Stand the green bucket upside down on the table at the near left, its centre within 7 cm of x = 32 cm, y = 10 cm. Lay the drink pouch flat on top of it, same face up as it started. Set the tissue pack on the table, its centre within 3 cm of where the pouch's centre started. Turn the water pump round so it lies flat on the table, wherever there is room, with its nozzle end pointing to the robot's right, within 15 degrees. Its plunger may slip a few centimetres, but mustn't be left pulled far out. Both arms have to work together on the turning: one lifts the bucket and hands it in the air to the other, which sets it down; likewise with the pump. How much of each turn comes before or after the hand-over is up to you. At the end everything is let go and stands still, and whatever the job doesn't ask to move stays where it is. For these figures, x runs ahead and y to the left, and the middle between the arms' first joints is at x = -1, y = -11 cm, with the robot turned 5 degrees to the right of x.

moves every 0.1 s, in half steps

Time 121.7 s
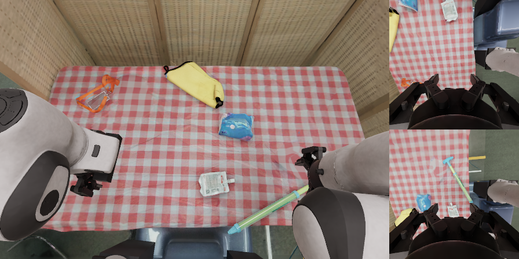C568 R565631270501600502491503400085e552548150 L441633280497600499487498401085e427547164

R475504511496504507460 L471506510500498500462
R450510522493506515460 L445510519502494500462
R448510522493506515461 L442512520502494500466
R434514531490508516470 L427518525500494500474
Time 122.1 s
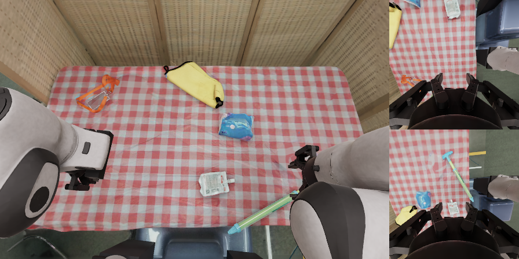C568 R561631271495600502489501401059e553547152 L436633282498600500491500400059e428547165

R425516537488512520479 L418522528500496500483
R413518543485514523488 L407526533500496500492
R433516537488510518500 L427522527
R430518538486510517500 L425522527498496502500
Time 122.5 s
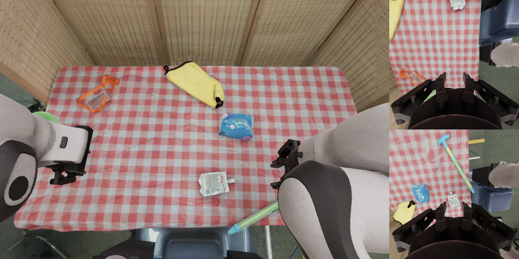C568 R551633275485599498485495401042e555544160 L425635285499600501494501400047e428546168

R424518541486512519500 L422520530500496502500
R411518544485514523500 L411522536500496502500
R404520549484514525500 L402524538500494502500
R403522551484514525500 L398524540498494502500
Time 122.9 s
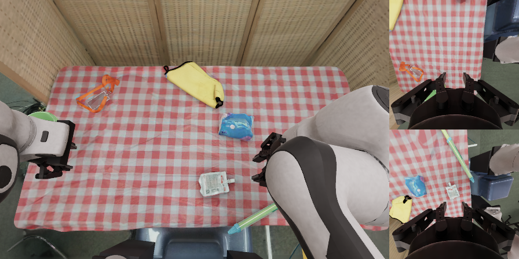C568 R539635280473596493481488403042e556541169 L413638290499600502498502400047e428544173

R405522553484514525500 L399524540498494502500
R405522553484514525500 L399524540498494502500
R403522553484514525500 L401526540498494502500
R405522553485514523500 L402526538498496502500
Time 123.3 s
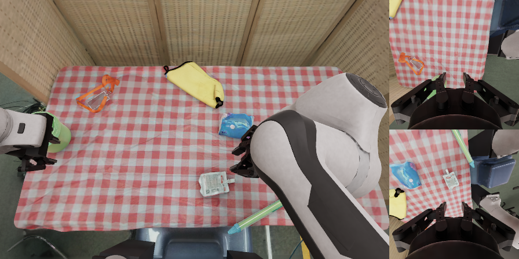C568 R525637286460591489477479405042e556539180 L400640294500600503503503400047e427541181

R403524553485514523500 L402526536498496502500
R403524553484514525500 L402526536500496502500
R403524551484514525500 L405526535500496502500
R405524553484514525500 L409530536498496502500
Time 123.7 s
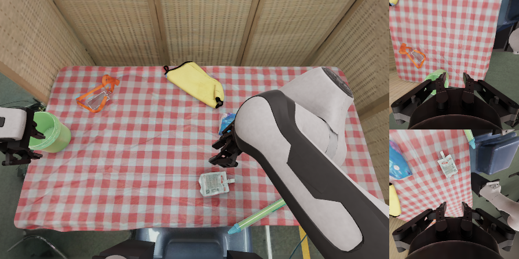C568 R512639292447584486475469408042e555539190 L387643299499600504507504400047e425540190

R405524553485514523500 L411532534498496502500
R405522553485512523500 L415536535498494500500
R403522553485512523500 L419540534
R402524555484512525500 L423544535498494498500
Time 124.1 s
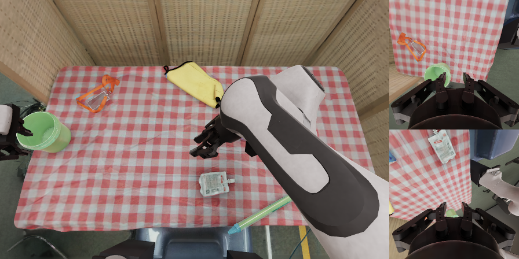C568 R499641298436575485474460412042e553540201 L375646302498600504510505401047e423539199

R402524555484514525500 L427546534
R404526555486512526500 L432552532500496498500
R402526555487512524500 L436556531500496498500
R404526555487512524500 L438558530
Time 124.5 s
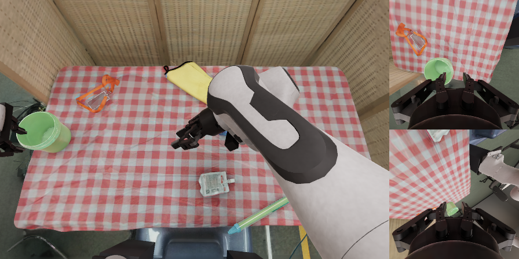C568 R485643304426565484474450417042e550543211 L366652306498600505513505401047e421540209

R404526555489512524500 L448552526500496498500
R409524552489510524500 L457546521
R420524548492508521500 L466538517
R432522543494508519500 L472532515
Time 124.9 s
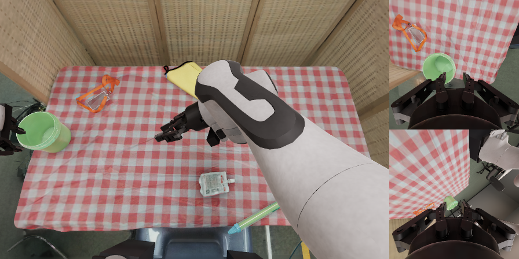C568 R473646309418555485476443422042e547546220 L361658308498600505515505401047e420541216

R450516534495506513500 L479524512
R459514528498504512500 L481520510
R462510525498504510500 L484518509
R464510523498504510500 L484518509
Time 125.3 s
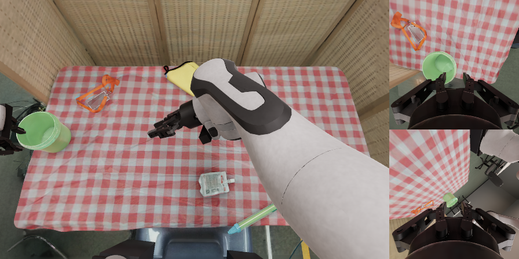C568 R468647312415550486477440424042e546549225 L359660309498600505515505401047e419542219

R465510521498502508500 L484518507
R467512520498502508500 L484520507
R470510518498502508500 L484520507500498498500
R470510518498502508500 L486518507
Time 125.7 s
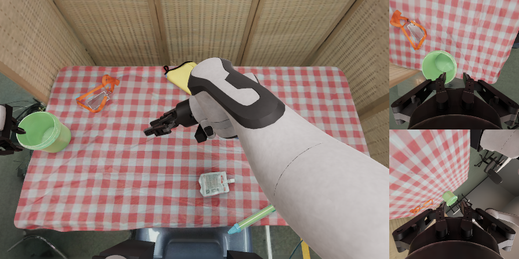C568 R465647314413548486478438425042e545550227 L358661309498600505515505401047e419542220

R472510517499502506500 L486518507
R477510513 L489514506
R481508510 L489512506
R486508509 L491510506
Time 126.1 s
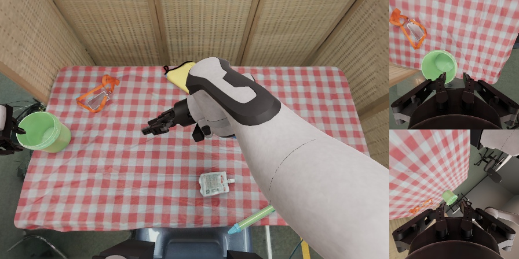C568 R464648315413547486478437425042e545551228 L358662309498600505516505401047e419543222

R486506509 L491510504
R488506508 L491510504
R488506508 L493508503
R488508508 L498504502
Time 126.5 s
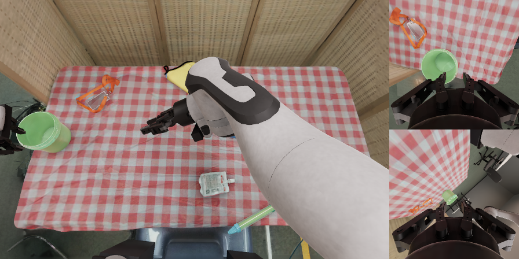C568 R463648315412546486479437425042e545551229 L357663310499600505516505401047e419543223

R492508507
R495506505
hold
hold
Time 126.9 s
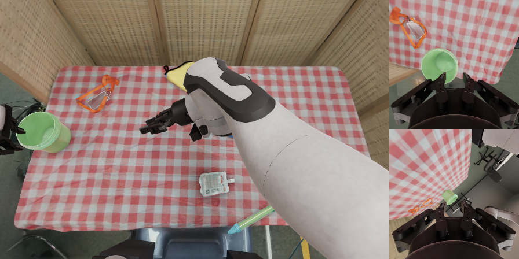C568 R462649316412546486479437425042e544552230 L356663310499600505515505401047e418543224

hold
R502496498
R502498498
R503498497
R503498497
R503498497
R503498497
R503498497
R503498497 L505518497
R503498497 L505538497
R503498497 L505560495
R503498497 L506572493
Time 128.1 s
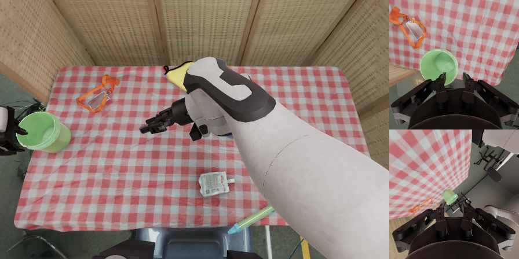C568 R462649316412546486479437425042e544552230 L357666310499600506516506401047e418544225

R503498497 L505574495
R503500497 L505566497
R503500497 L502552498
R503500497 L500542498
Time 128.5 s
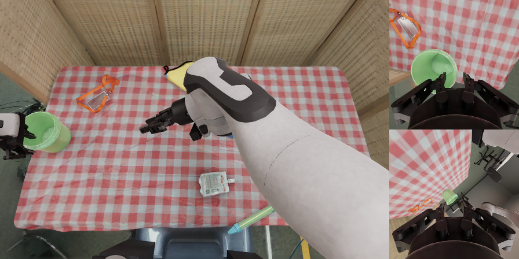C568 R462648316412546487479437425042e544552230 L358675309499600505516505401047e418546230

L500534498
L498530498
L500530498
L501532496
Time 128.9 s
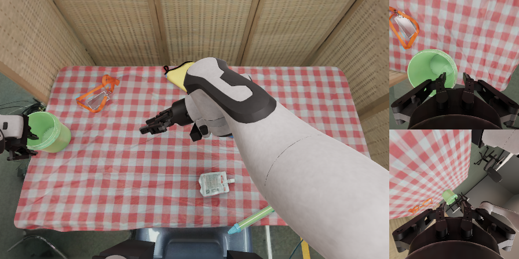C568 R462648316412546486479437425042e544552229 L358678309499600505516505401047e418547232

L501532496
L499528496
L499522496
L498516498
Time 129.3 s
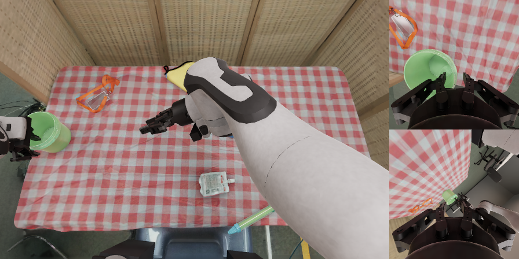C568 R462648316412546487479437425042e544552229 L358680309499600505516505401047e417547233

L498512498
L498510498
L498510498
L498510498
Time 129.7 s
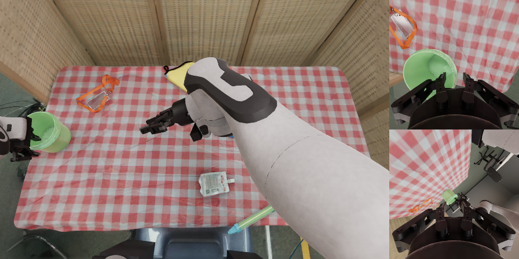C568 R462648316412546487479437425042e544552229 L358681309499600505516505401047e417547234

L498508498
L500506498
hold
hold
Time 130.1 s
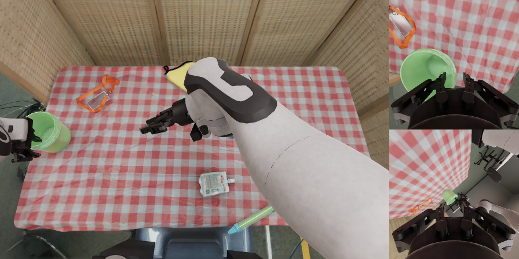C568 R462648316412546487479437425042e544552229 L358682309499600505515505401047e417548234

hold
hold
L500498500500500500460
L500498500500500500460
L500498500500500500460
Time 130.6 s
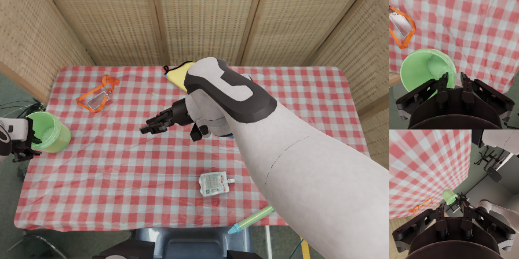C568 R462648316412546487479437425042e544552229 L358682309499600505515505401030e417548234

L500498500500500500466
L500498500500500500475
L500498500500500500483
L500498500500500500490
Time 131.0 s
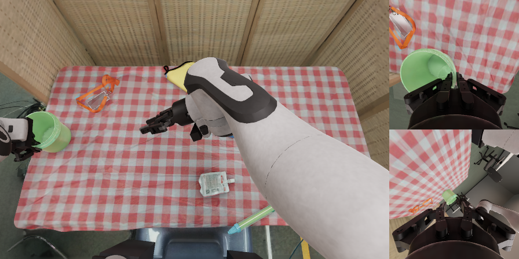C568 R462648316412546487479437425042e544552229 L358682309499600505515505401011e417547234

L500498500500500500490
L500498500500500500490
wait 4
L500468500498502500490
L500438500494504499490
L509412496490506498490
L517394489486506499490
L524388485484506499490
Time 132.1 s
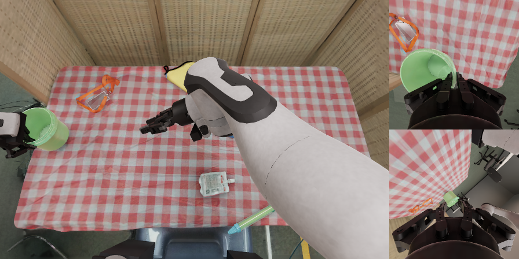C568 R462648316412546487479437425042e544552229 L359672309501600502511502401011e418545228

L519418486486502499490
L536436477482502500490
L552450468477504501490
L568452461473506500490
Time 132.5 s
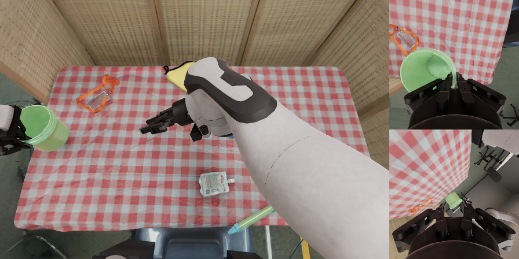C568 R462648316412546487479437425042e544552229 L365662306503600495507494400011e420543221

L551460472479504502490
L558464469481504504490
L563470462479506504490
L575472455475508503490
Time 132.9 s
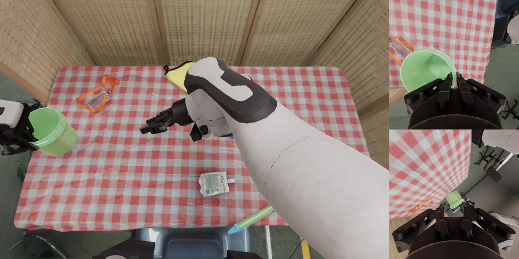C568 R462648316412546487479437425042e544552229 L375657303504599485502485401011e422541217

L559480462481504504490
L564480460481504504490
L567480455479506504490
L576476449475508503490
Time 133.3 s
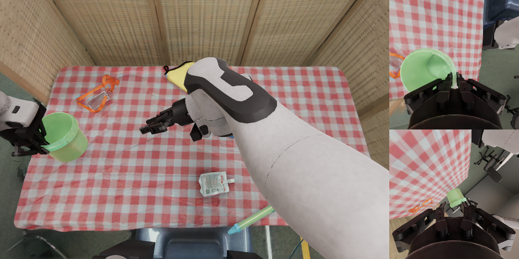C568 R462648316412546487479437425042e544552229 L386655299505597476497476403011e423541215

L558480457480506506490
L560478458480506506490
L563478454478506506490
L572476450476508505490
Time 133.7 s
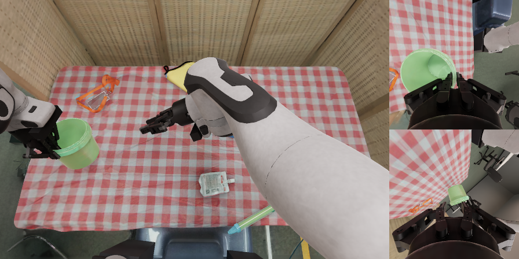C568 R462648316412546487479437425042e544552229 L397653294506594467491467406011e425540213

L553480460482504508490
L558478459482506508490
L561478456480506506490
L572476450476508505490
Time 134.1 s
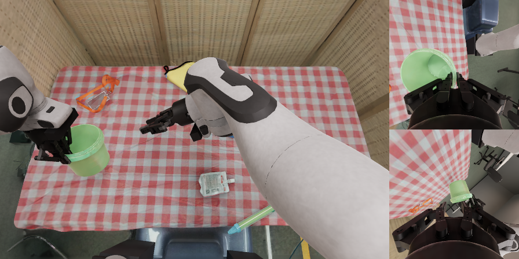C568 R462648316412546487479437425042e544552229 L407651290504591458486459410011e426540211

L553480460482504506490
R484506497 L560480460482504506490
R468512495 L566478459481504504490
R453518492 L579474454477506503490
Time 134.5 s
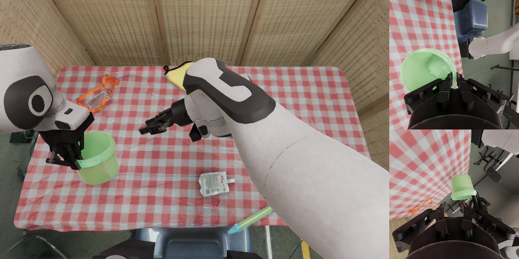C568 R461648315412546486479437425042e544552229 L416648285501586450481451415011e428540211

R456518495 L563478464483502503490
R440526495 L558480469485502505490
R425532498 L553478470485502503490
R414534500499504504500 L551478470485500503490
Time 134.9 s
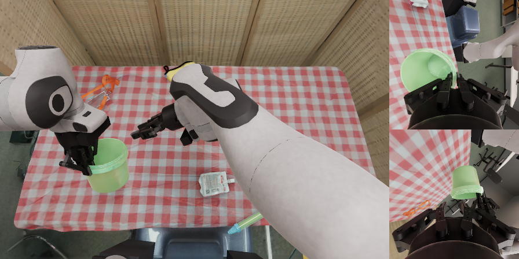C568 R454651312413547485479437425042e541553230 L426647281500582443477445420011e429540211

R411540497 L538480477489498504490
R417544497501504504500 L521484488492498507490
R429542499501504504500 L508486493495496505490
R440538502503504505500 L501486494497494505490
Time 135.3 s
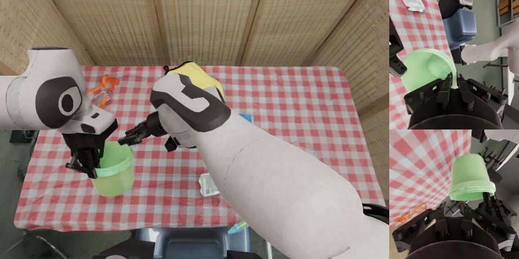C568 R443657309413547484479436426042e537556233 L429646279499581441475443422011e430540211

R456528507503504503500 L501486496497494505490
R463524509505504503500 L501486496497494505490
R470522508505504503500 L500488498497496505490
R472520506505504505500 L500492500
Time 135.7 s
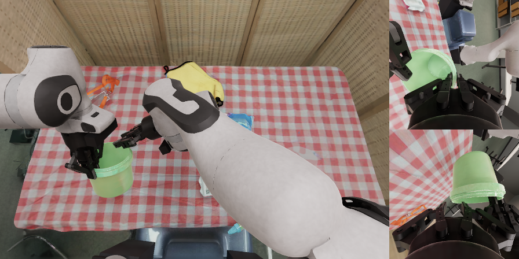C568 R439660308413547484479436426042e535557234 L429645279499580440478441422011e430540211

R472522504505504505500 L500496500
R472522504505504505500
R472522504505504503500
R472522504505502503500
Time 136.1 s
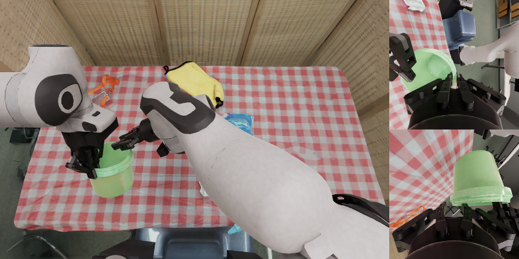C568 R437662307413546485479436426042e535558235 L430644279499580440479441422011e430540211

R476516505505502503500 L496502499
R480512508505504503500
R483510511505504503500
R485508511505504503500
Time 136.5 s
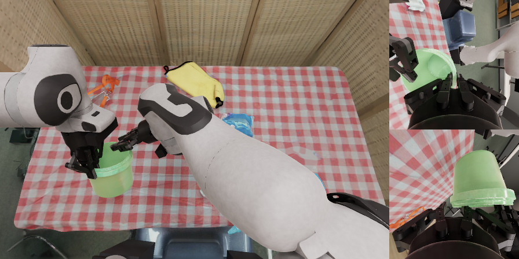C568 R436663306413547485479436426042e534559236 L430644279499580440479441422011e430540211

R487508512505504505500
R487508512505502505500
R488508508
R492506507
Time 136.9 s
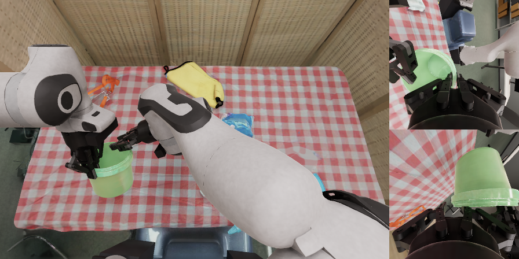C568 R435663307412545486479437425042e534559236 L430644279499580440479441422011e430540211

R495502505
hold
hold
hold
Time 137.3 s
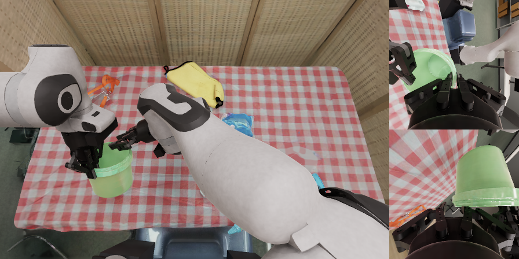C568 R434664308412545486479437425042e533560237 L429644278499580440479441422011e430540211

hold
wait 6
R503500495498500500460
R502500492498500500460
R502500492498500500461
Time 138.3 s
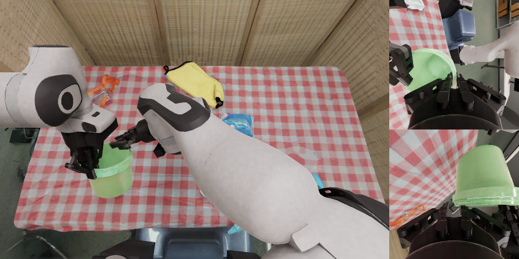C568 R434664308412545486479437425025e533560237 L429645278498580440479441422011e430540211

R502500492498500500471
R504500493498500500479
R505502495498502498489
R505500495498502498490
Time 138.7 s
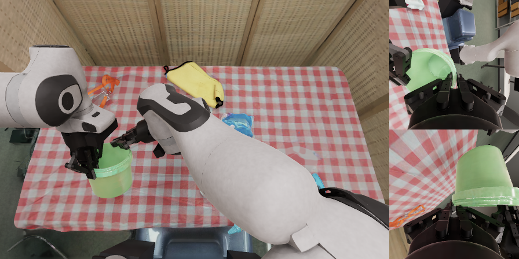C568 R434664308412545486480437425010e533560237 L429645278498580440479441422011e430540211

R505500497498502498490
R505500497500502498490
R505498497
R502498498
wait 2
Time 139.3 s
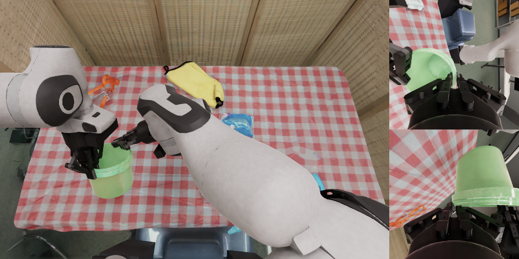C568 R435664307412546487479437425010e533559236 L429645278498580440478441423011e430540211

hold
hold
hold
L502498502500498500532
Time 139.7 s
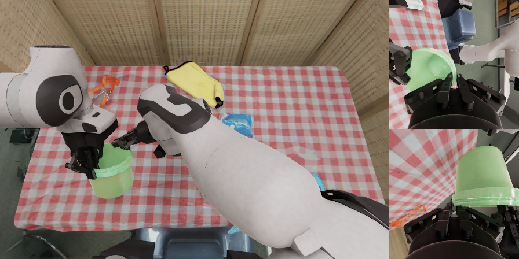C568 R435664307412546487478437425010e533559236 L429645278498580439478441423012e430540211

L502496502500498500532
L501496504500498500530
L501496504500498498522
L503476523500498498513
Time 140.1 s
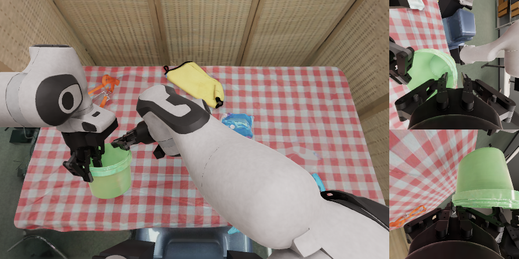C568 R434664307412546487478437425009e533559236 L429644279498580440479441422040e430540211

L503456542500498498505
L481450553501498494500
L457456558502500492500
L441470555502500488500
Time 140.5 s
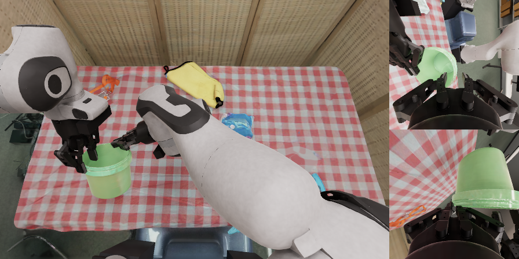C568 R434664307412546487478437425009e533559236 L427637285500582443479444420042e429540212

L423492547503502484500
L410510540504506480500
L405520535505506477500
L429522528504506482500
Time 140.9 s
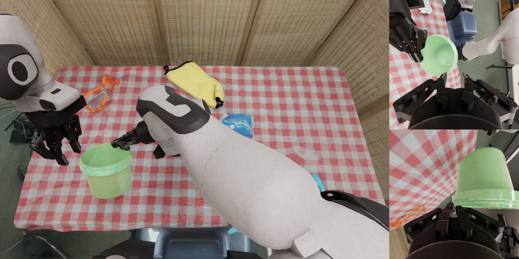C568 R434664307412546487478437425009e533559236 L414636289507583445475448418042e427540215

R501500496489502502491 L433532535509508477500
R501500494481504502491 L438542542514510470500
R500500492479504502491 L448542542517508469500
R501500486469508502491 L445550546518506463500
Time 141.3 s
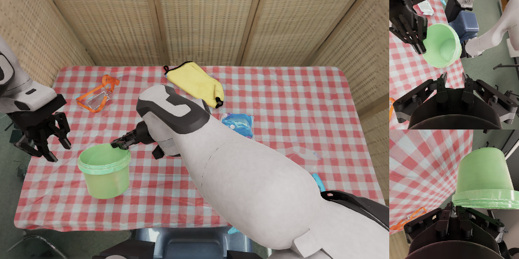C568 R434663307412545486476432430009e533559236 L405640293516585450467457416042e425541219

R502502482459510501491 L442558551521508458500
R503502478450512504491 L441562555524508456500
R505502477448514503491 L439566555524508456500
R505504478446516503491 L446562552523508460500
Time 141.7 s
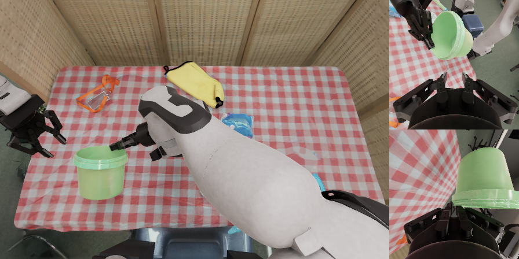C568 R434663304411542483471419449009e534559236 L397647298533585459459474413042e422544226

R503504478444516504491 L451558549522508464500
R501502478444516504491 L457550546519508469500
R501502478444516504491 L462544543516508471500
R501504476444516504491 L469536538515506477500
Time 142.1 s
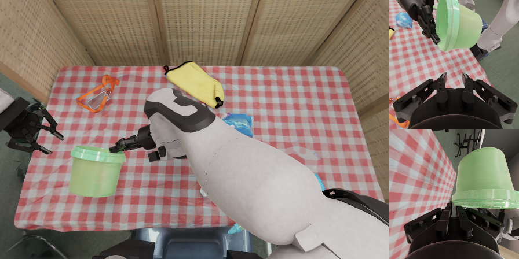C568 R434663301409537481468408476009e534559237 L392653303545582466454489412042e419547233

R500504473444516504491 L475530531512506482500
R499506467444516504491 L481524523509506486500
R497508465444516504491 L484518519507506487500
R495510458444516504491 L486516516507504487500
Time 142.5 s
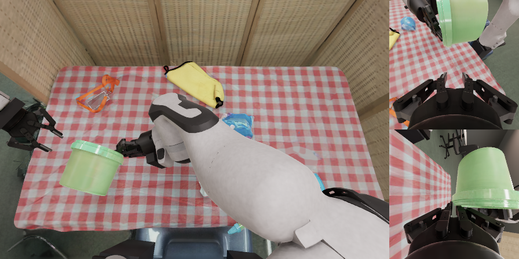C568 R434664296407532480467406505009e535560237 L389656305549581469453494412042e417549237

R495512456446516505491 L489514514504504489500
R494514450445516507491 L489512512504504489500
R493516447443516506491 L492512510504504491500
R494518443443516506491 L492510510504504491500
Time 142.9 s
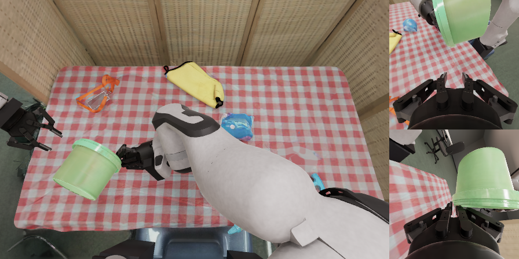C568 R432666289405526480469411533009e535560237 L388657306551581470453497412042e416550239

R493520439444516504491 L492510509504504491500
R493520437446516505491 L494510507502504492500
R491520435446516505491 L494510507502504492500
R491520435445516507491 L494510507502504492500
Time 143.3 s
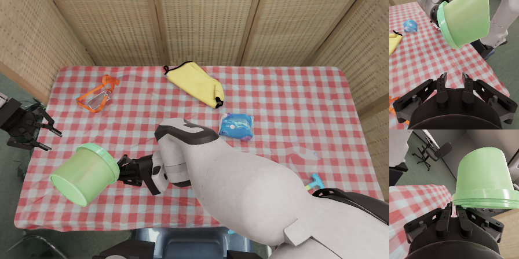C568 R431670279404521483473423558009e534560237 L388657307552580470452498412042e416551240

R491522435443516506491 L494510507504504493500
R493522437443516506491 L494508507501502494500
R493522439446518505491 L497506503
R493520439446518505491 L499502504
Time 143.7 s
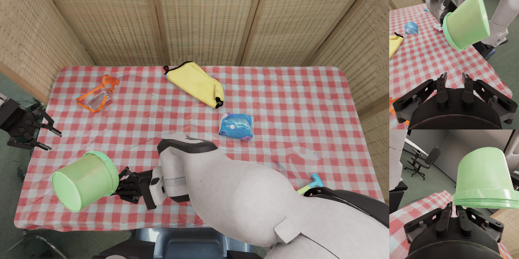C568 R429674269402516486479442579009e533560237 L387659307554579470451500413042e415552241

R491520439446518505491
R491520437445518507491
R491520439445518507491
R493530445445518507491
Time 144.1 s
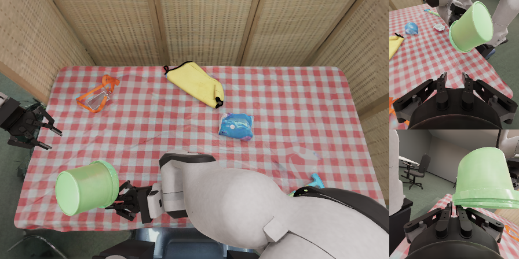C568 R427678259401514491487466593009e532562238 L387659308554579470451500413042e414552242

R494540454445518507491
R494552470449518508491
R495558485458516507491
R497556495464514507491
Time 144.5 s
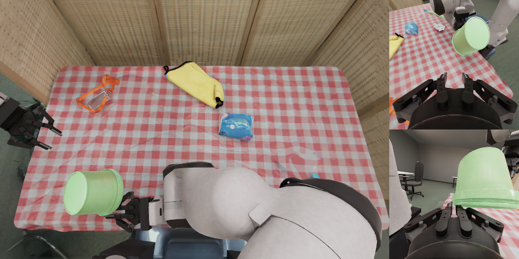C568 R427685252401513495494488599009e530566242 L387659308554579470451500413042e414552242

R495546503472512508491
R492536510478510508491
R489530514482508508491
R487524514486508507491
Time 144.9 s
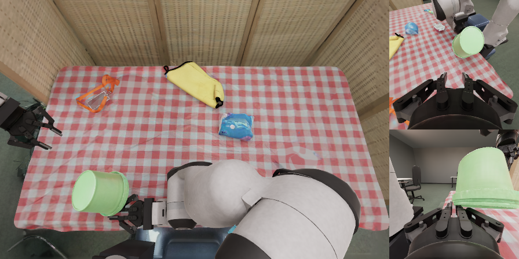C568 R428691252401512498498499600009e530571247 L387659308554579470451500413042e414552242

R487522514488506508491
R489520512489506506491
R491520512489506506491
R491522512489506506491
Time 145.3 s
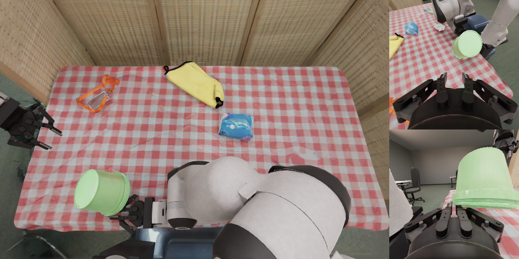C568 R427694252401512499499504600009e530574249 L387659308554579470451500413042e414552242

R491516512492506507491
R493512513494504507491
R493506513496504507491
R493504513497504505491
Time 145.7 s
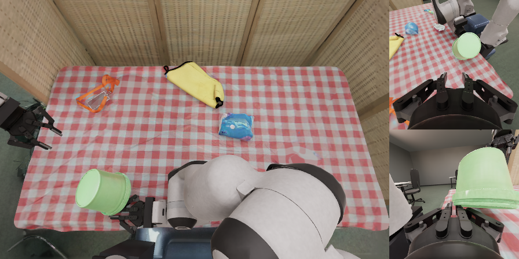C568 R427695252401511499500507600009e530576250 L387659308554579470451500413042e414552242

R493502513499504506491
R493502513499504506491
R494502511
R496504507
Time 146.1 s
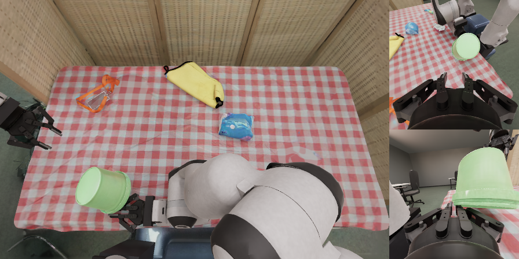C568 R427695253400510501501507600009e530577251 L387658308554579470451500413042e414552242

hold
hold
hold
R501496496
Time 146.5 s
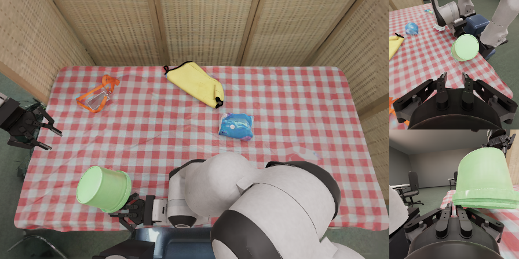C568 R426696254400509501502508600009e530579252 L387658308554578470451500413042e414552241

R501496496
R501496496
R501496496
hold
hold
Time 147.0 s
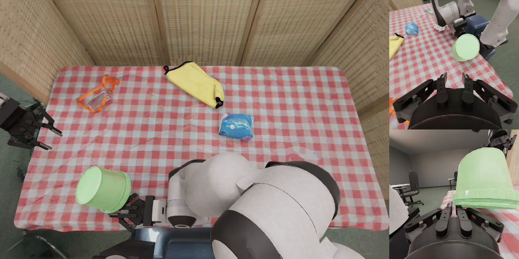C568 R426696253400508501502507600009e530579252 L387658308554578470451500413042e414552241

hold
hold
R502498498500498500529
R502498498500498500529
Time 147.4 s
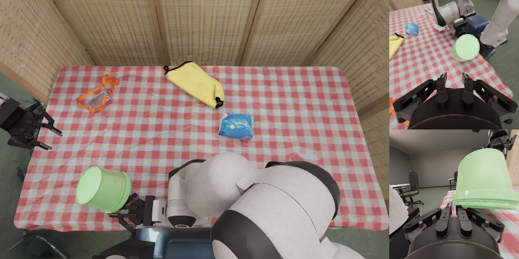C568 R426696253400508501502507600015e530579252 L387658308554578470451500413042e414552241

R502498498500498500527
R502498498500498500519
R502498498500498500510
hold
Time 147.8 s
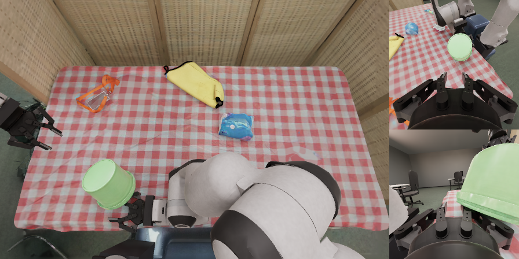C568 R426696254400508501502507600038e530579252 L387658308554578470451500413042e414552241

hold
R503500497
R503500497
hold
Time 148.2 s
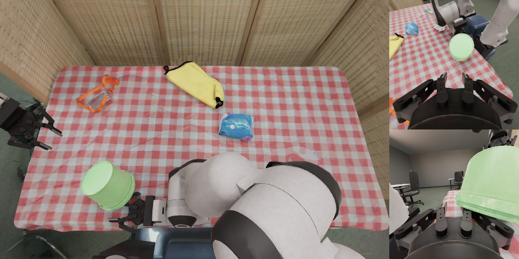C568 R426695253400508501501507600038e530578252 L387658308554578470451500413042e414552241

hold
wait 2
R508508500504500491500
R518518500508498479500
R531526500513498470500
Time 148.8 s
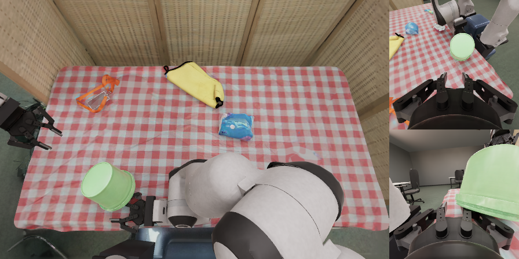C568 R428697253401513500500506600038e530577251 L387658308554579470451500413042e414552241

R538530502513498466500
R549526502511500468500
R555526501508502471500
R563520501505504478500
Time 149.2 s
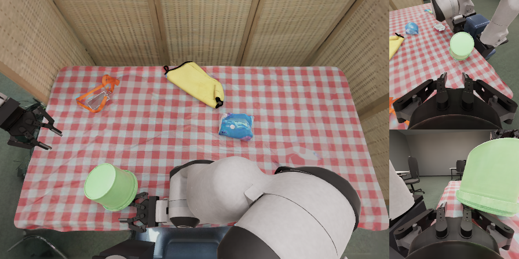C568 R435700253404526498498502600038e531572248 L387658308554579470451500413042e414552241

R569514502503504486500
R571510503502504492500
R574506506503504495500
R581492505506500491500
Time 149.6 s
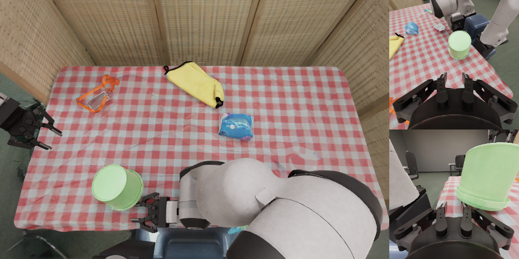C568 R445702253405532500500502600038e534568246 L387658308554579470451500413042e414552241

R587476506511498488500
R577468504513496488500
R570446509523490480500
R561432509532484474500
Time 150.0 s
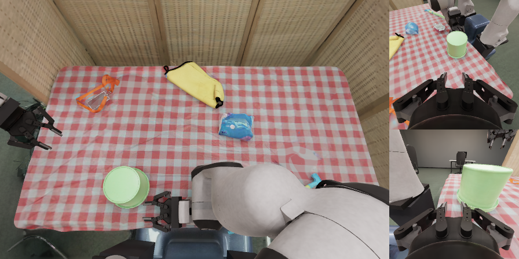C568 R457699254407537499497495600038e539561239 L387658308554579470451500413042e414552241

R557420512539480469500
R555410512542478468500
R551414509541476470500
R550422505541474472500
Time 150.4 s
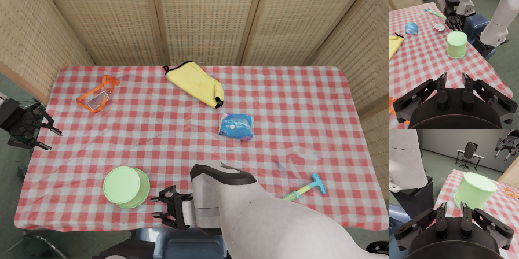C568 R465688257414550498484476596038e542548222 L387658308554579470451500413042e414552241

R548436504540470474500
R546448504538468473500
R544458505538468475500
R543466509536468477500
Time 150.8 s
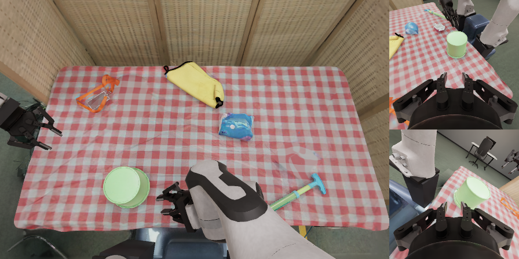C568 R473680258421561495464460585038e544542207 L387658308554579470451500413042e414552241

R543472511535466481500
R542478513535464481500
R546482516536462483500
R545484518538462484500
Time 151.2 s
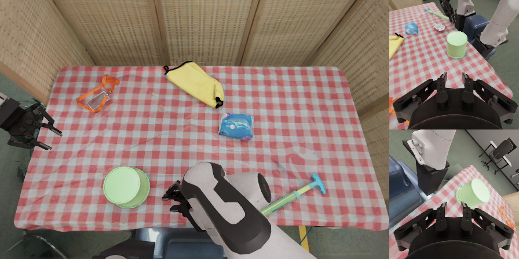C568 R479677260429570492445452568038e545540199 L387658308554579470451500413042e415552241

R547484520538462484500
R547484520538462484500
R545484520538462486500
R545482520538460486500
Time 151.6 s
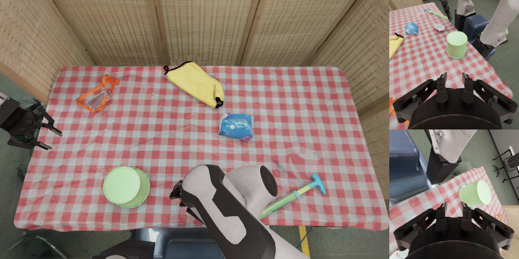C568 R486676262437577492429447546038e547540194 L387658308554579470451500413042e415552241

R545484520538460486500
R545482520536460485500
R545484520536460485500
R545486520536458485500
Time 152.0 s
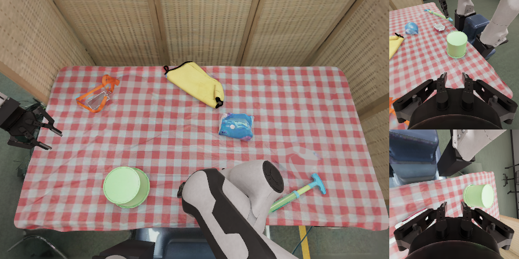C568 R493674265445583493417448521038e548539189 L387658308554579470451500413042e415552241

R545488520534458487500
R545492520532456486500
R545494520529454488500
R544498522527452487500
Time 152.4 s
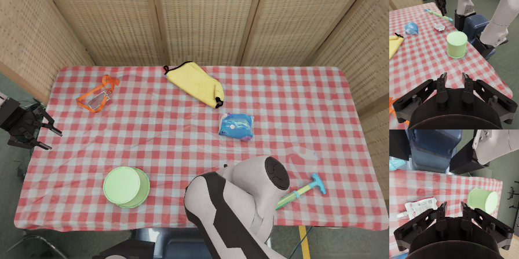C568 R500673267453588494412453494038e548539186 L387658308554579470451500413042e415552241

R542500521525450489500
R541504521522450490500
R538506522521448490500
R536508524518448492500
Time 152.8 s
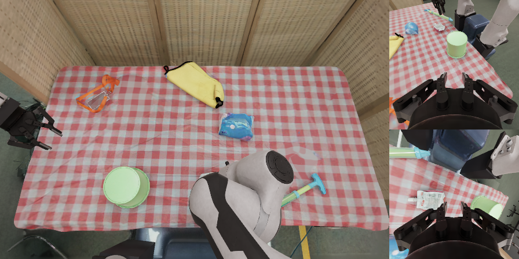C568 R508674268461592493414462466038e549539186 L387658308554579470451500413042e415552241

R532510523516448491500
R529512527514448493500
R529514529512446492500
R528514531512446492500
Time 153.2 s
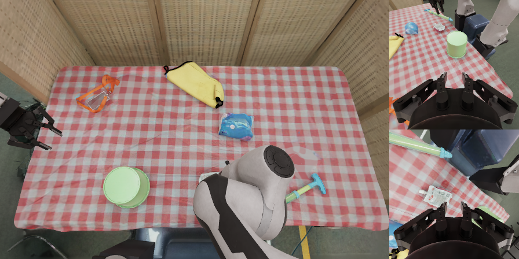C568 R515675270470595491424471442038e549539187 L387658308554579470451500413042e415552241

R528516531511446494500
R528516533509446494500
R528518533510446492500
R529518535512446492500
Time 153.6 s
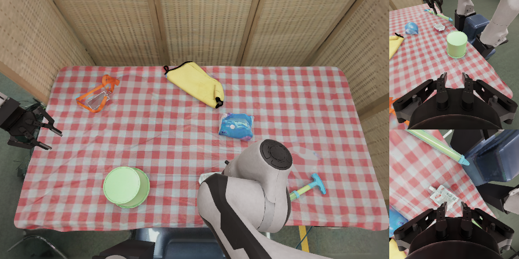C568 R521677271479597489441479422038e549539190 L387658308554579470451500413042e415552241

R527518534512446492500
R529518535512446492500
R529520535512446492500
R529520535514446493500
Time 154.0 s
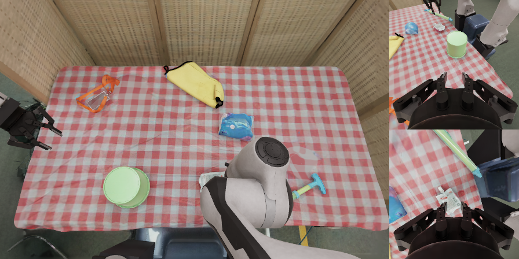C568 R527679273487599491464487408038e549539192 L387658308554579470451500413042e415552241

R531520535514446493500
R532520533512448492500
R521516527509462496500
R517516524509466496500
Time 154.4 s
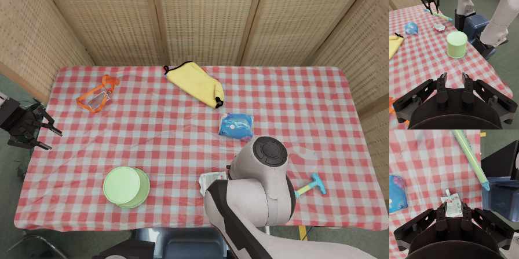C568 R532681276494600494485493401038e550540195 L387658308554579470451500413042e415552241

R516516522509468496500
R518516520509468496500
R515516517507474497500
R513514517506476499500
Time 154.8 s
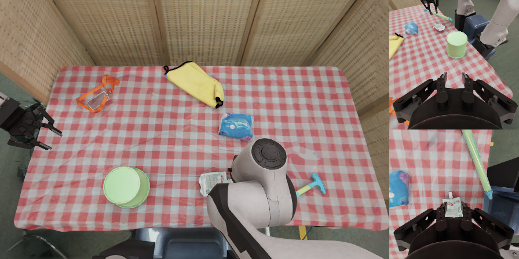C568 R535682278498600496499496400038e550540196 L387658308554579470451500413042e415552241

R512514519507476497500
R514514519507476497500
R513514517507476497500
R507514516504484499500
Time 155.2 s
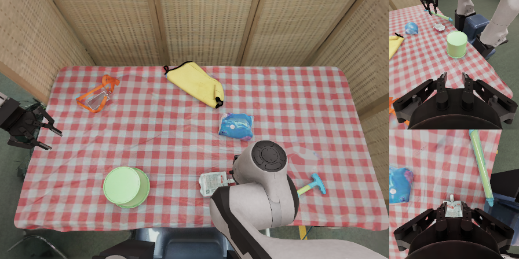C568 R537682278501600499510498401038e550540196 L387658308554579470451500413042e415552241

R503512513504490501500
R499510514502494502500
R497508514
R497508514
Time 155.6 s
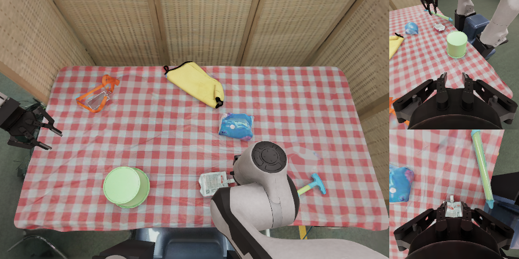C568 R538683279501600499512499401038e550540197 L387658308554579470451500413042e415552241

R497508514
R498506512
R496506509
R494502509
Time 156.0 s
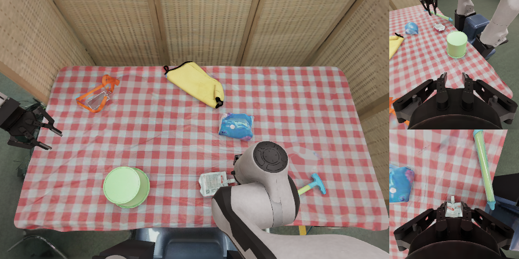C568 R538684279500600499514499401038e551540198 L387658308554579470451500413042e415552241

R492500507
R493498505
R496498501
R496498499
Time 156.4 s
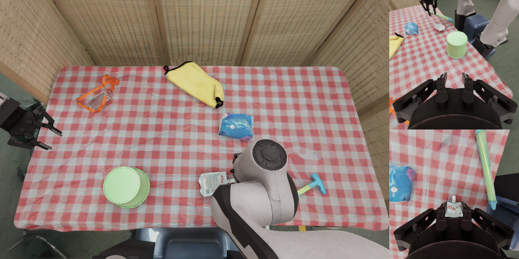C568 R537684280500600500514500401038e551540199 L387658308554579470451500413042e415552241

hold
hold
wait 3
R498520498500502500500
R498542498500504500500
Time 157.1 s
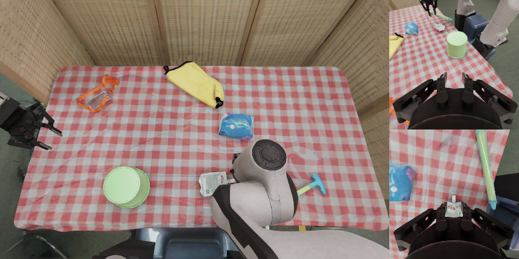C568 R537684280500600500514500401038e551540201 L387658308554579470451500413042e415552241

R498564498
R499576496500506498500
R501576496
R503566497
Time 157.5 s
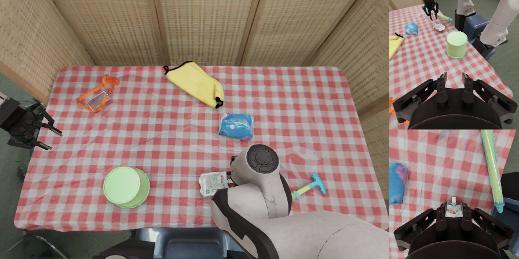C568 R537693280500600499513499401038e552542209 L387658308554579470451500413042e415552241

R502550498
R502538502
R501530506
R498526508
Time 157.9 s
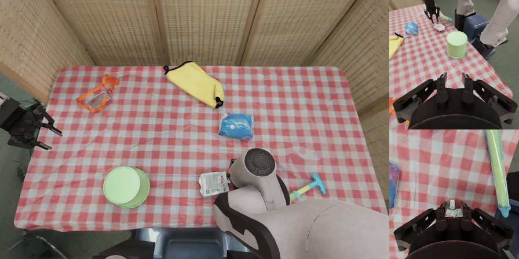C568 R537699279500600499512499401038e552544216 L387658308554579470451500413042e415552241

R498524508
R496524507
R494524507
R494520507
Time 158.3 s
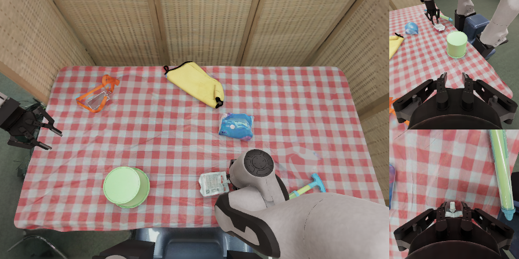C568 R538702279500600499512499401038e553546220 L387658308554579470451500413042e415552241

R494514507
R494508507
R494504507
R495502505
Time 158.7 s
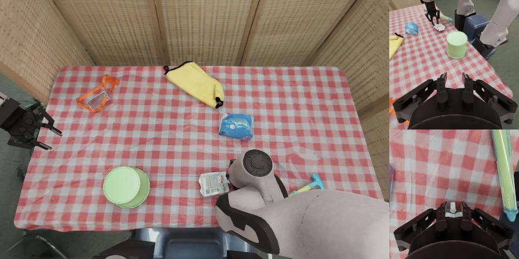C568 R537703280500600499512499401038e553547221 L387658308554579470451500413042e415552241

R497502503
hold
hold
hold
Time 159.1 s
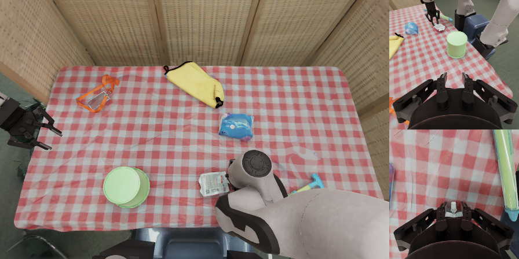C568 R537704280500600500511500401038e553547222 L387658308554579470451500413042e415552241

hold
hold
R500500500500500500461
R500500500500500500461
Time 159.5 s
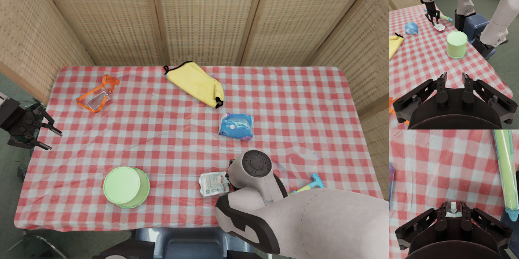C568 R537704280500600500511500401030e553547222 L387658308554579470451500413042e415552241

R500500500500500500466
R500500500500500500474
R500500500500500500484
R500500500500500500486
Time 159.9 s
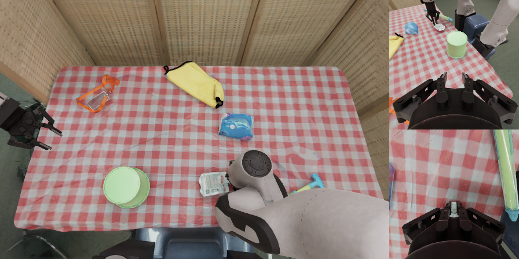C568 R537704280500600500511500401014e553547221 L387658308554579470451500413042e415552241

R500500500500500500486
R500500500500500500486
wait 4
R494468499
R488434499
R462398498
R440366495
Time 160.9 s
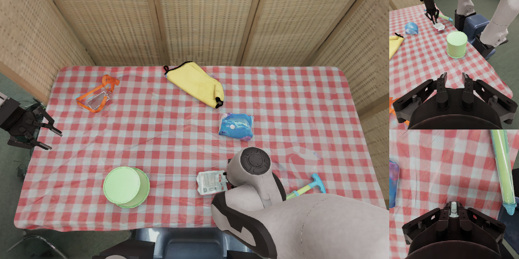C568 R534698281500600500510500400014e552545216 L387658308554579470451500413042e415552241

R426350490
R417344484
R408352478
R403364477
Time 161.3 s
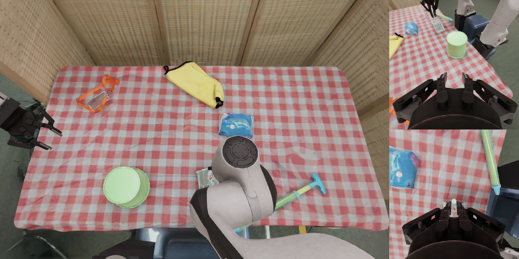C568 R520678282501600501511501401010e548540198 L387658308554579470451500413042e415552241

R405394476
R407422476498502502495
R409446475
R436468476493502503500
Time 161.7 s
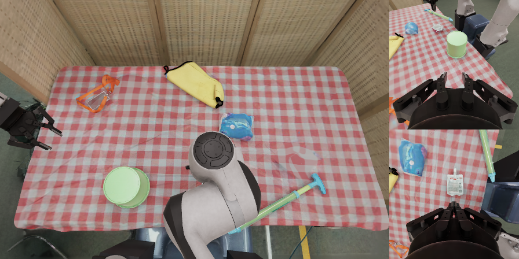C568 R507666281501600503512503401001e547539189 L387658308554579470451500413042e415552241

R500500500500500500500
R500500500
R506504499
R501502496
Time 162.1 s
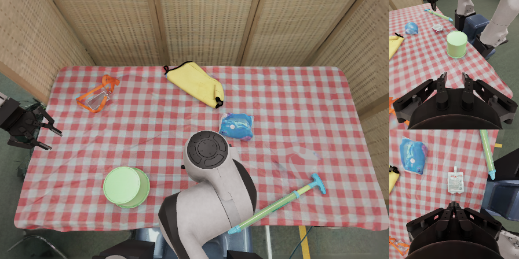C568 R505665282501600503511503401001e547539189 L387658308554579470451500413042e415552241

R501502496
R501502496
R521518496498498500537
R541534499498498500537
R563552501498498500533
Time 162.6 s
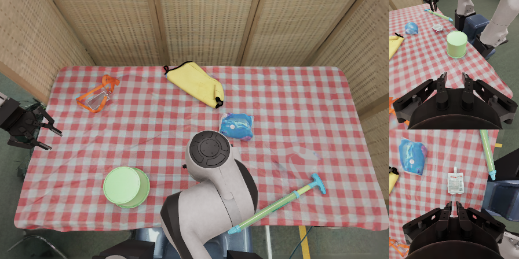C568 R507667282501600503510503401017e547540190 L387658308554579470451500413042e415552241

R582564501498496500525
R584564499496496499517
R584564499496494501508
R582564501496494501500
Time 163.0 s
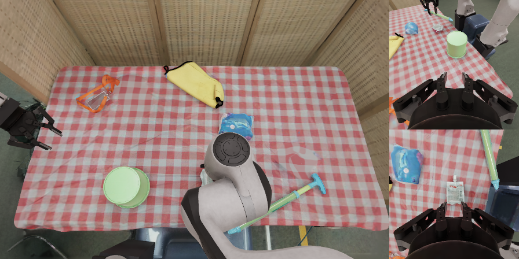C568 R519676283501600502510502401039e548540196 L387658308554579470451500413042e415552241

R578560500498494502500
R578562500498494500500
R576566498498494500500
R572564497498494502500
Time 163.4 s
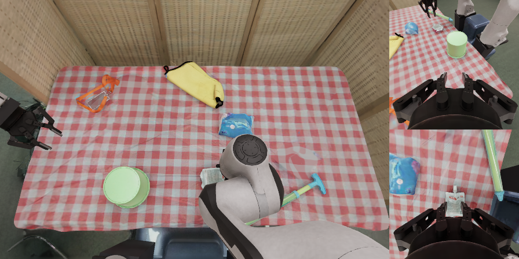C568 R529684284501600501511501401039e550541204 L387658308554579470451500413042e415552241

R560570496498494502500
R546572497
R533568497
R524562495
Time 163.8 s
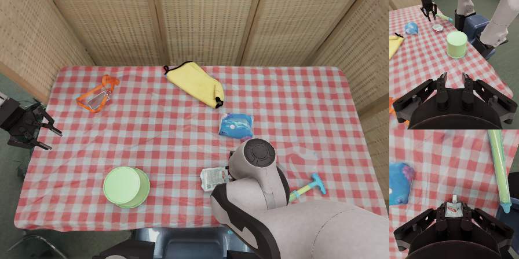C568 R536694285500600501512501401039e552543213 L387658308554579470451500413042e415552241

R517546496
R513536497
R508528500
R506524501
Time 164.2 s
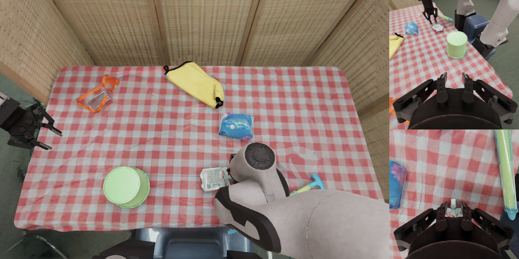C568 R538700284500600500513500401039e553546219 L387658308554579470451500413042e415552241

R503522503
R503522503
R502522502
R501522504
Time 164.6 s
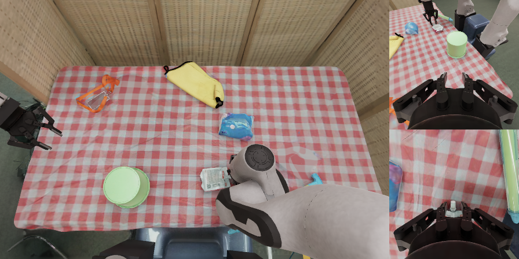C568 R538703284500600500513500401039e554547223 L387658308554579470451500413042e415552241

R499516504
R497510503
R497506503
hold
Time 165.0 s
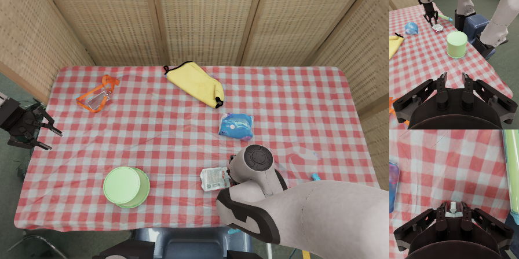C568 R538705284500600500513500401039e554548225 L387658308554579470451500413042e415552241

hold
hold
hold
hold
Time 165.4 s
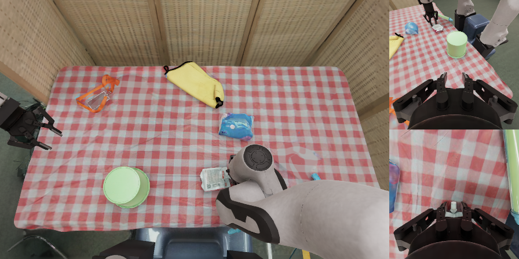C568 R538705284500600500513500401039e554548225 L387658308554579470451500413042e415552241

hold
hold
R500500500498500500461
R500500500498500500461
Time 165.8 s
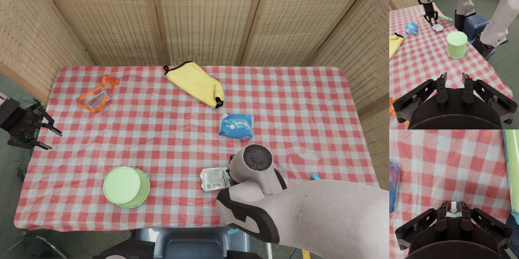C568 R538705284500600500513500401030e554548225 L387658308554579470451500413042e415552241

R500500500498500500466
R500500498498500500474
R503498497498500500484
R503498497498500500486
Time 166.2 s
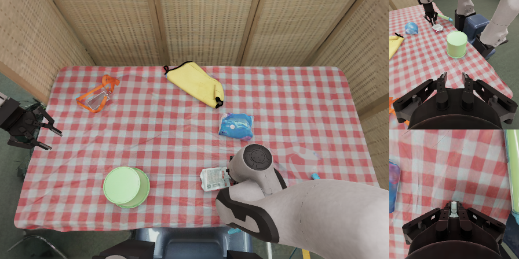C568 R538705285500600500513500401014e554548225 L387658308554579470451500413042e415552241

R503498497498500500486
R503498497498500500486
R503498497
R503498497
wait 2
R500484498
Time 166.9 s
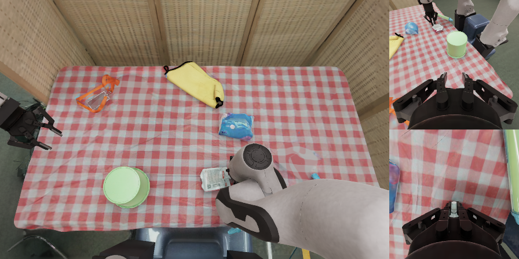C568 R538705284500600500513500401014e554548225 L387658308554579470451500413042e415552241

R498470498
R496450499
R494432501
R493426503
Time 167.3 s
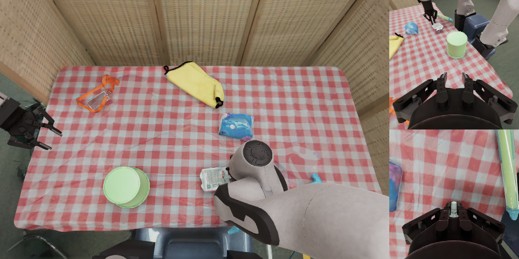C568 R537701284500600498512498401014e553546221 L387658308554579470451500413042e415552241

R496428501
R498446498
R501466494
R504482493
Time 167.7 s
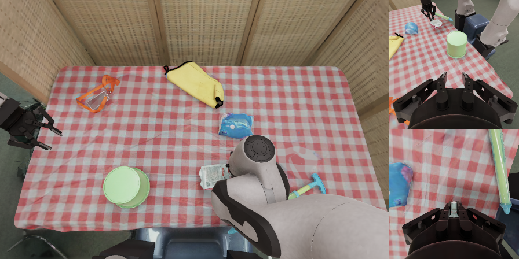C568 R537694285501600499512498401014e552544214 L387658308554579470451500413042e415552241

R504490491
R502492490
R502492492
R501490494
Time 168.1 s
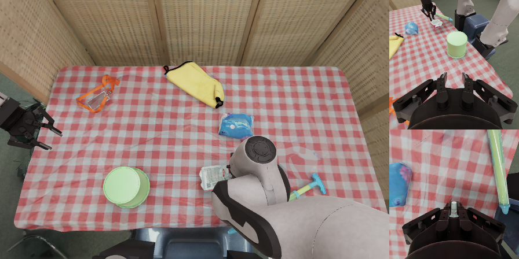C568 R537694284500600498513498401014e552543213 L387658308554579470451500413042e415552241

R500492498
R500494500
hold
hold
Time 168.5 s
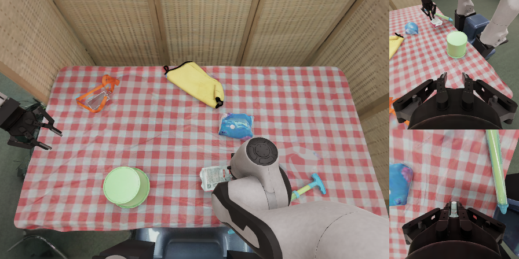C568 R537692284500600499513499401014e552543211 L387658308554579470451500413042e415552241

hold
hold
R499502504
R500502502
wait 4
R488488499
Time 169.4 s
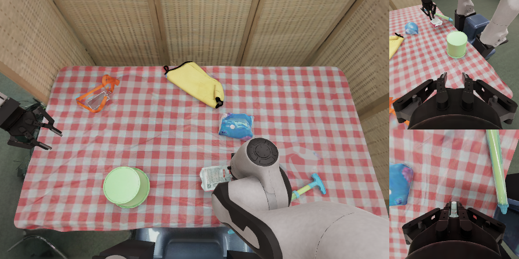C568 R537692284500600500513500401014e552543211 L387658308554579470451500413042e415552241

R476474499
R451446498
R434420494
R418396491
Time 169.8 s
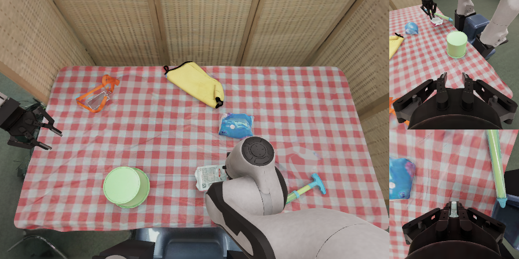C568 R531687284499600500513500401014e550542206 L387658308554579470451500413042e415552241

R410382491
R400384489
R394390488
R397414486
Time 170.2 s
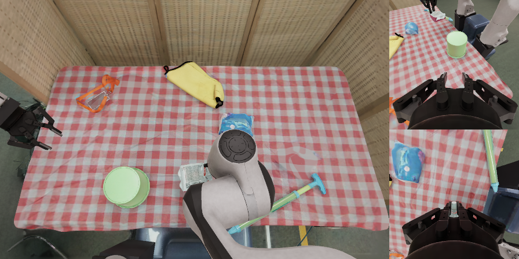C568 R516672283499600501515501401014e548540194 L387658308554579470451500413042e415552241

R399434485497506497490
R411452487497506497490
R411468487496506499490
R406476488496506499490
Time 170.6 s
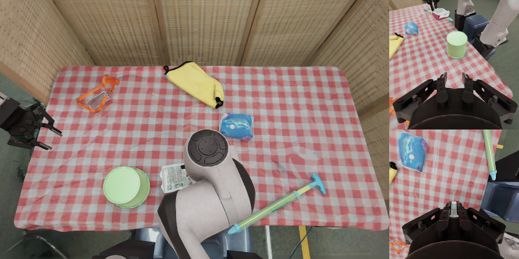C568 R503666281499600502515502401014e546540190 L387658308554579470451500413042e415552241

R408482489494506499490
R402488491494504499490
R399494493494504499490
R403496496495504497490
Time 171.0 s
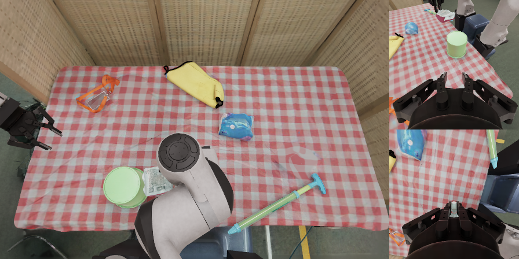C568 R489664279498600502515503401014e544540192 L387658308554579470451500413042e415552241

R403498496493504494490
R402498498495504495490
R406498500495504495490
R403500502495504495490
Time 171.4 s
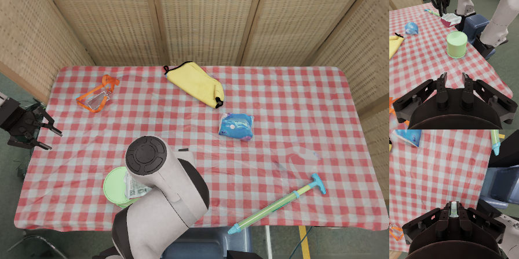C568 R476664278497600501515502401014e542541199 L387658308554579470451500413042e415552241

R402500502495504493490
R405500502497504493490
R418512503497504493490
R434522504497504493490
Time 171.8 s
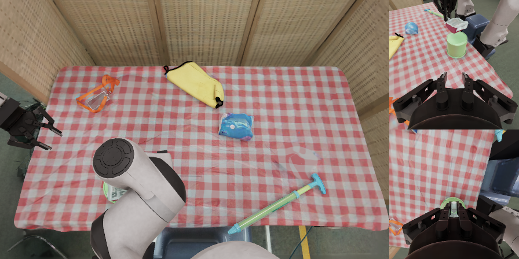C568 R463665276497600501515501401014e540543206 L387658308554579470451500413042e415552241

R450530506497504493490
R460530508497504493490
R465526509499504494490
R473522511501504496490
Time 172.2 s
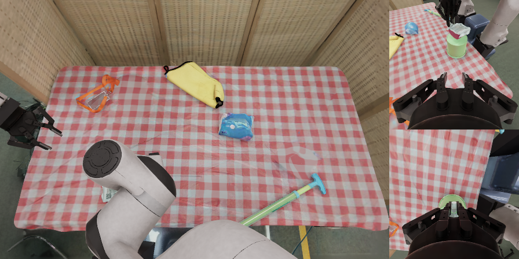C568 R458669275498600499515499401014e538545212 L387658308554579470451500413042e415552241

R481520512
R487518514
R489518514503504495490
R489520514503504495490
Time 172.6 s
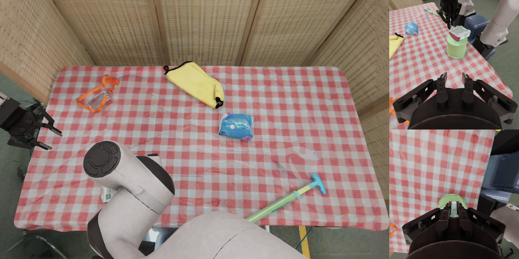C568 R457672275498600498514498401014e537546215 L387658308554579470451500413042e415552241

R489516514503504497490
R491512514
R492506517505502497490
R492504517505502495490
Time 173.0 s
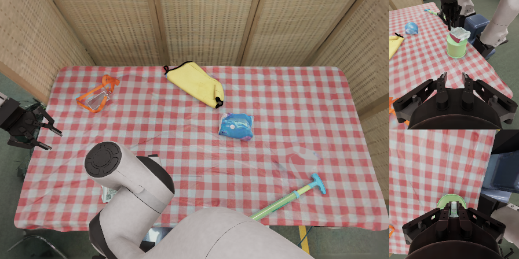C568 R457673275498600498514498401014e537547216 L387658308554579470451500413042e415552241

R493502515505502495490
R493502515505504495490
R494502511
R496502507
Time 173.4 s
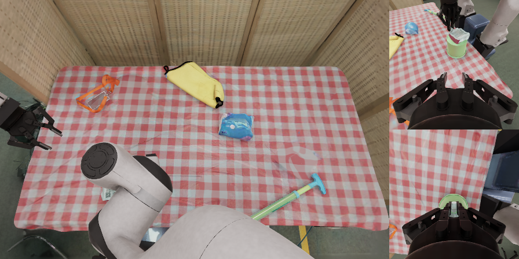C568 R456673277499600500513500401014e536547217 L387658308554579470451500413042e415552241

R499500504
hold
hold
R504498499
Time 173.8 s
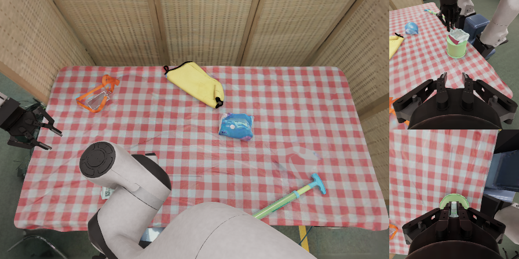C568 R455674277500600500512500401014e536548218 L387658308554579470451500413042e415552241

R505498497
hold
hold
hold
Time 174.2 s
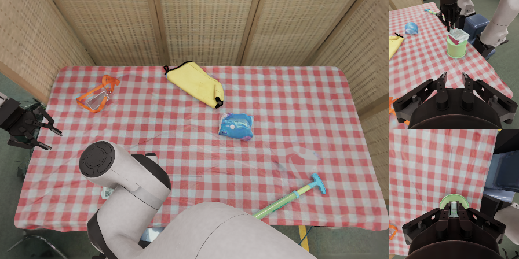C568 R455674277500600500512500401014e536548218 L387658308554579470451500413042e415552241

R502498498500498500540 L500500500502500500513
R502498498500498500540 L500500500502500500513
R502496498500498500540 L500500500502500500510
R502496498500498500531
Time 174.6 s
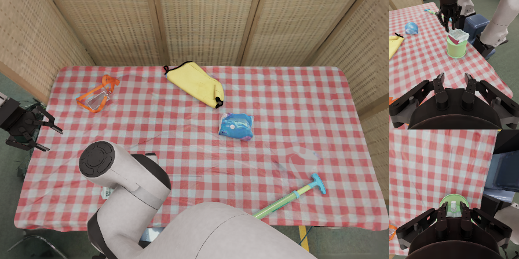C568 R455674277500600500512500401037e536547217 L387658308554579470451500413055e415552241

R517470496500498500522
R530446494500498500514
R557438494497498503505
R577438492497496505500
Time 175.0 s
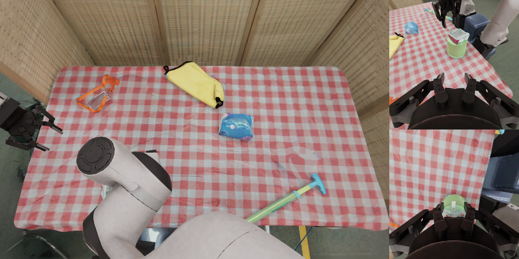C568 R458667278500600500513499401055e538545212 L387659308554579470451500413055e415552241

R597450488499496506500
R608474484498494508500
R612494481498494508500
R616508482498492508500
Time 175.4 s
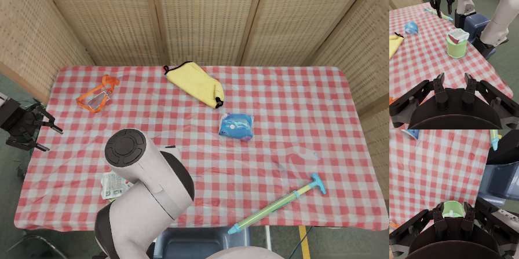C568 R472662277498600497516498401055e542541201 L387659308554579470451500413055e415552241

R591512487500494508500
R588514490502496509500
R588514492502494511500
R598516492501494513500
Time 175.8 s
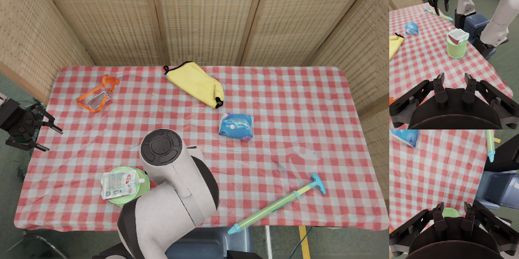C568 R484663276496600495520496402055e544540194 L387658308554579470451500413055e415552241

R581514495504496511500
R584514498504496511500 L510500502500506500500
R587514496504496511500 L520498502502510500500
R597514494504494511500 L528494504503514503500
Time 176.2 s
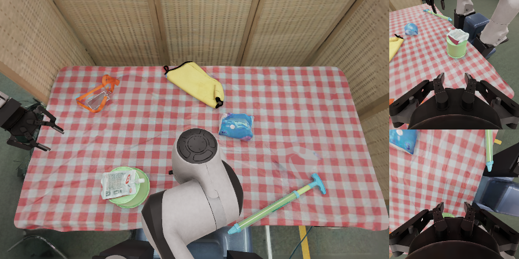C568 R496665275492599493523495403055e546540190 L389658308553579470449501414055e415552241

R580512497504496509500 L522494501502512502500
R582512497504496511500 L529492500503518505500
R585514496504496511500 L533490499503522507500
R595516494504494511500 L539490498505528507500
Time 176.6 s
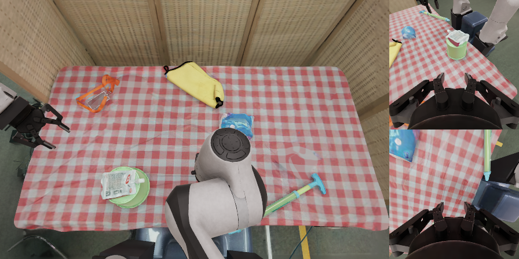C568 R508666275489599492527495404055e549539186 L394657309550580468443503418055e417550240

R579514494504496509500 L531492498503522507500
R581514495504496511500 L533490499505524507500
R585512494504496511500 L533490497505526507500
R595514494504496511500 L537490498504528509500
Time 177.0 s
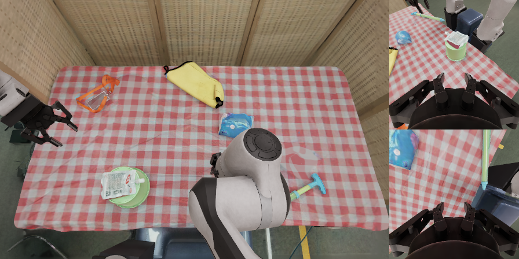C568 R519667275486599491530496405055e551539184 L400656310545582465434504425055e420549238

R579512492502498509500 L529492496505522507500
R580512490502498511500 L529492498505522507500
R580512488500496510500 L529490496505524507500
R591514487500494510500 L533490497504528509500
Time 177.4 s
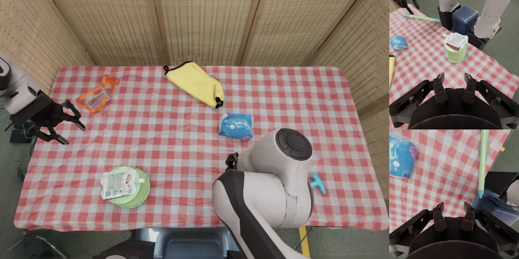C568 R531669275483598491532497405055e553539184 L406654310539584463426505433055e422547235

R574512487500496510500 L527490498504522509500
R579514486500496508500 L531490500504524509500
R583516485500494508500 L531490500505526507500
R594520483500494508500 L535490501506528509500
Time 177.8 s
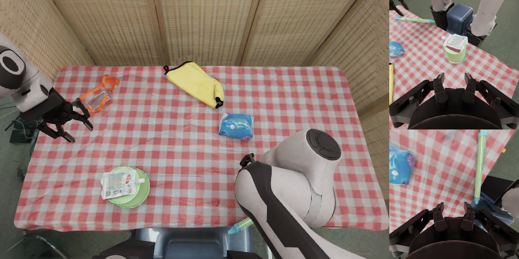C568 R542670274479597490535498406055e554539184 L412653311533586461418505443055e425546233

R577518484499494506500 L525492499505522507500
R581524483499494506500 L529490500505522507500
R584528481499492506500 L529490500505524507500
R594534481497492505500 L533488501506528509500
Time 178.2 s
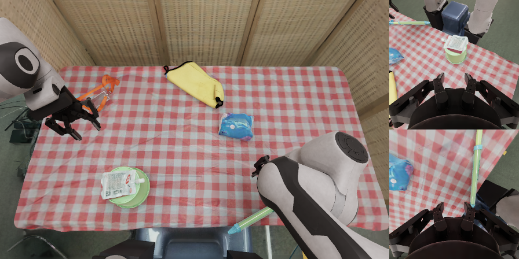C568 R554671273476596490537499407055e556539185 L418651312527588460412506452055e427545231

R578530482497494505500 L524490501504522509500
R578534482497494505500 L528490502504524509500
R581536483497494505500 L528490502506524509500
R590538482497492505500 L532490503506528509500
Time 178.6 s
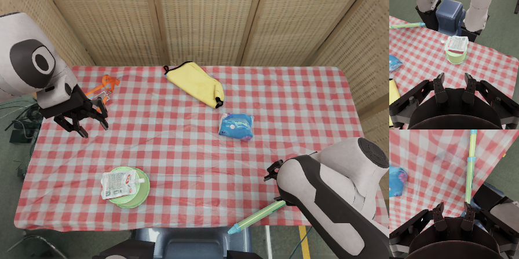C568 R565675270473596488540500408055e558539188 L424650312521589460407505463055e428544230

R576532488497494503500 L524490501505522507500
R579536486497494503500 L526490502505522507500
R575538485497494503500 L524490503507522508500
R575540483497494503500 L523490505506524509500
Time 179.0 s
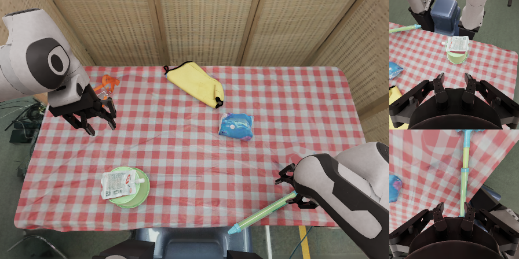C568 R575678267471595487542500409055e561539193 L430649313515591461404504473055e430544228

R571538484497496503500 L522490503506522509500
R556532487 L514492503505516507500
R547528490498496502500 L510494502503514507500
R540526492 L503496503503512507500
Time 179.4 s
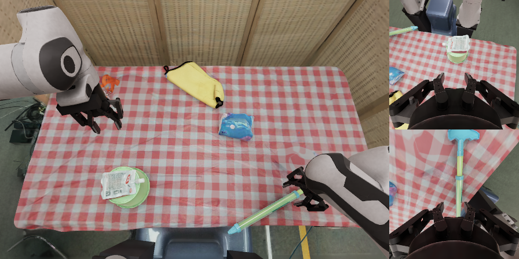C568 R582682265470594486543500410055e563540197 L434648313510592462402503481055e431543227

R539524492 L502496502503510507500
R537524491 L502496502503510507500
R535522491500496502500 L502496502501508506500
R532522493 L500496502501508506500
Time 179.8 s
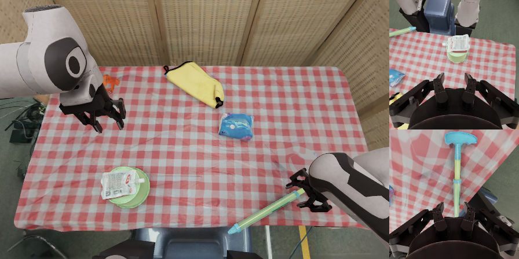C568 R585683264469594485544500410055e564540200 L436647313509592463401503484055e432543226

R532522493 L500496502501508506500
R530520492 L499496504501508506500
R526518495 L497496503501506506500
R521516496 L495496503501504506500
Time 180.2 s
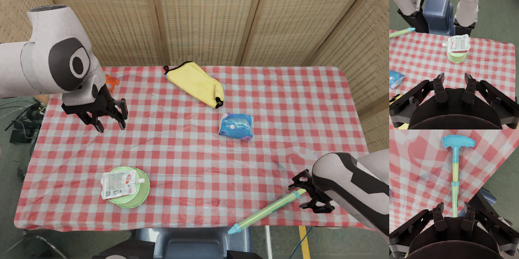C568 R587685264469594484544500410055e565541201 L437647313507592463401502487055e432543226

R517514497 L493496503501504504500
R515512497 L491496504501504504500
R515512497 L491496504501502504500
R513510499 L491498502501502506500
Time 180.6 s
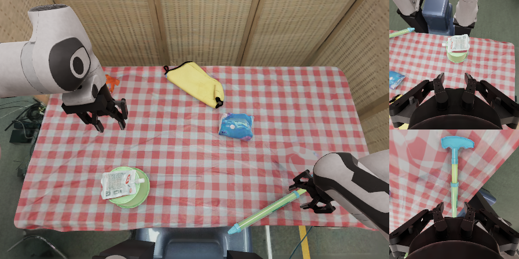C568 R588685263469594484545500411055e565541202 L437647313506593463401502488055e432543226

R510508500 L493498503
R505506503 L495498503
R502502502 L498498502
R497500503 L496498501
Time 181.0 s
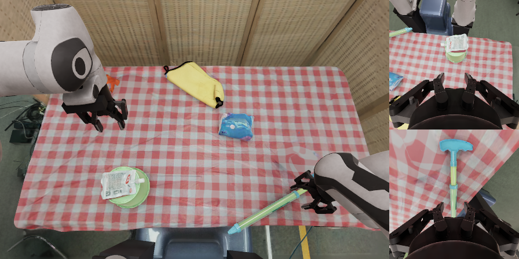C568 R589686263469594484545499411055e565541203 L437647313504593463401500489055e432543226

R498500502 L496500501
R496498501 L498500502
R496498501
R496498501
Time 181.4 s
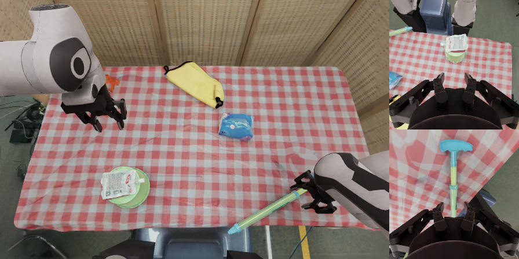C568 R590686263469594484545500411055e565541203 L436647313504593463401500488055e432543226

R496498501
R496498501
R496498501
R496498501
R496498501
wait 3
R496518499
R496536499
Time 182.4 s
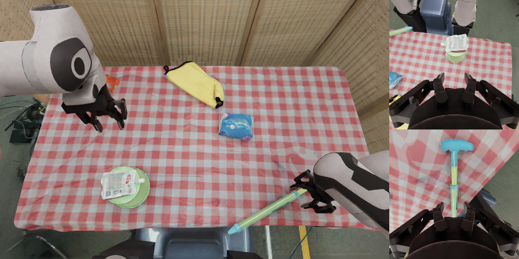C568 R589687264469594485544500410055e565541204 L436647313504593463401500488055e432543226

R495558497
R495570493
R496572491
R498564491
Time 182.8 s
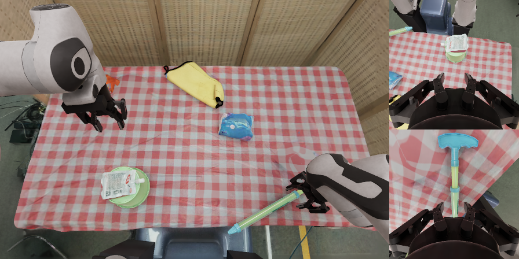C568 R588694264469594486544501410055e567543210 L436647314504593463401500488055e432543226

R499552494
R498542498
R500534500
R500530502
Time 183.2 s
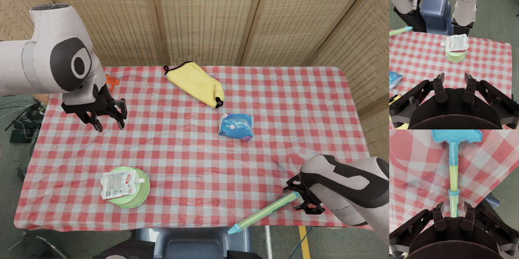C568 R588699263469594485544500410055e568545215 L436647314504593463401500488055e432543226

R502530502
R502530502
R502530500
R503524503
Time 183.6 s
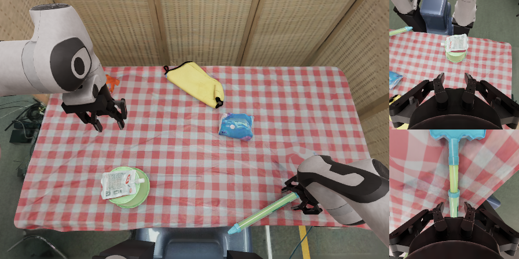C568 R587702262469594485544500410055e568546217 L436647314504593463401500488055e432543226

R503518503
R505514503
R505512505
R505510505
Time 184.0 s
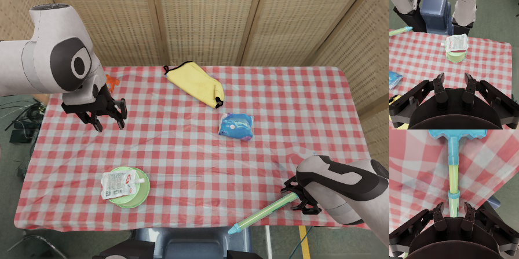C568 R587702262469594485544500410055e568546219 L436647314504593463401500488055e432543226

R505510505
R503510503
R503508503
R502506500
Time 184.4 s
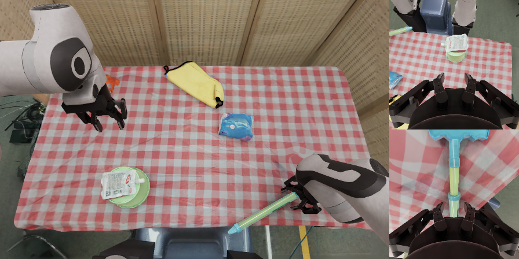C568 R588704263469594485544500410055e569547220 L436647314504593463401500488055e432543226

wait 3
R498496500
R498496500
R498496500
R498496500
R498496500
R498496500
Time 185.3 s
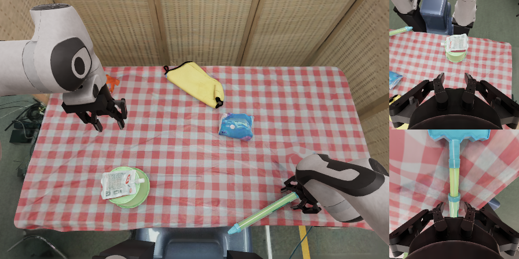C568 R588704263469594484545500411055e569547221 L436647314504593463401500488055e432543226

R498496500500502500460
R498496500500502500460
R498496500500502500460
R498498500500502500460
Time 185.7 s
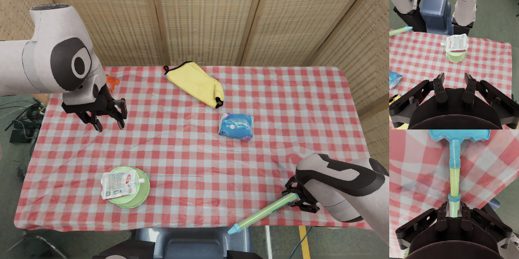C568 R588704263469594485545500410030e569547221 L436647314504593463401500488055e432543226

R498498498500502500466
R498498498500500500475
R498500498500500500475
R498500498500500500475
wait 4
R500472500
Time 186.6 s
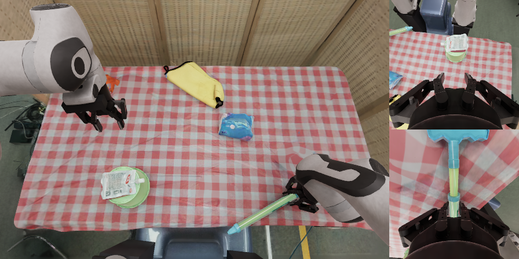C568 R588704263469594485544500410025e568547220 L436647314504593463401500488055e432543226

R499446504
R496418509
R494400511498498500490
R492396510
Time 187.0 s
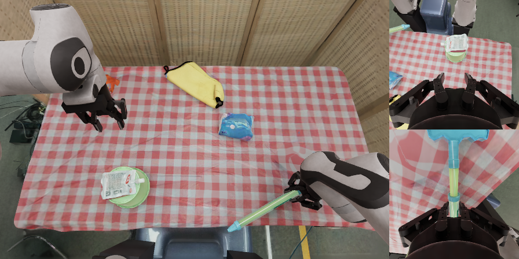C568 R587694266469594486544501410025e566544212 L436647314504593463401500488055e432543226

R477410522496494499490
R463426531496492499490
R455442537494490499490
R449462548494490499490 L510500500502508498500
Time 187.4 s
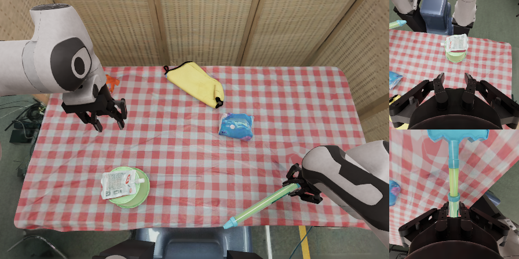C568 R580683271469594487547503412025e563541203 L436647314504593463401500488055e432543226

R445476556492490498490 L522500501507514497500
R446488560492490498490 L531500500509518496500
R444492564492490498490 L541502501513524497500
R442498570492490500490 L549502500517528496500
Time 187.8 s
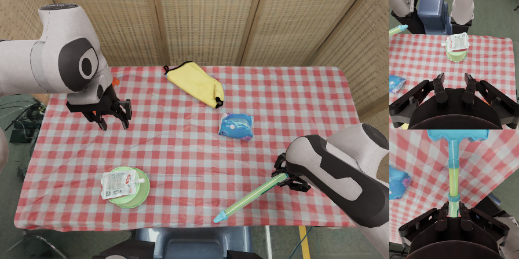C568 R570680279471595485552502414025e561541204 L440647315503593464400502497055e433543226

R442500571492492500490 L552502497520530494500
R439502573491492502490 L551502490520532494500
R439502575491492502490 L550502486520534494500
R441502575493492503490 L548504486519534496500
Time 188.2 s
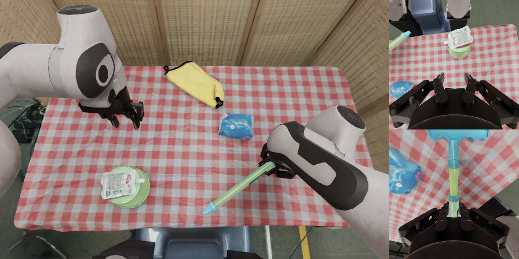C568 R560679289472595484556502417025e559542210 L449647316501596470401505513055e434542223

R439502577493494503490 L551504482521534496500
R439504577491494502490 L553506481522534494500
R439504575491494502490 L554506479522534494500
R439504577492492500490 L557508473522534494500
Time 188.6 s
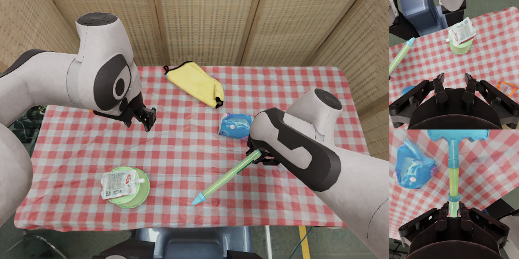C568 R550678298473595482559502420025e557544216 L458648315500597478405507530055e435541220

R436504578494492501490 L560510470522534494500
R438504579494492501490 L562512468522532494500
R438504579492492500490 L570514462522532494500
R440504579492492500490 L575516457522534494500
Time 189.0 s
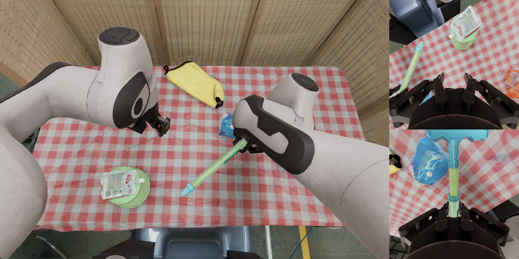C568 R539676308473595481563502422025e554547222 L469650312500599485411507546055e436541216

R442506580492492500490 L576518453520532494500
R452506572492494500490 L576520449520530494500
R462508563492494498490 L577522447520528494500
R469508557492494498490 L577524447518528494500
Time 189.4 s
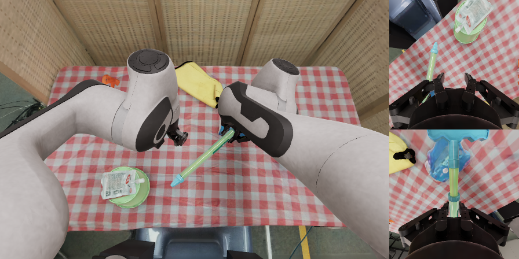C568 R529675316473594480565503424025e552550228 L482653307500600492420505559055e437540212

R483510543493496496490 L552516456515520495500
R495510532493496496490 L551524462513518495500
R508510520493498496490 L553532464514518493500
R514510513493498496490 L561542464514520493500
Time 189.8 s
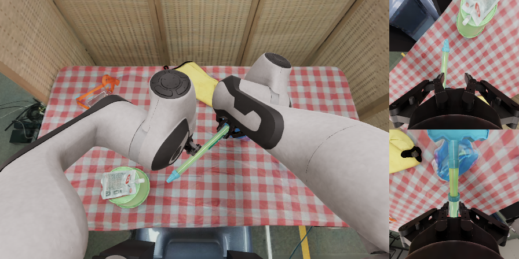C568 R526676320472594479566503425025e551552232 L491657302501600497426503568055e439540211

R516508512493498494490 L547536469511514494500
R516508510495498495490 L546550477509512496500
R516508512495500497490 L539558488509508496500
R512506509 L538566494509508496500
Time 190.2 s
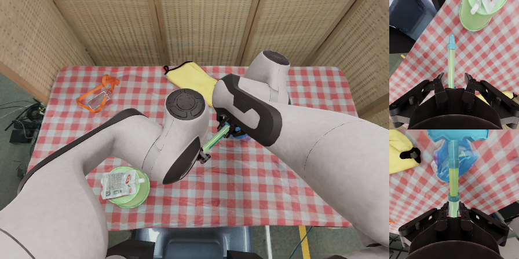C568 R527676320474594477567500425025e552553233 L499663299503600501431502573055e441540213

R509504506 L534564495507506497500
R505502503 L526550495507504497500
L518542500506502499500
R498498498 L514534503
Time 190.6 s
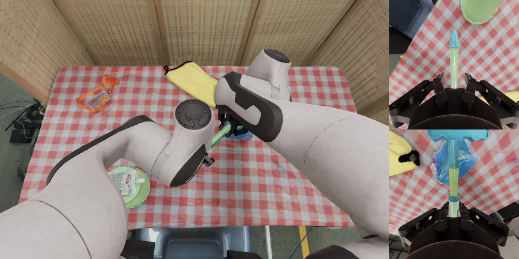C568 R528677321474594476566499425025e552554235 L502670298504600501434501575055e443542218

R497496495 L512530502
R497498495 L512528502
R497498495 L512526502
R497498495 L512524502
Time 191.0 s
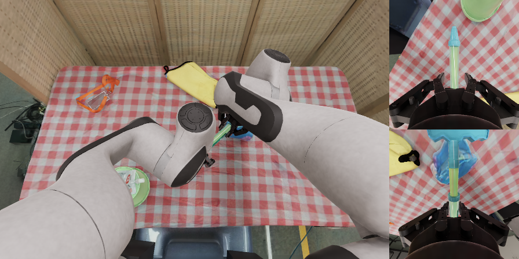C568 R528677321474594476566499425025e552554235 L503674299503600502434501575055e445543220

R497498495 L513524505
R497498495 L513522505
R499498496 L513516505
R499498496 L512510502
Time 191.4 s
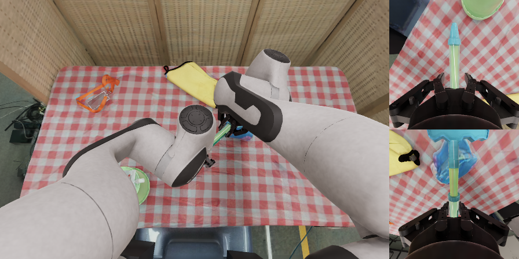C568 R528677321474594476567499425025e552554235 L503676299503600502434501575055e446543222

R499498496 L512506502
R499498496 L512504502505496497500
R501498496 L511502504505496497500
R501498496 L510502502
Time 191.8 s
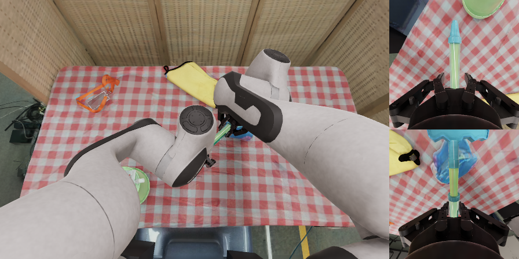C568 R528677321474594476567500425025e552554234 L504676299504600502434501575055e446543223

L506504501
L502504500
hold
L496502499
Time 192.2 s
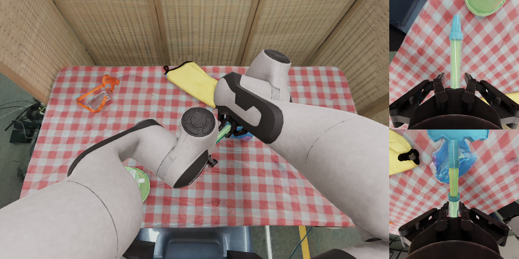C568 R528677321474594476567499425025e552554234 L505677299504600504433500574055e446544223

L494500499
L494500499
L494500499
L496500499
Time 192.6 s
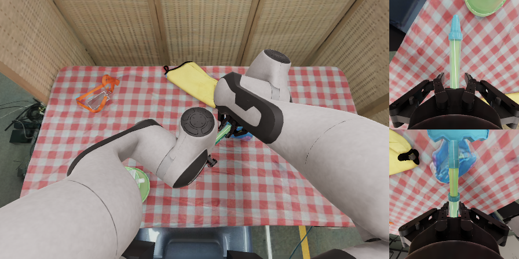C568 R528677321474594476567499425025e552554234 L505677300504600504433500574055e446544223

L497498497
hold
hold
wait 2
L498496500500502500460
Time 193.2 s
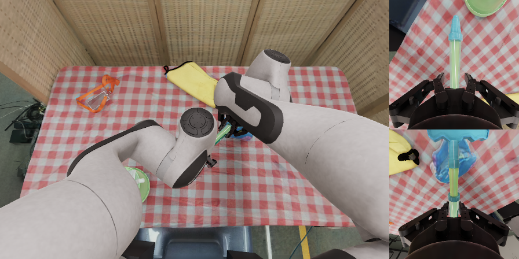C568 R528677321474594476567499425025e552554234 L505677299504600503433500574053e446544223

L498496500500502500460
L498496500500502500460
L498496500500502500460
L498496500500502500466
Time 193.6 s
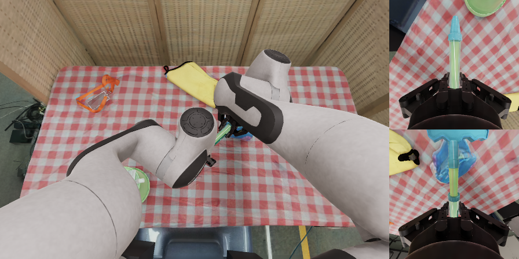C568 R528677321474594476567500425025e552554234 L504677299504600504433500574026e446544223

L498498498500502500475
L498498498500502500475
L498498498500502500475
hold
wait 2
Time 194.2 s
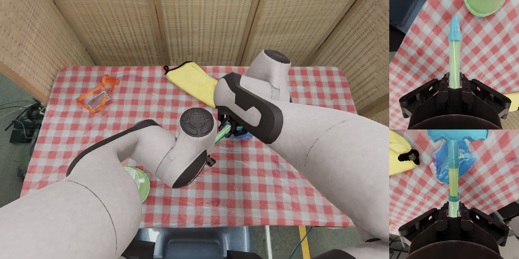C568 R528677321474594476566499425025e552554234 L504677299504600504433500575025e446544223

hold
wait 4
R502500502500498500540
R502500502500498500540
R502498502502498500540
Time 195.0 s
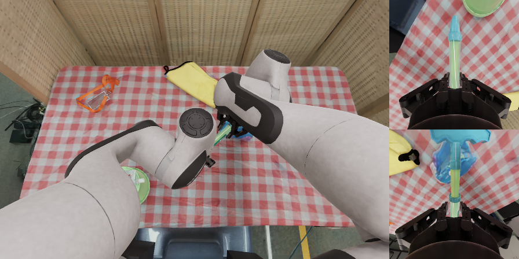C568 R528677321474594477566500425039e552554234 L504677299504600504435500576025e446543222

R502498502500498500540
R507476506500498500540 L505502503
R512454511500498500534 L505504505
R522430521500494498525 L505504505
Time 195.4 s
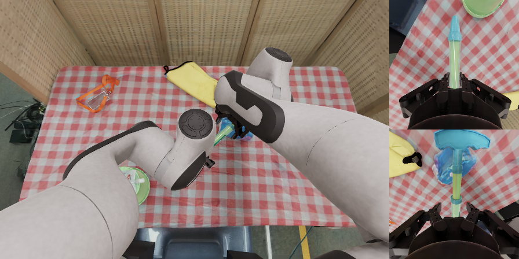C568 R529674322474594478566501425073e552554233 L504676299504600504435500576025e445543222

R531412525500490498516 L505504505
R536412524500488498508 L505504505
R546434534503478495500 L500504508498486500490
R554460542506468493500 L496504511498476500490
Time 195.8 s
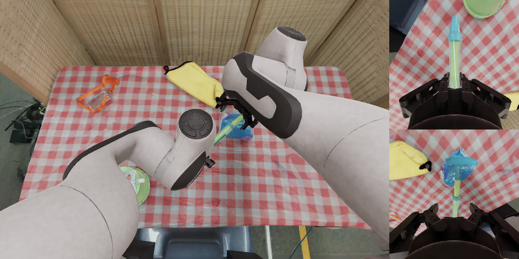C568 R534663328477595480571503429085e553552232 L504676299504600504432500574025e445543222

R557488549506460491500 L486504517498462500490
R556508553506458489500 L479504522498454500490
R550526554504460491500 L474504525500450500490
R546536551504464491500 L472504527500448500490
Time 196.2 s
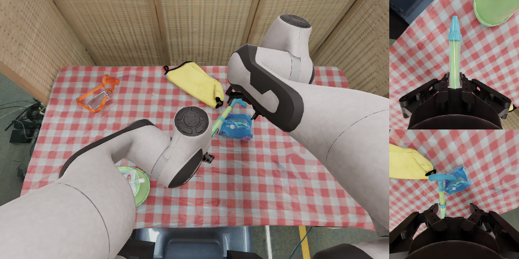C568 R541662335485597482583503444085e554554235 L501676301504600504418501557025e445543222

R539538547502468492500 L472504527500446502490
R536536544504472493500 L472504527500446502490
R529530539503478495500 L469504528500446502490
R524524534503484495500 L469504528500448502490
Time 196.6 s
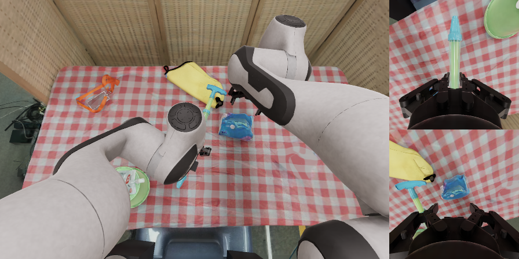C568 R546667339490598482589501455085e554558240 L497676303504600505405502531025e444543222

R519518527503488497500 L467504530501448504490
R515516524503488497500 L467504530501448504490
R514512519503490497500 L467506530501448504490
R512512519501492496500 L467506530499448504490
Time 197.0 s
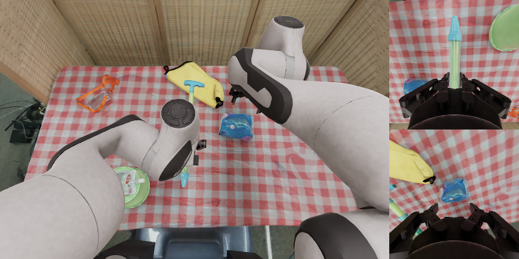C568 R547669341492598483591501459085e554560241 L493676306502600505400502504025e444543223

R511510517500494498500 L467508530499448504490
R511510515500494498500 L467512532499448504490
R511508515 L467514532499448506490
R510508512 L465516531499448506490
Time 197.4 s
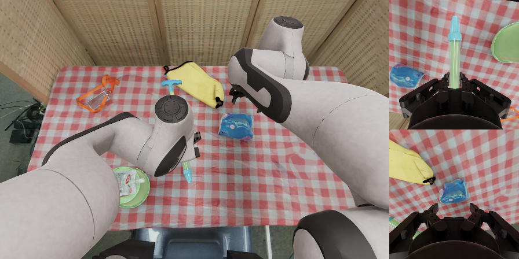C568 R548670342492598484592501461085e555560242 L489677308501600505403503477025e443543224

R510506512 L464518533499448506490
R508506512 L464520533499448506490
R508504512 L462522533499448506490
R508504510 L462524533499448506490
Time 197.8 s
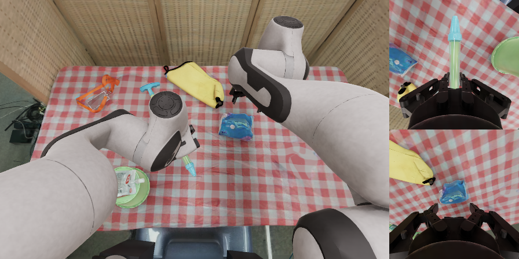C568 R548670343493598484592501461085e555561242 L484679311500600504413502451025e443544227

R506504509 L462526533501448506490
R503504505 L464528535501448506490
L464528535501448504490
L465528538501450504490
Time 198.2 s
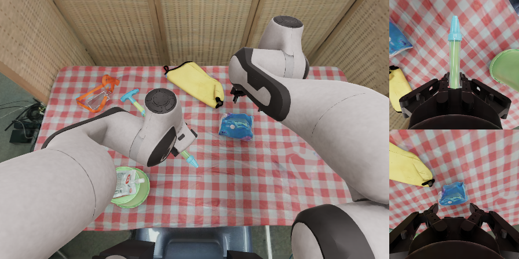C568 R549671344493598484593500462085e555562243 L479682314498600503430501429025e444546230

R497498497 L465528538501450504490
R497496497 L465530538501448504490
R497496495 L465530538501448504490
R499498496 L465530538502448502490
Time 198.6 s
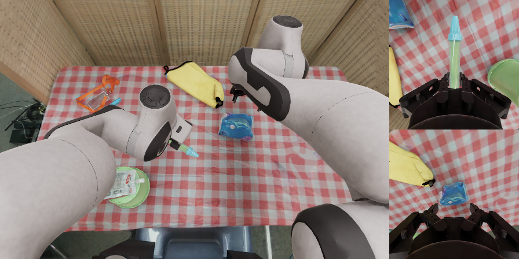C568 R549671344493598484593500462085e555562243 L474685317496600502451500413025e444547233

R501498496 L468534536502448502490
R501498496 L470538535502448502490
R501498496 L477552532502450502490
L484562527502456500490
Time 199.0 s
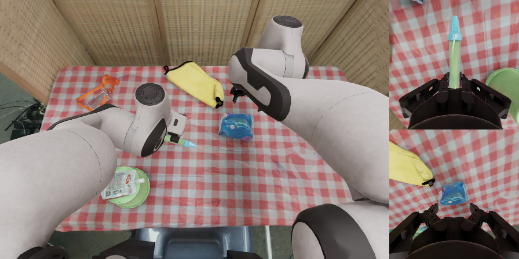C568 R549671344493598483593500462085e555562243 L470689320495600501475500403025e445549237

L491566523502462500490
L498554520502474500490
L500546518502480500490
L503538517502484500490
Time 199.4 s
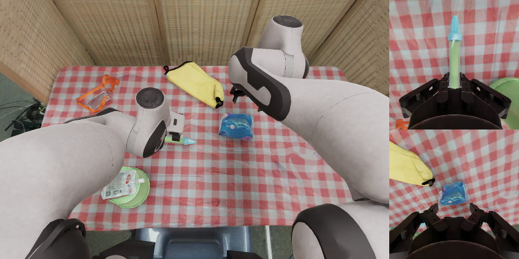C568 R549671344493598483593500462085e555562243 L468697321495600500489499401025e447552242

L503532517502486500490
L503530515502490500490
L503530515502490502490
L503530515502490502490
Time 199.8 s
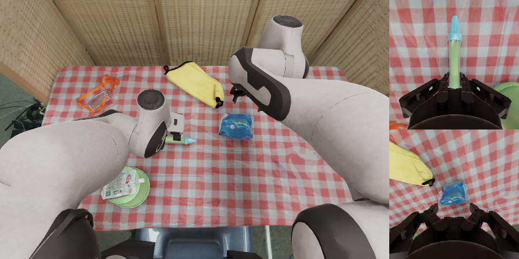C568 R549671344493598483593500462085e555562243 L468700321495600499494499400025e448554245

L503530515502492500490
L503526513502492500490
L501520513
L501514513
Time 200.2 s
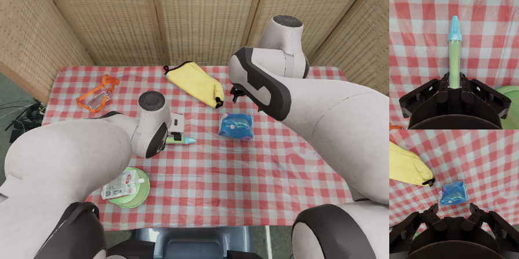C568 R549671344493598483593500462085e555562243 L468702321495600499497499400025e449555246

L503510513
L503510513
L501510513
L502510511
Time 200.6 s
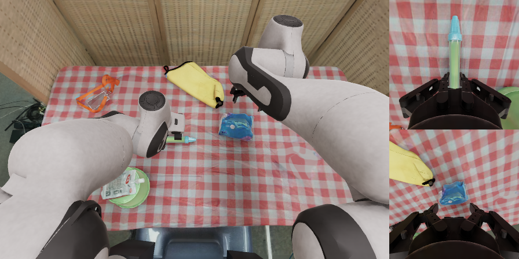C568 R549671344493598483593500462085e555562243 L469703322495600500498499400025e449556247

L501508506
L501504504
hold
hold
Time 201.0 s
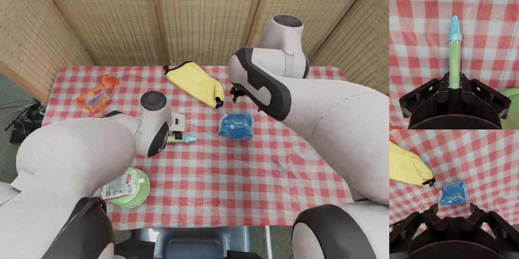C568 R549671344493598483593500462085e555562243 L469704323495600500498500400025e450557248

hold
hold
hold
R504510511500500500479 L500498498500502500530
R508518522500500500479 L500496498500502500530
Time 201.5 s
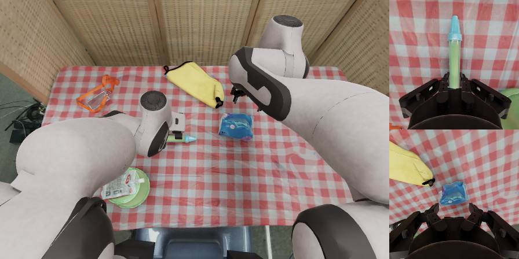C568 R549671344493598483593500462077e555562244 L469704323495600500498500400030e450557248

R517536546500500500483 L500496498500502500530
R524552569500500500492 L500494498500502500521
R521548566 L498494498500502500513
R523558574 L500474498500502500505
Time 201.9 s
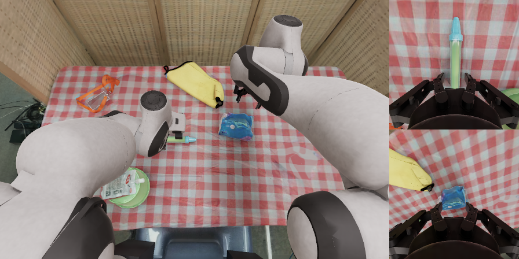C568 R552675349493598484592500461064e556567248 L469704323495600500498500400055e450557247

R524562581 L501456496
R523562585 L501442496
R522576580 L494420489497504495500
R519588574500494500500 L487404483494508489500
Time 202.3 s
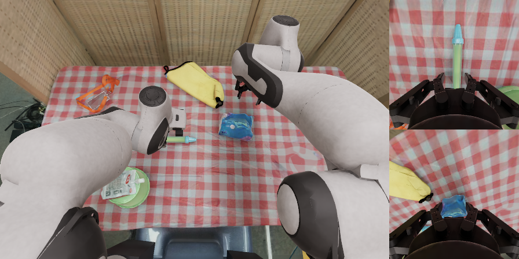C568 R555683357493598483592499460064e557576255 L470697324496600501498501400055e448554244

R517590565500494500500 L482400480493512484500
R512598552502494500500 L469404473491518474500
R508600540502494500500 L461410463489524467500
R505588534502494500500 L456416458486528460500
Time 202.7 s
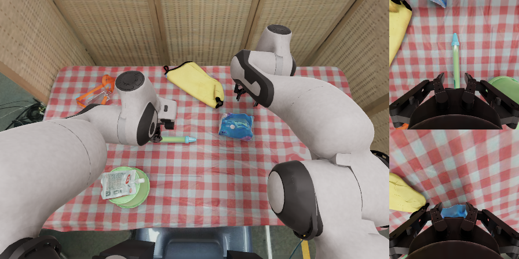C568 R556696361494598481592498461064e558587261 L467684324509600497491498400055e442548237

R502576531504494501500 L454420457486530458500
R496550518506494501500 L458420458489532457500
R491530504506494501500 L461420461489532455500
R482514478506494501500 L467418464489532455500
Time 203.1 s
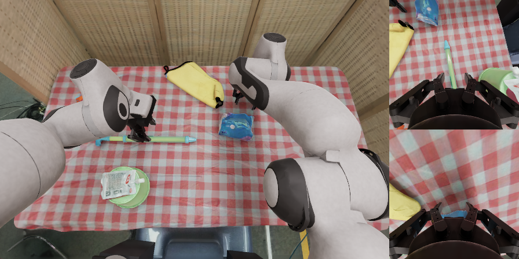C568 R556703361494598481592498461064e558590263 L461673320530595488477495403055e436545231

R473508453506494501500 L467418471491532455500
R466504427506494501500 L469422475491530457500
R462498410504496501500 L468426479492528460500
R467494413 L473440482493524466500
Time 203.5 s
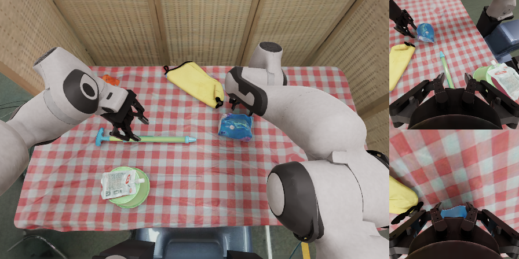C568 R552704353493598482593500462064e557584260 L456662317546586479464497407055e432544229

R469492407 L477450485494520470500
R467494403 L481458486495518474500
R470498410 L484466488494516478500
R469498405 L489480494495512485500
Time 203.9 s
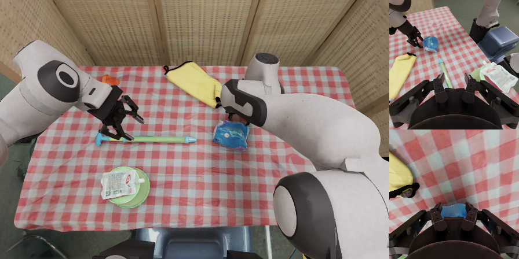C568 R547704341493598482593500464064e556574254 L453656315554580474457499410055e430544229

R468500401 L493490496496508489500
R472500410 L495498497497506493500
R471500406 L495502497497504493500
R469498405 L495500497497504495500
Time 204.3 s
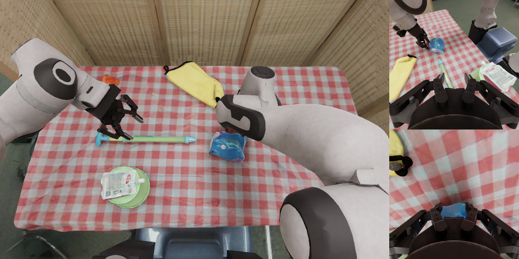C568 R543704329494598481593499464064e554567249 L453655315555579473455500410055e430544230

R471498414 L495500497497504495500
R470498410 L494500499
R469498407506504501500 L496500499
R471500416506504501500
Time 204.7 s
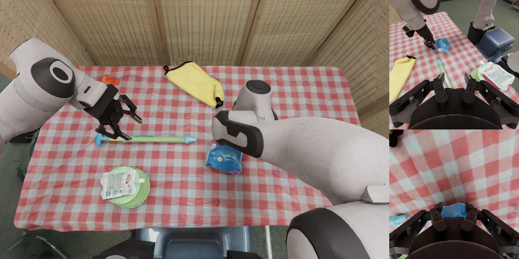C568 R539704317494598482594499465064e553561243 L452655315556578471454500411055e429545231

R470500412504504501500
R467498407
R470498420504504501500
R472498420505504503500
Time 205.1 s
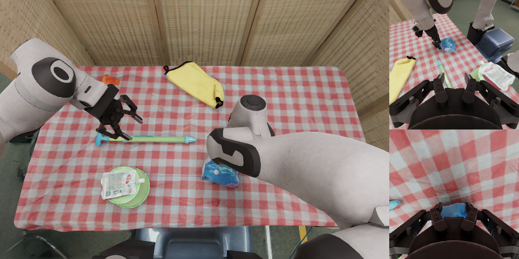C568 R535704305495598481594498465064e552556237 L453655315556577471454500411055e429545231

R472498422505506503500
R476500431505506503500
R480500441504506501500
R484500460504506501500
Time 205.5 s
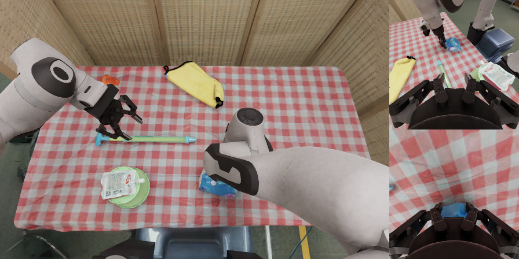C568 R532703295495598482594498465064e551553233 L453655315556577471454500411055e429545231

R489500477503506503500
R492500488503506503500
R493500494503506503500
R504488521505506503500
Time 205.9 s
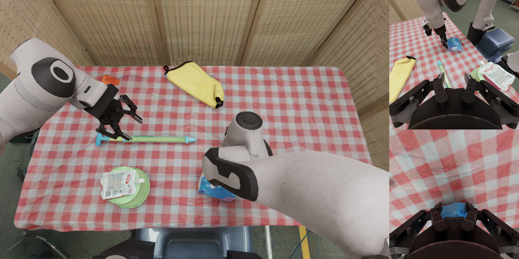C568 R531703293495598481594498465064e550552231 L453655315556577471454500411055e429545231

R513474546505506503500
R514446548505506503500
R515422544503504503500
R511406533
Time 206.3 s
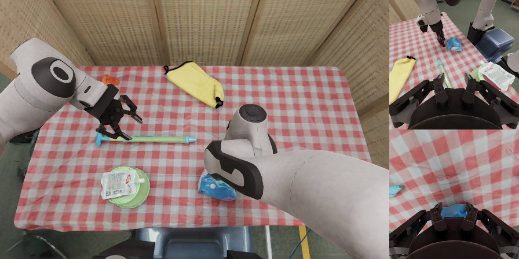C568 R532696298495598483593499464064e551550228 L453655315556577471454500411055e429545231

R510398522
R507402516
R506414511
R504428509
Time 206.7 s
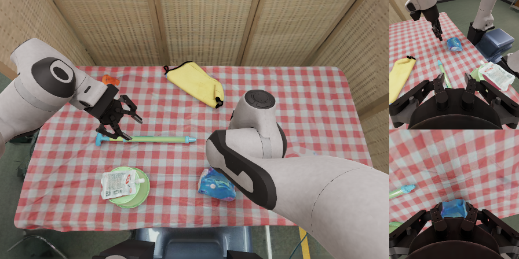C568 R533682300496599484593498464064e552546219 L453655315556577471454500411055e429545231

R503452507
R503464507
R501470506499504506500
R500472508499504506500
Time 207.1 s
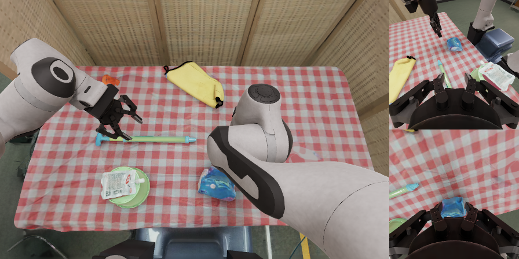C568 R534677300496599484593498464064e552544215 L453655315556577471454500411055e429545231

R500474510499504506500
R498474510499502506500
R498474510499502506500
R498476510499502506500
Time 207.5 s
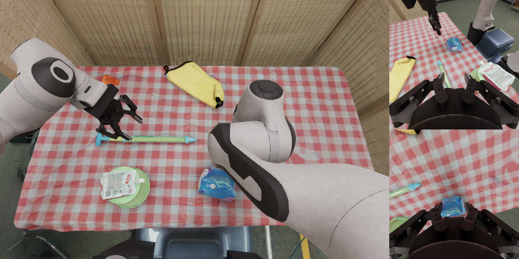C568 R534673300496599484593498464064e552543213 L453655315556577471454500411055e429545231

R498476510499502506500
R498482510499502506500
R498488510499502506500
R496494509501504506500
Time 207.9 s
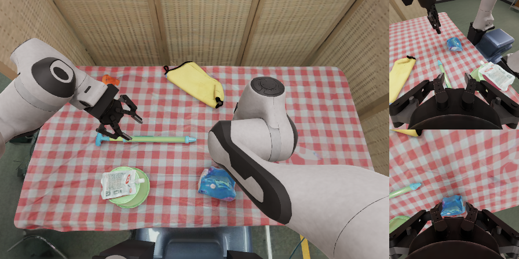C568 R534671300496599484593498464064e552543212 L453655315556577471454500411055e429545231

R496496507501504506500
R496496507501504506500
R496496507501504506500
R498496508
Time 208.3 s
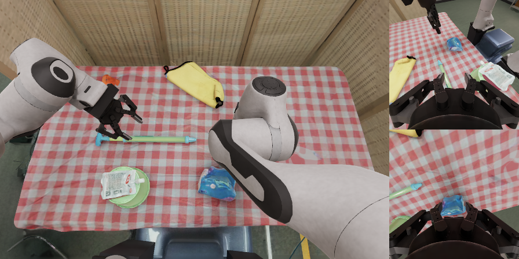C568 R534671301495599484593499463064e552543212 L453655315556578471454500411055e429545231

R498498508
R499498506
hold
hold
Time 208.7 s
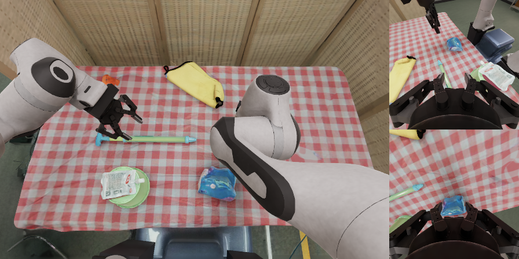C568 R534671301493599484593500462064e552543212 L453655315556578471454500411055e429545231

hold
hold
hold
hold
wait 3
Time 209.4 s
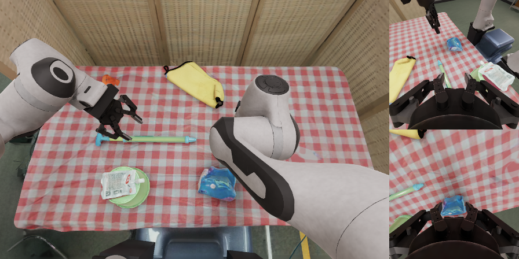C568 R534671301493599484593500463064e552543212 L453655315556578471454500411055e429545231

hold
hold
hold
hold
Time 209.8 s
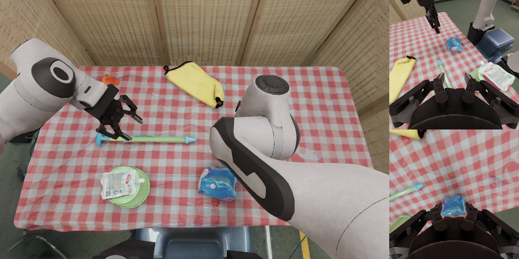C568 R534671301493599484593500463064e552543212 L453655315556578471454500411055e429545231

hold
hold
hold
hold
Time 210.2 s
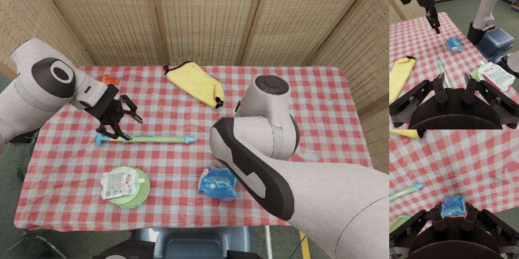C568 R534671301493598484593500463064e552543213 L453655315556578471454500411055e429545231

hold
hold
hold
hold
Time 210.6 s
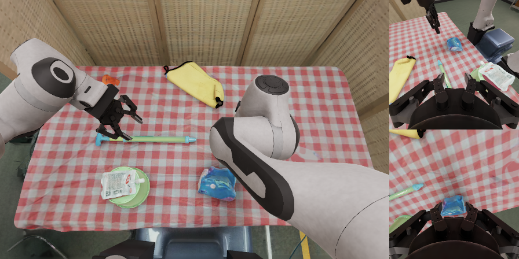C568 R534671301493598484593500463064e552543213 L453655315556578471454500411055e429545231

done
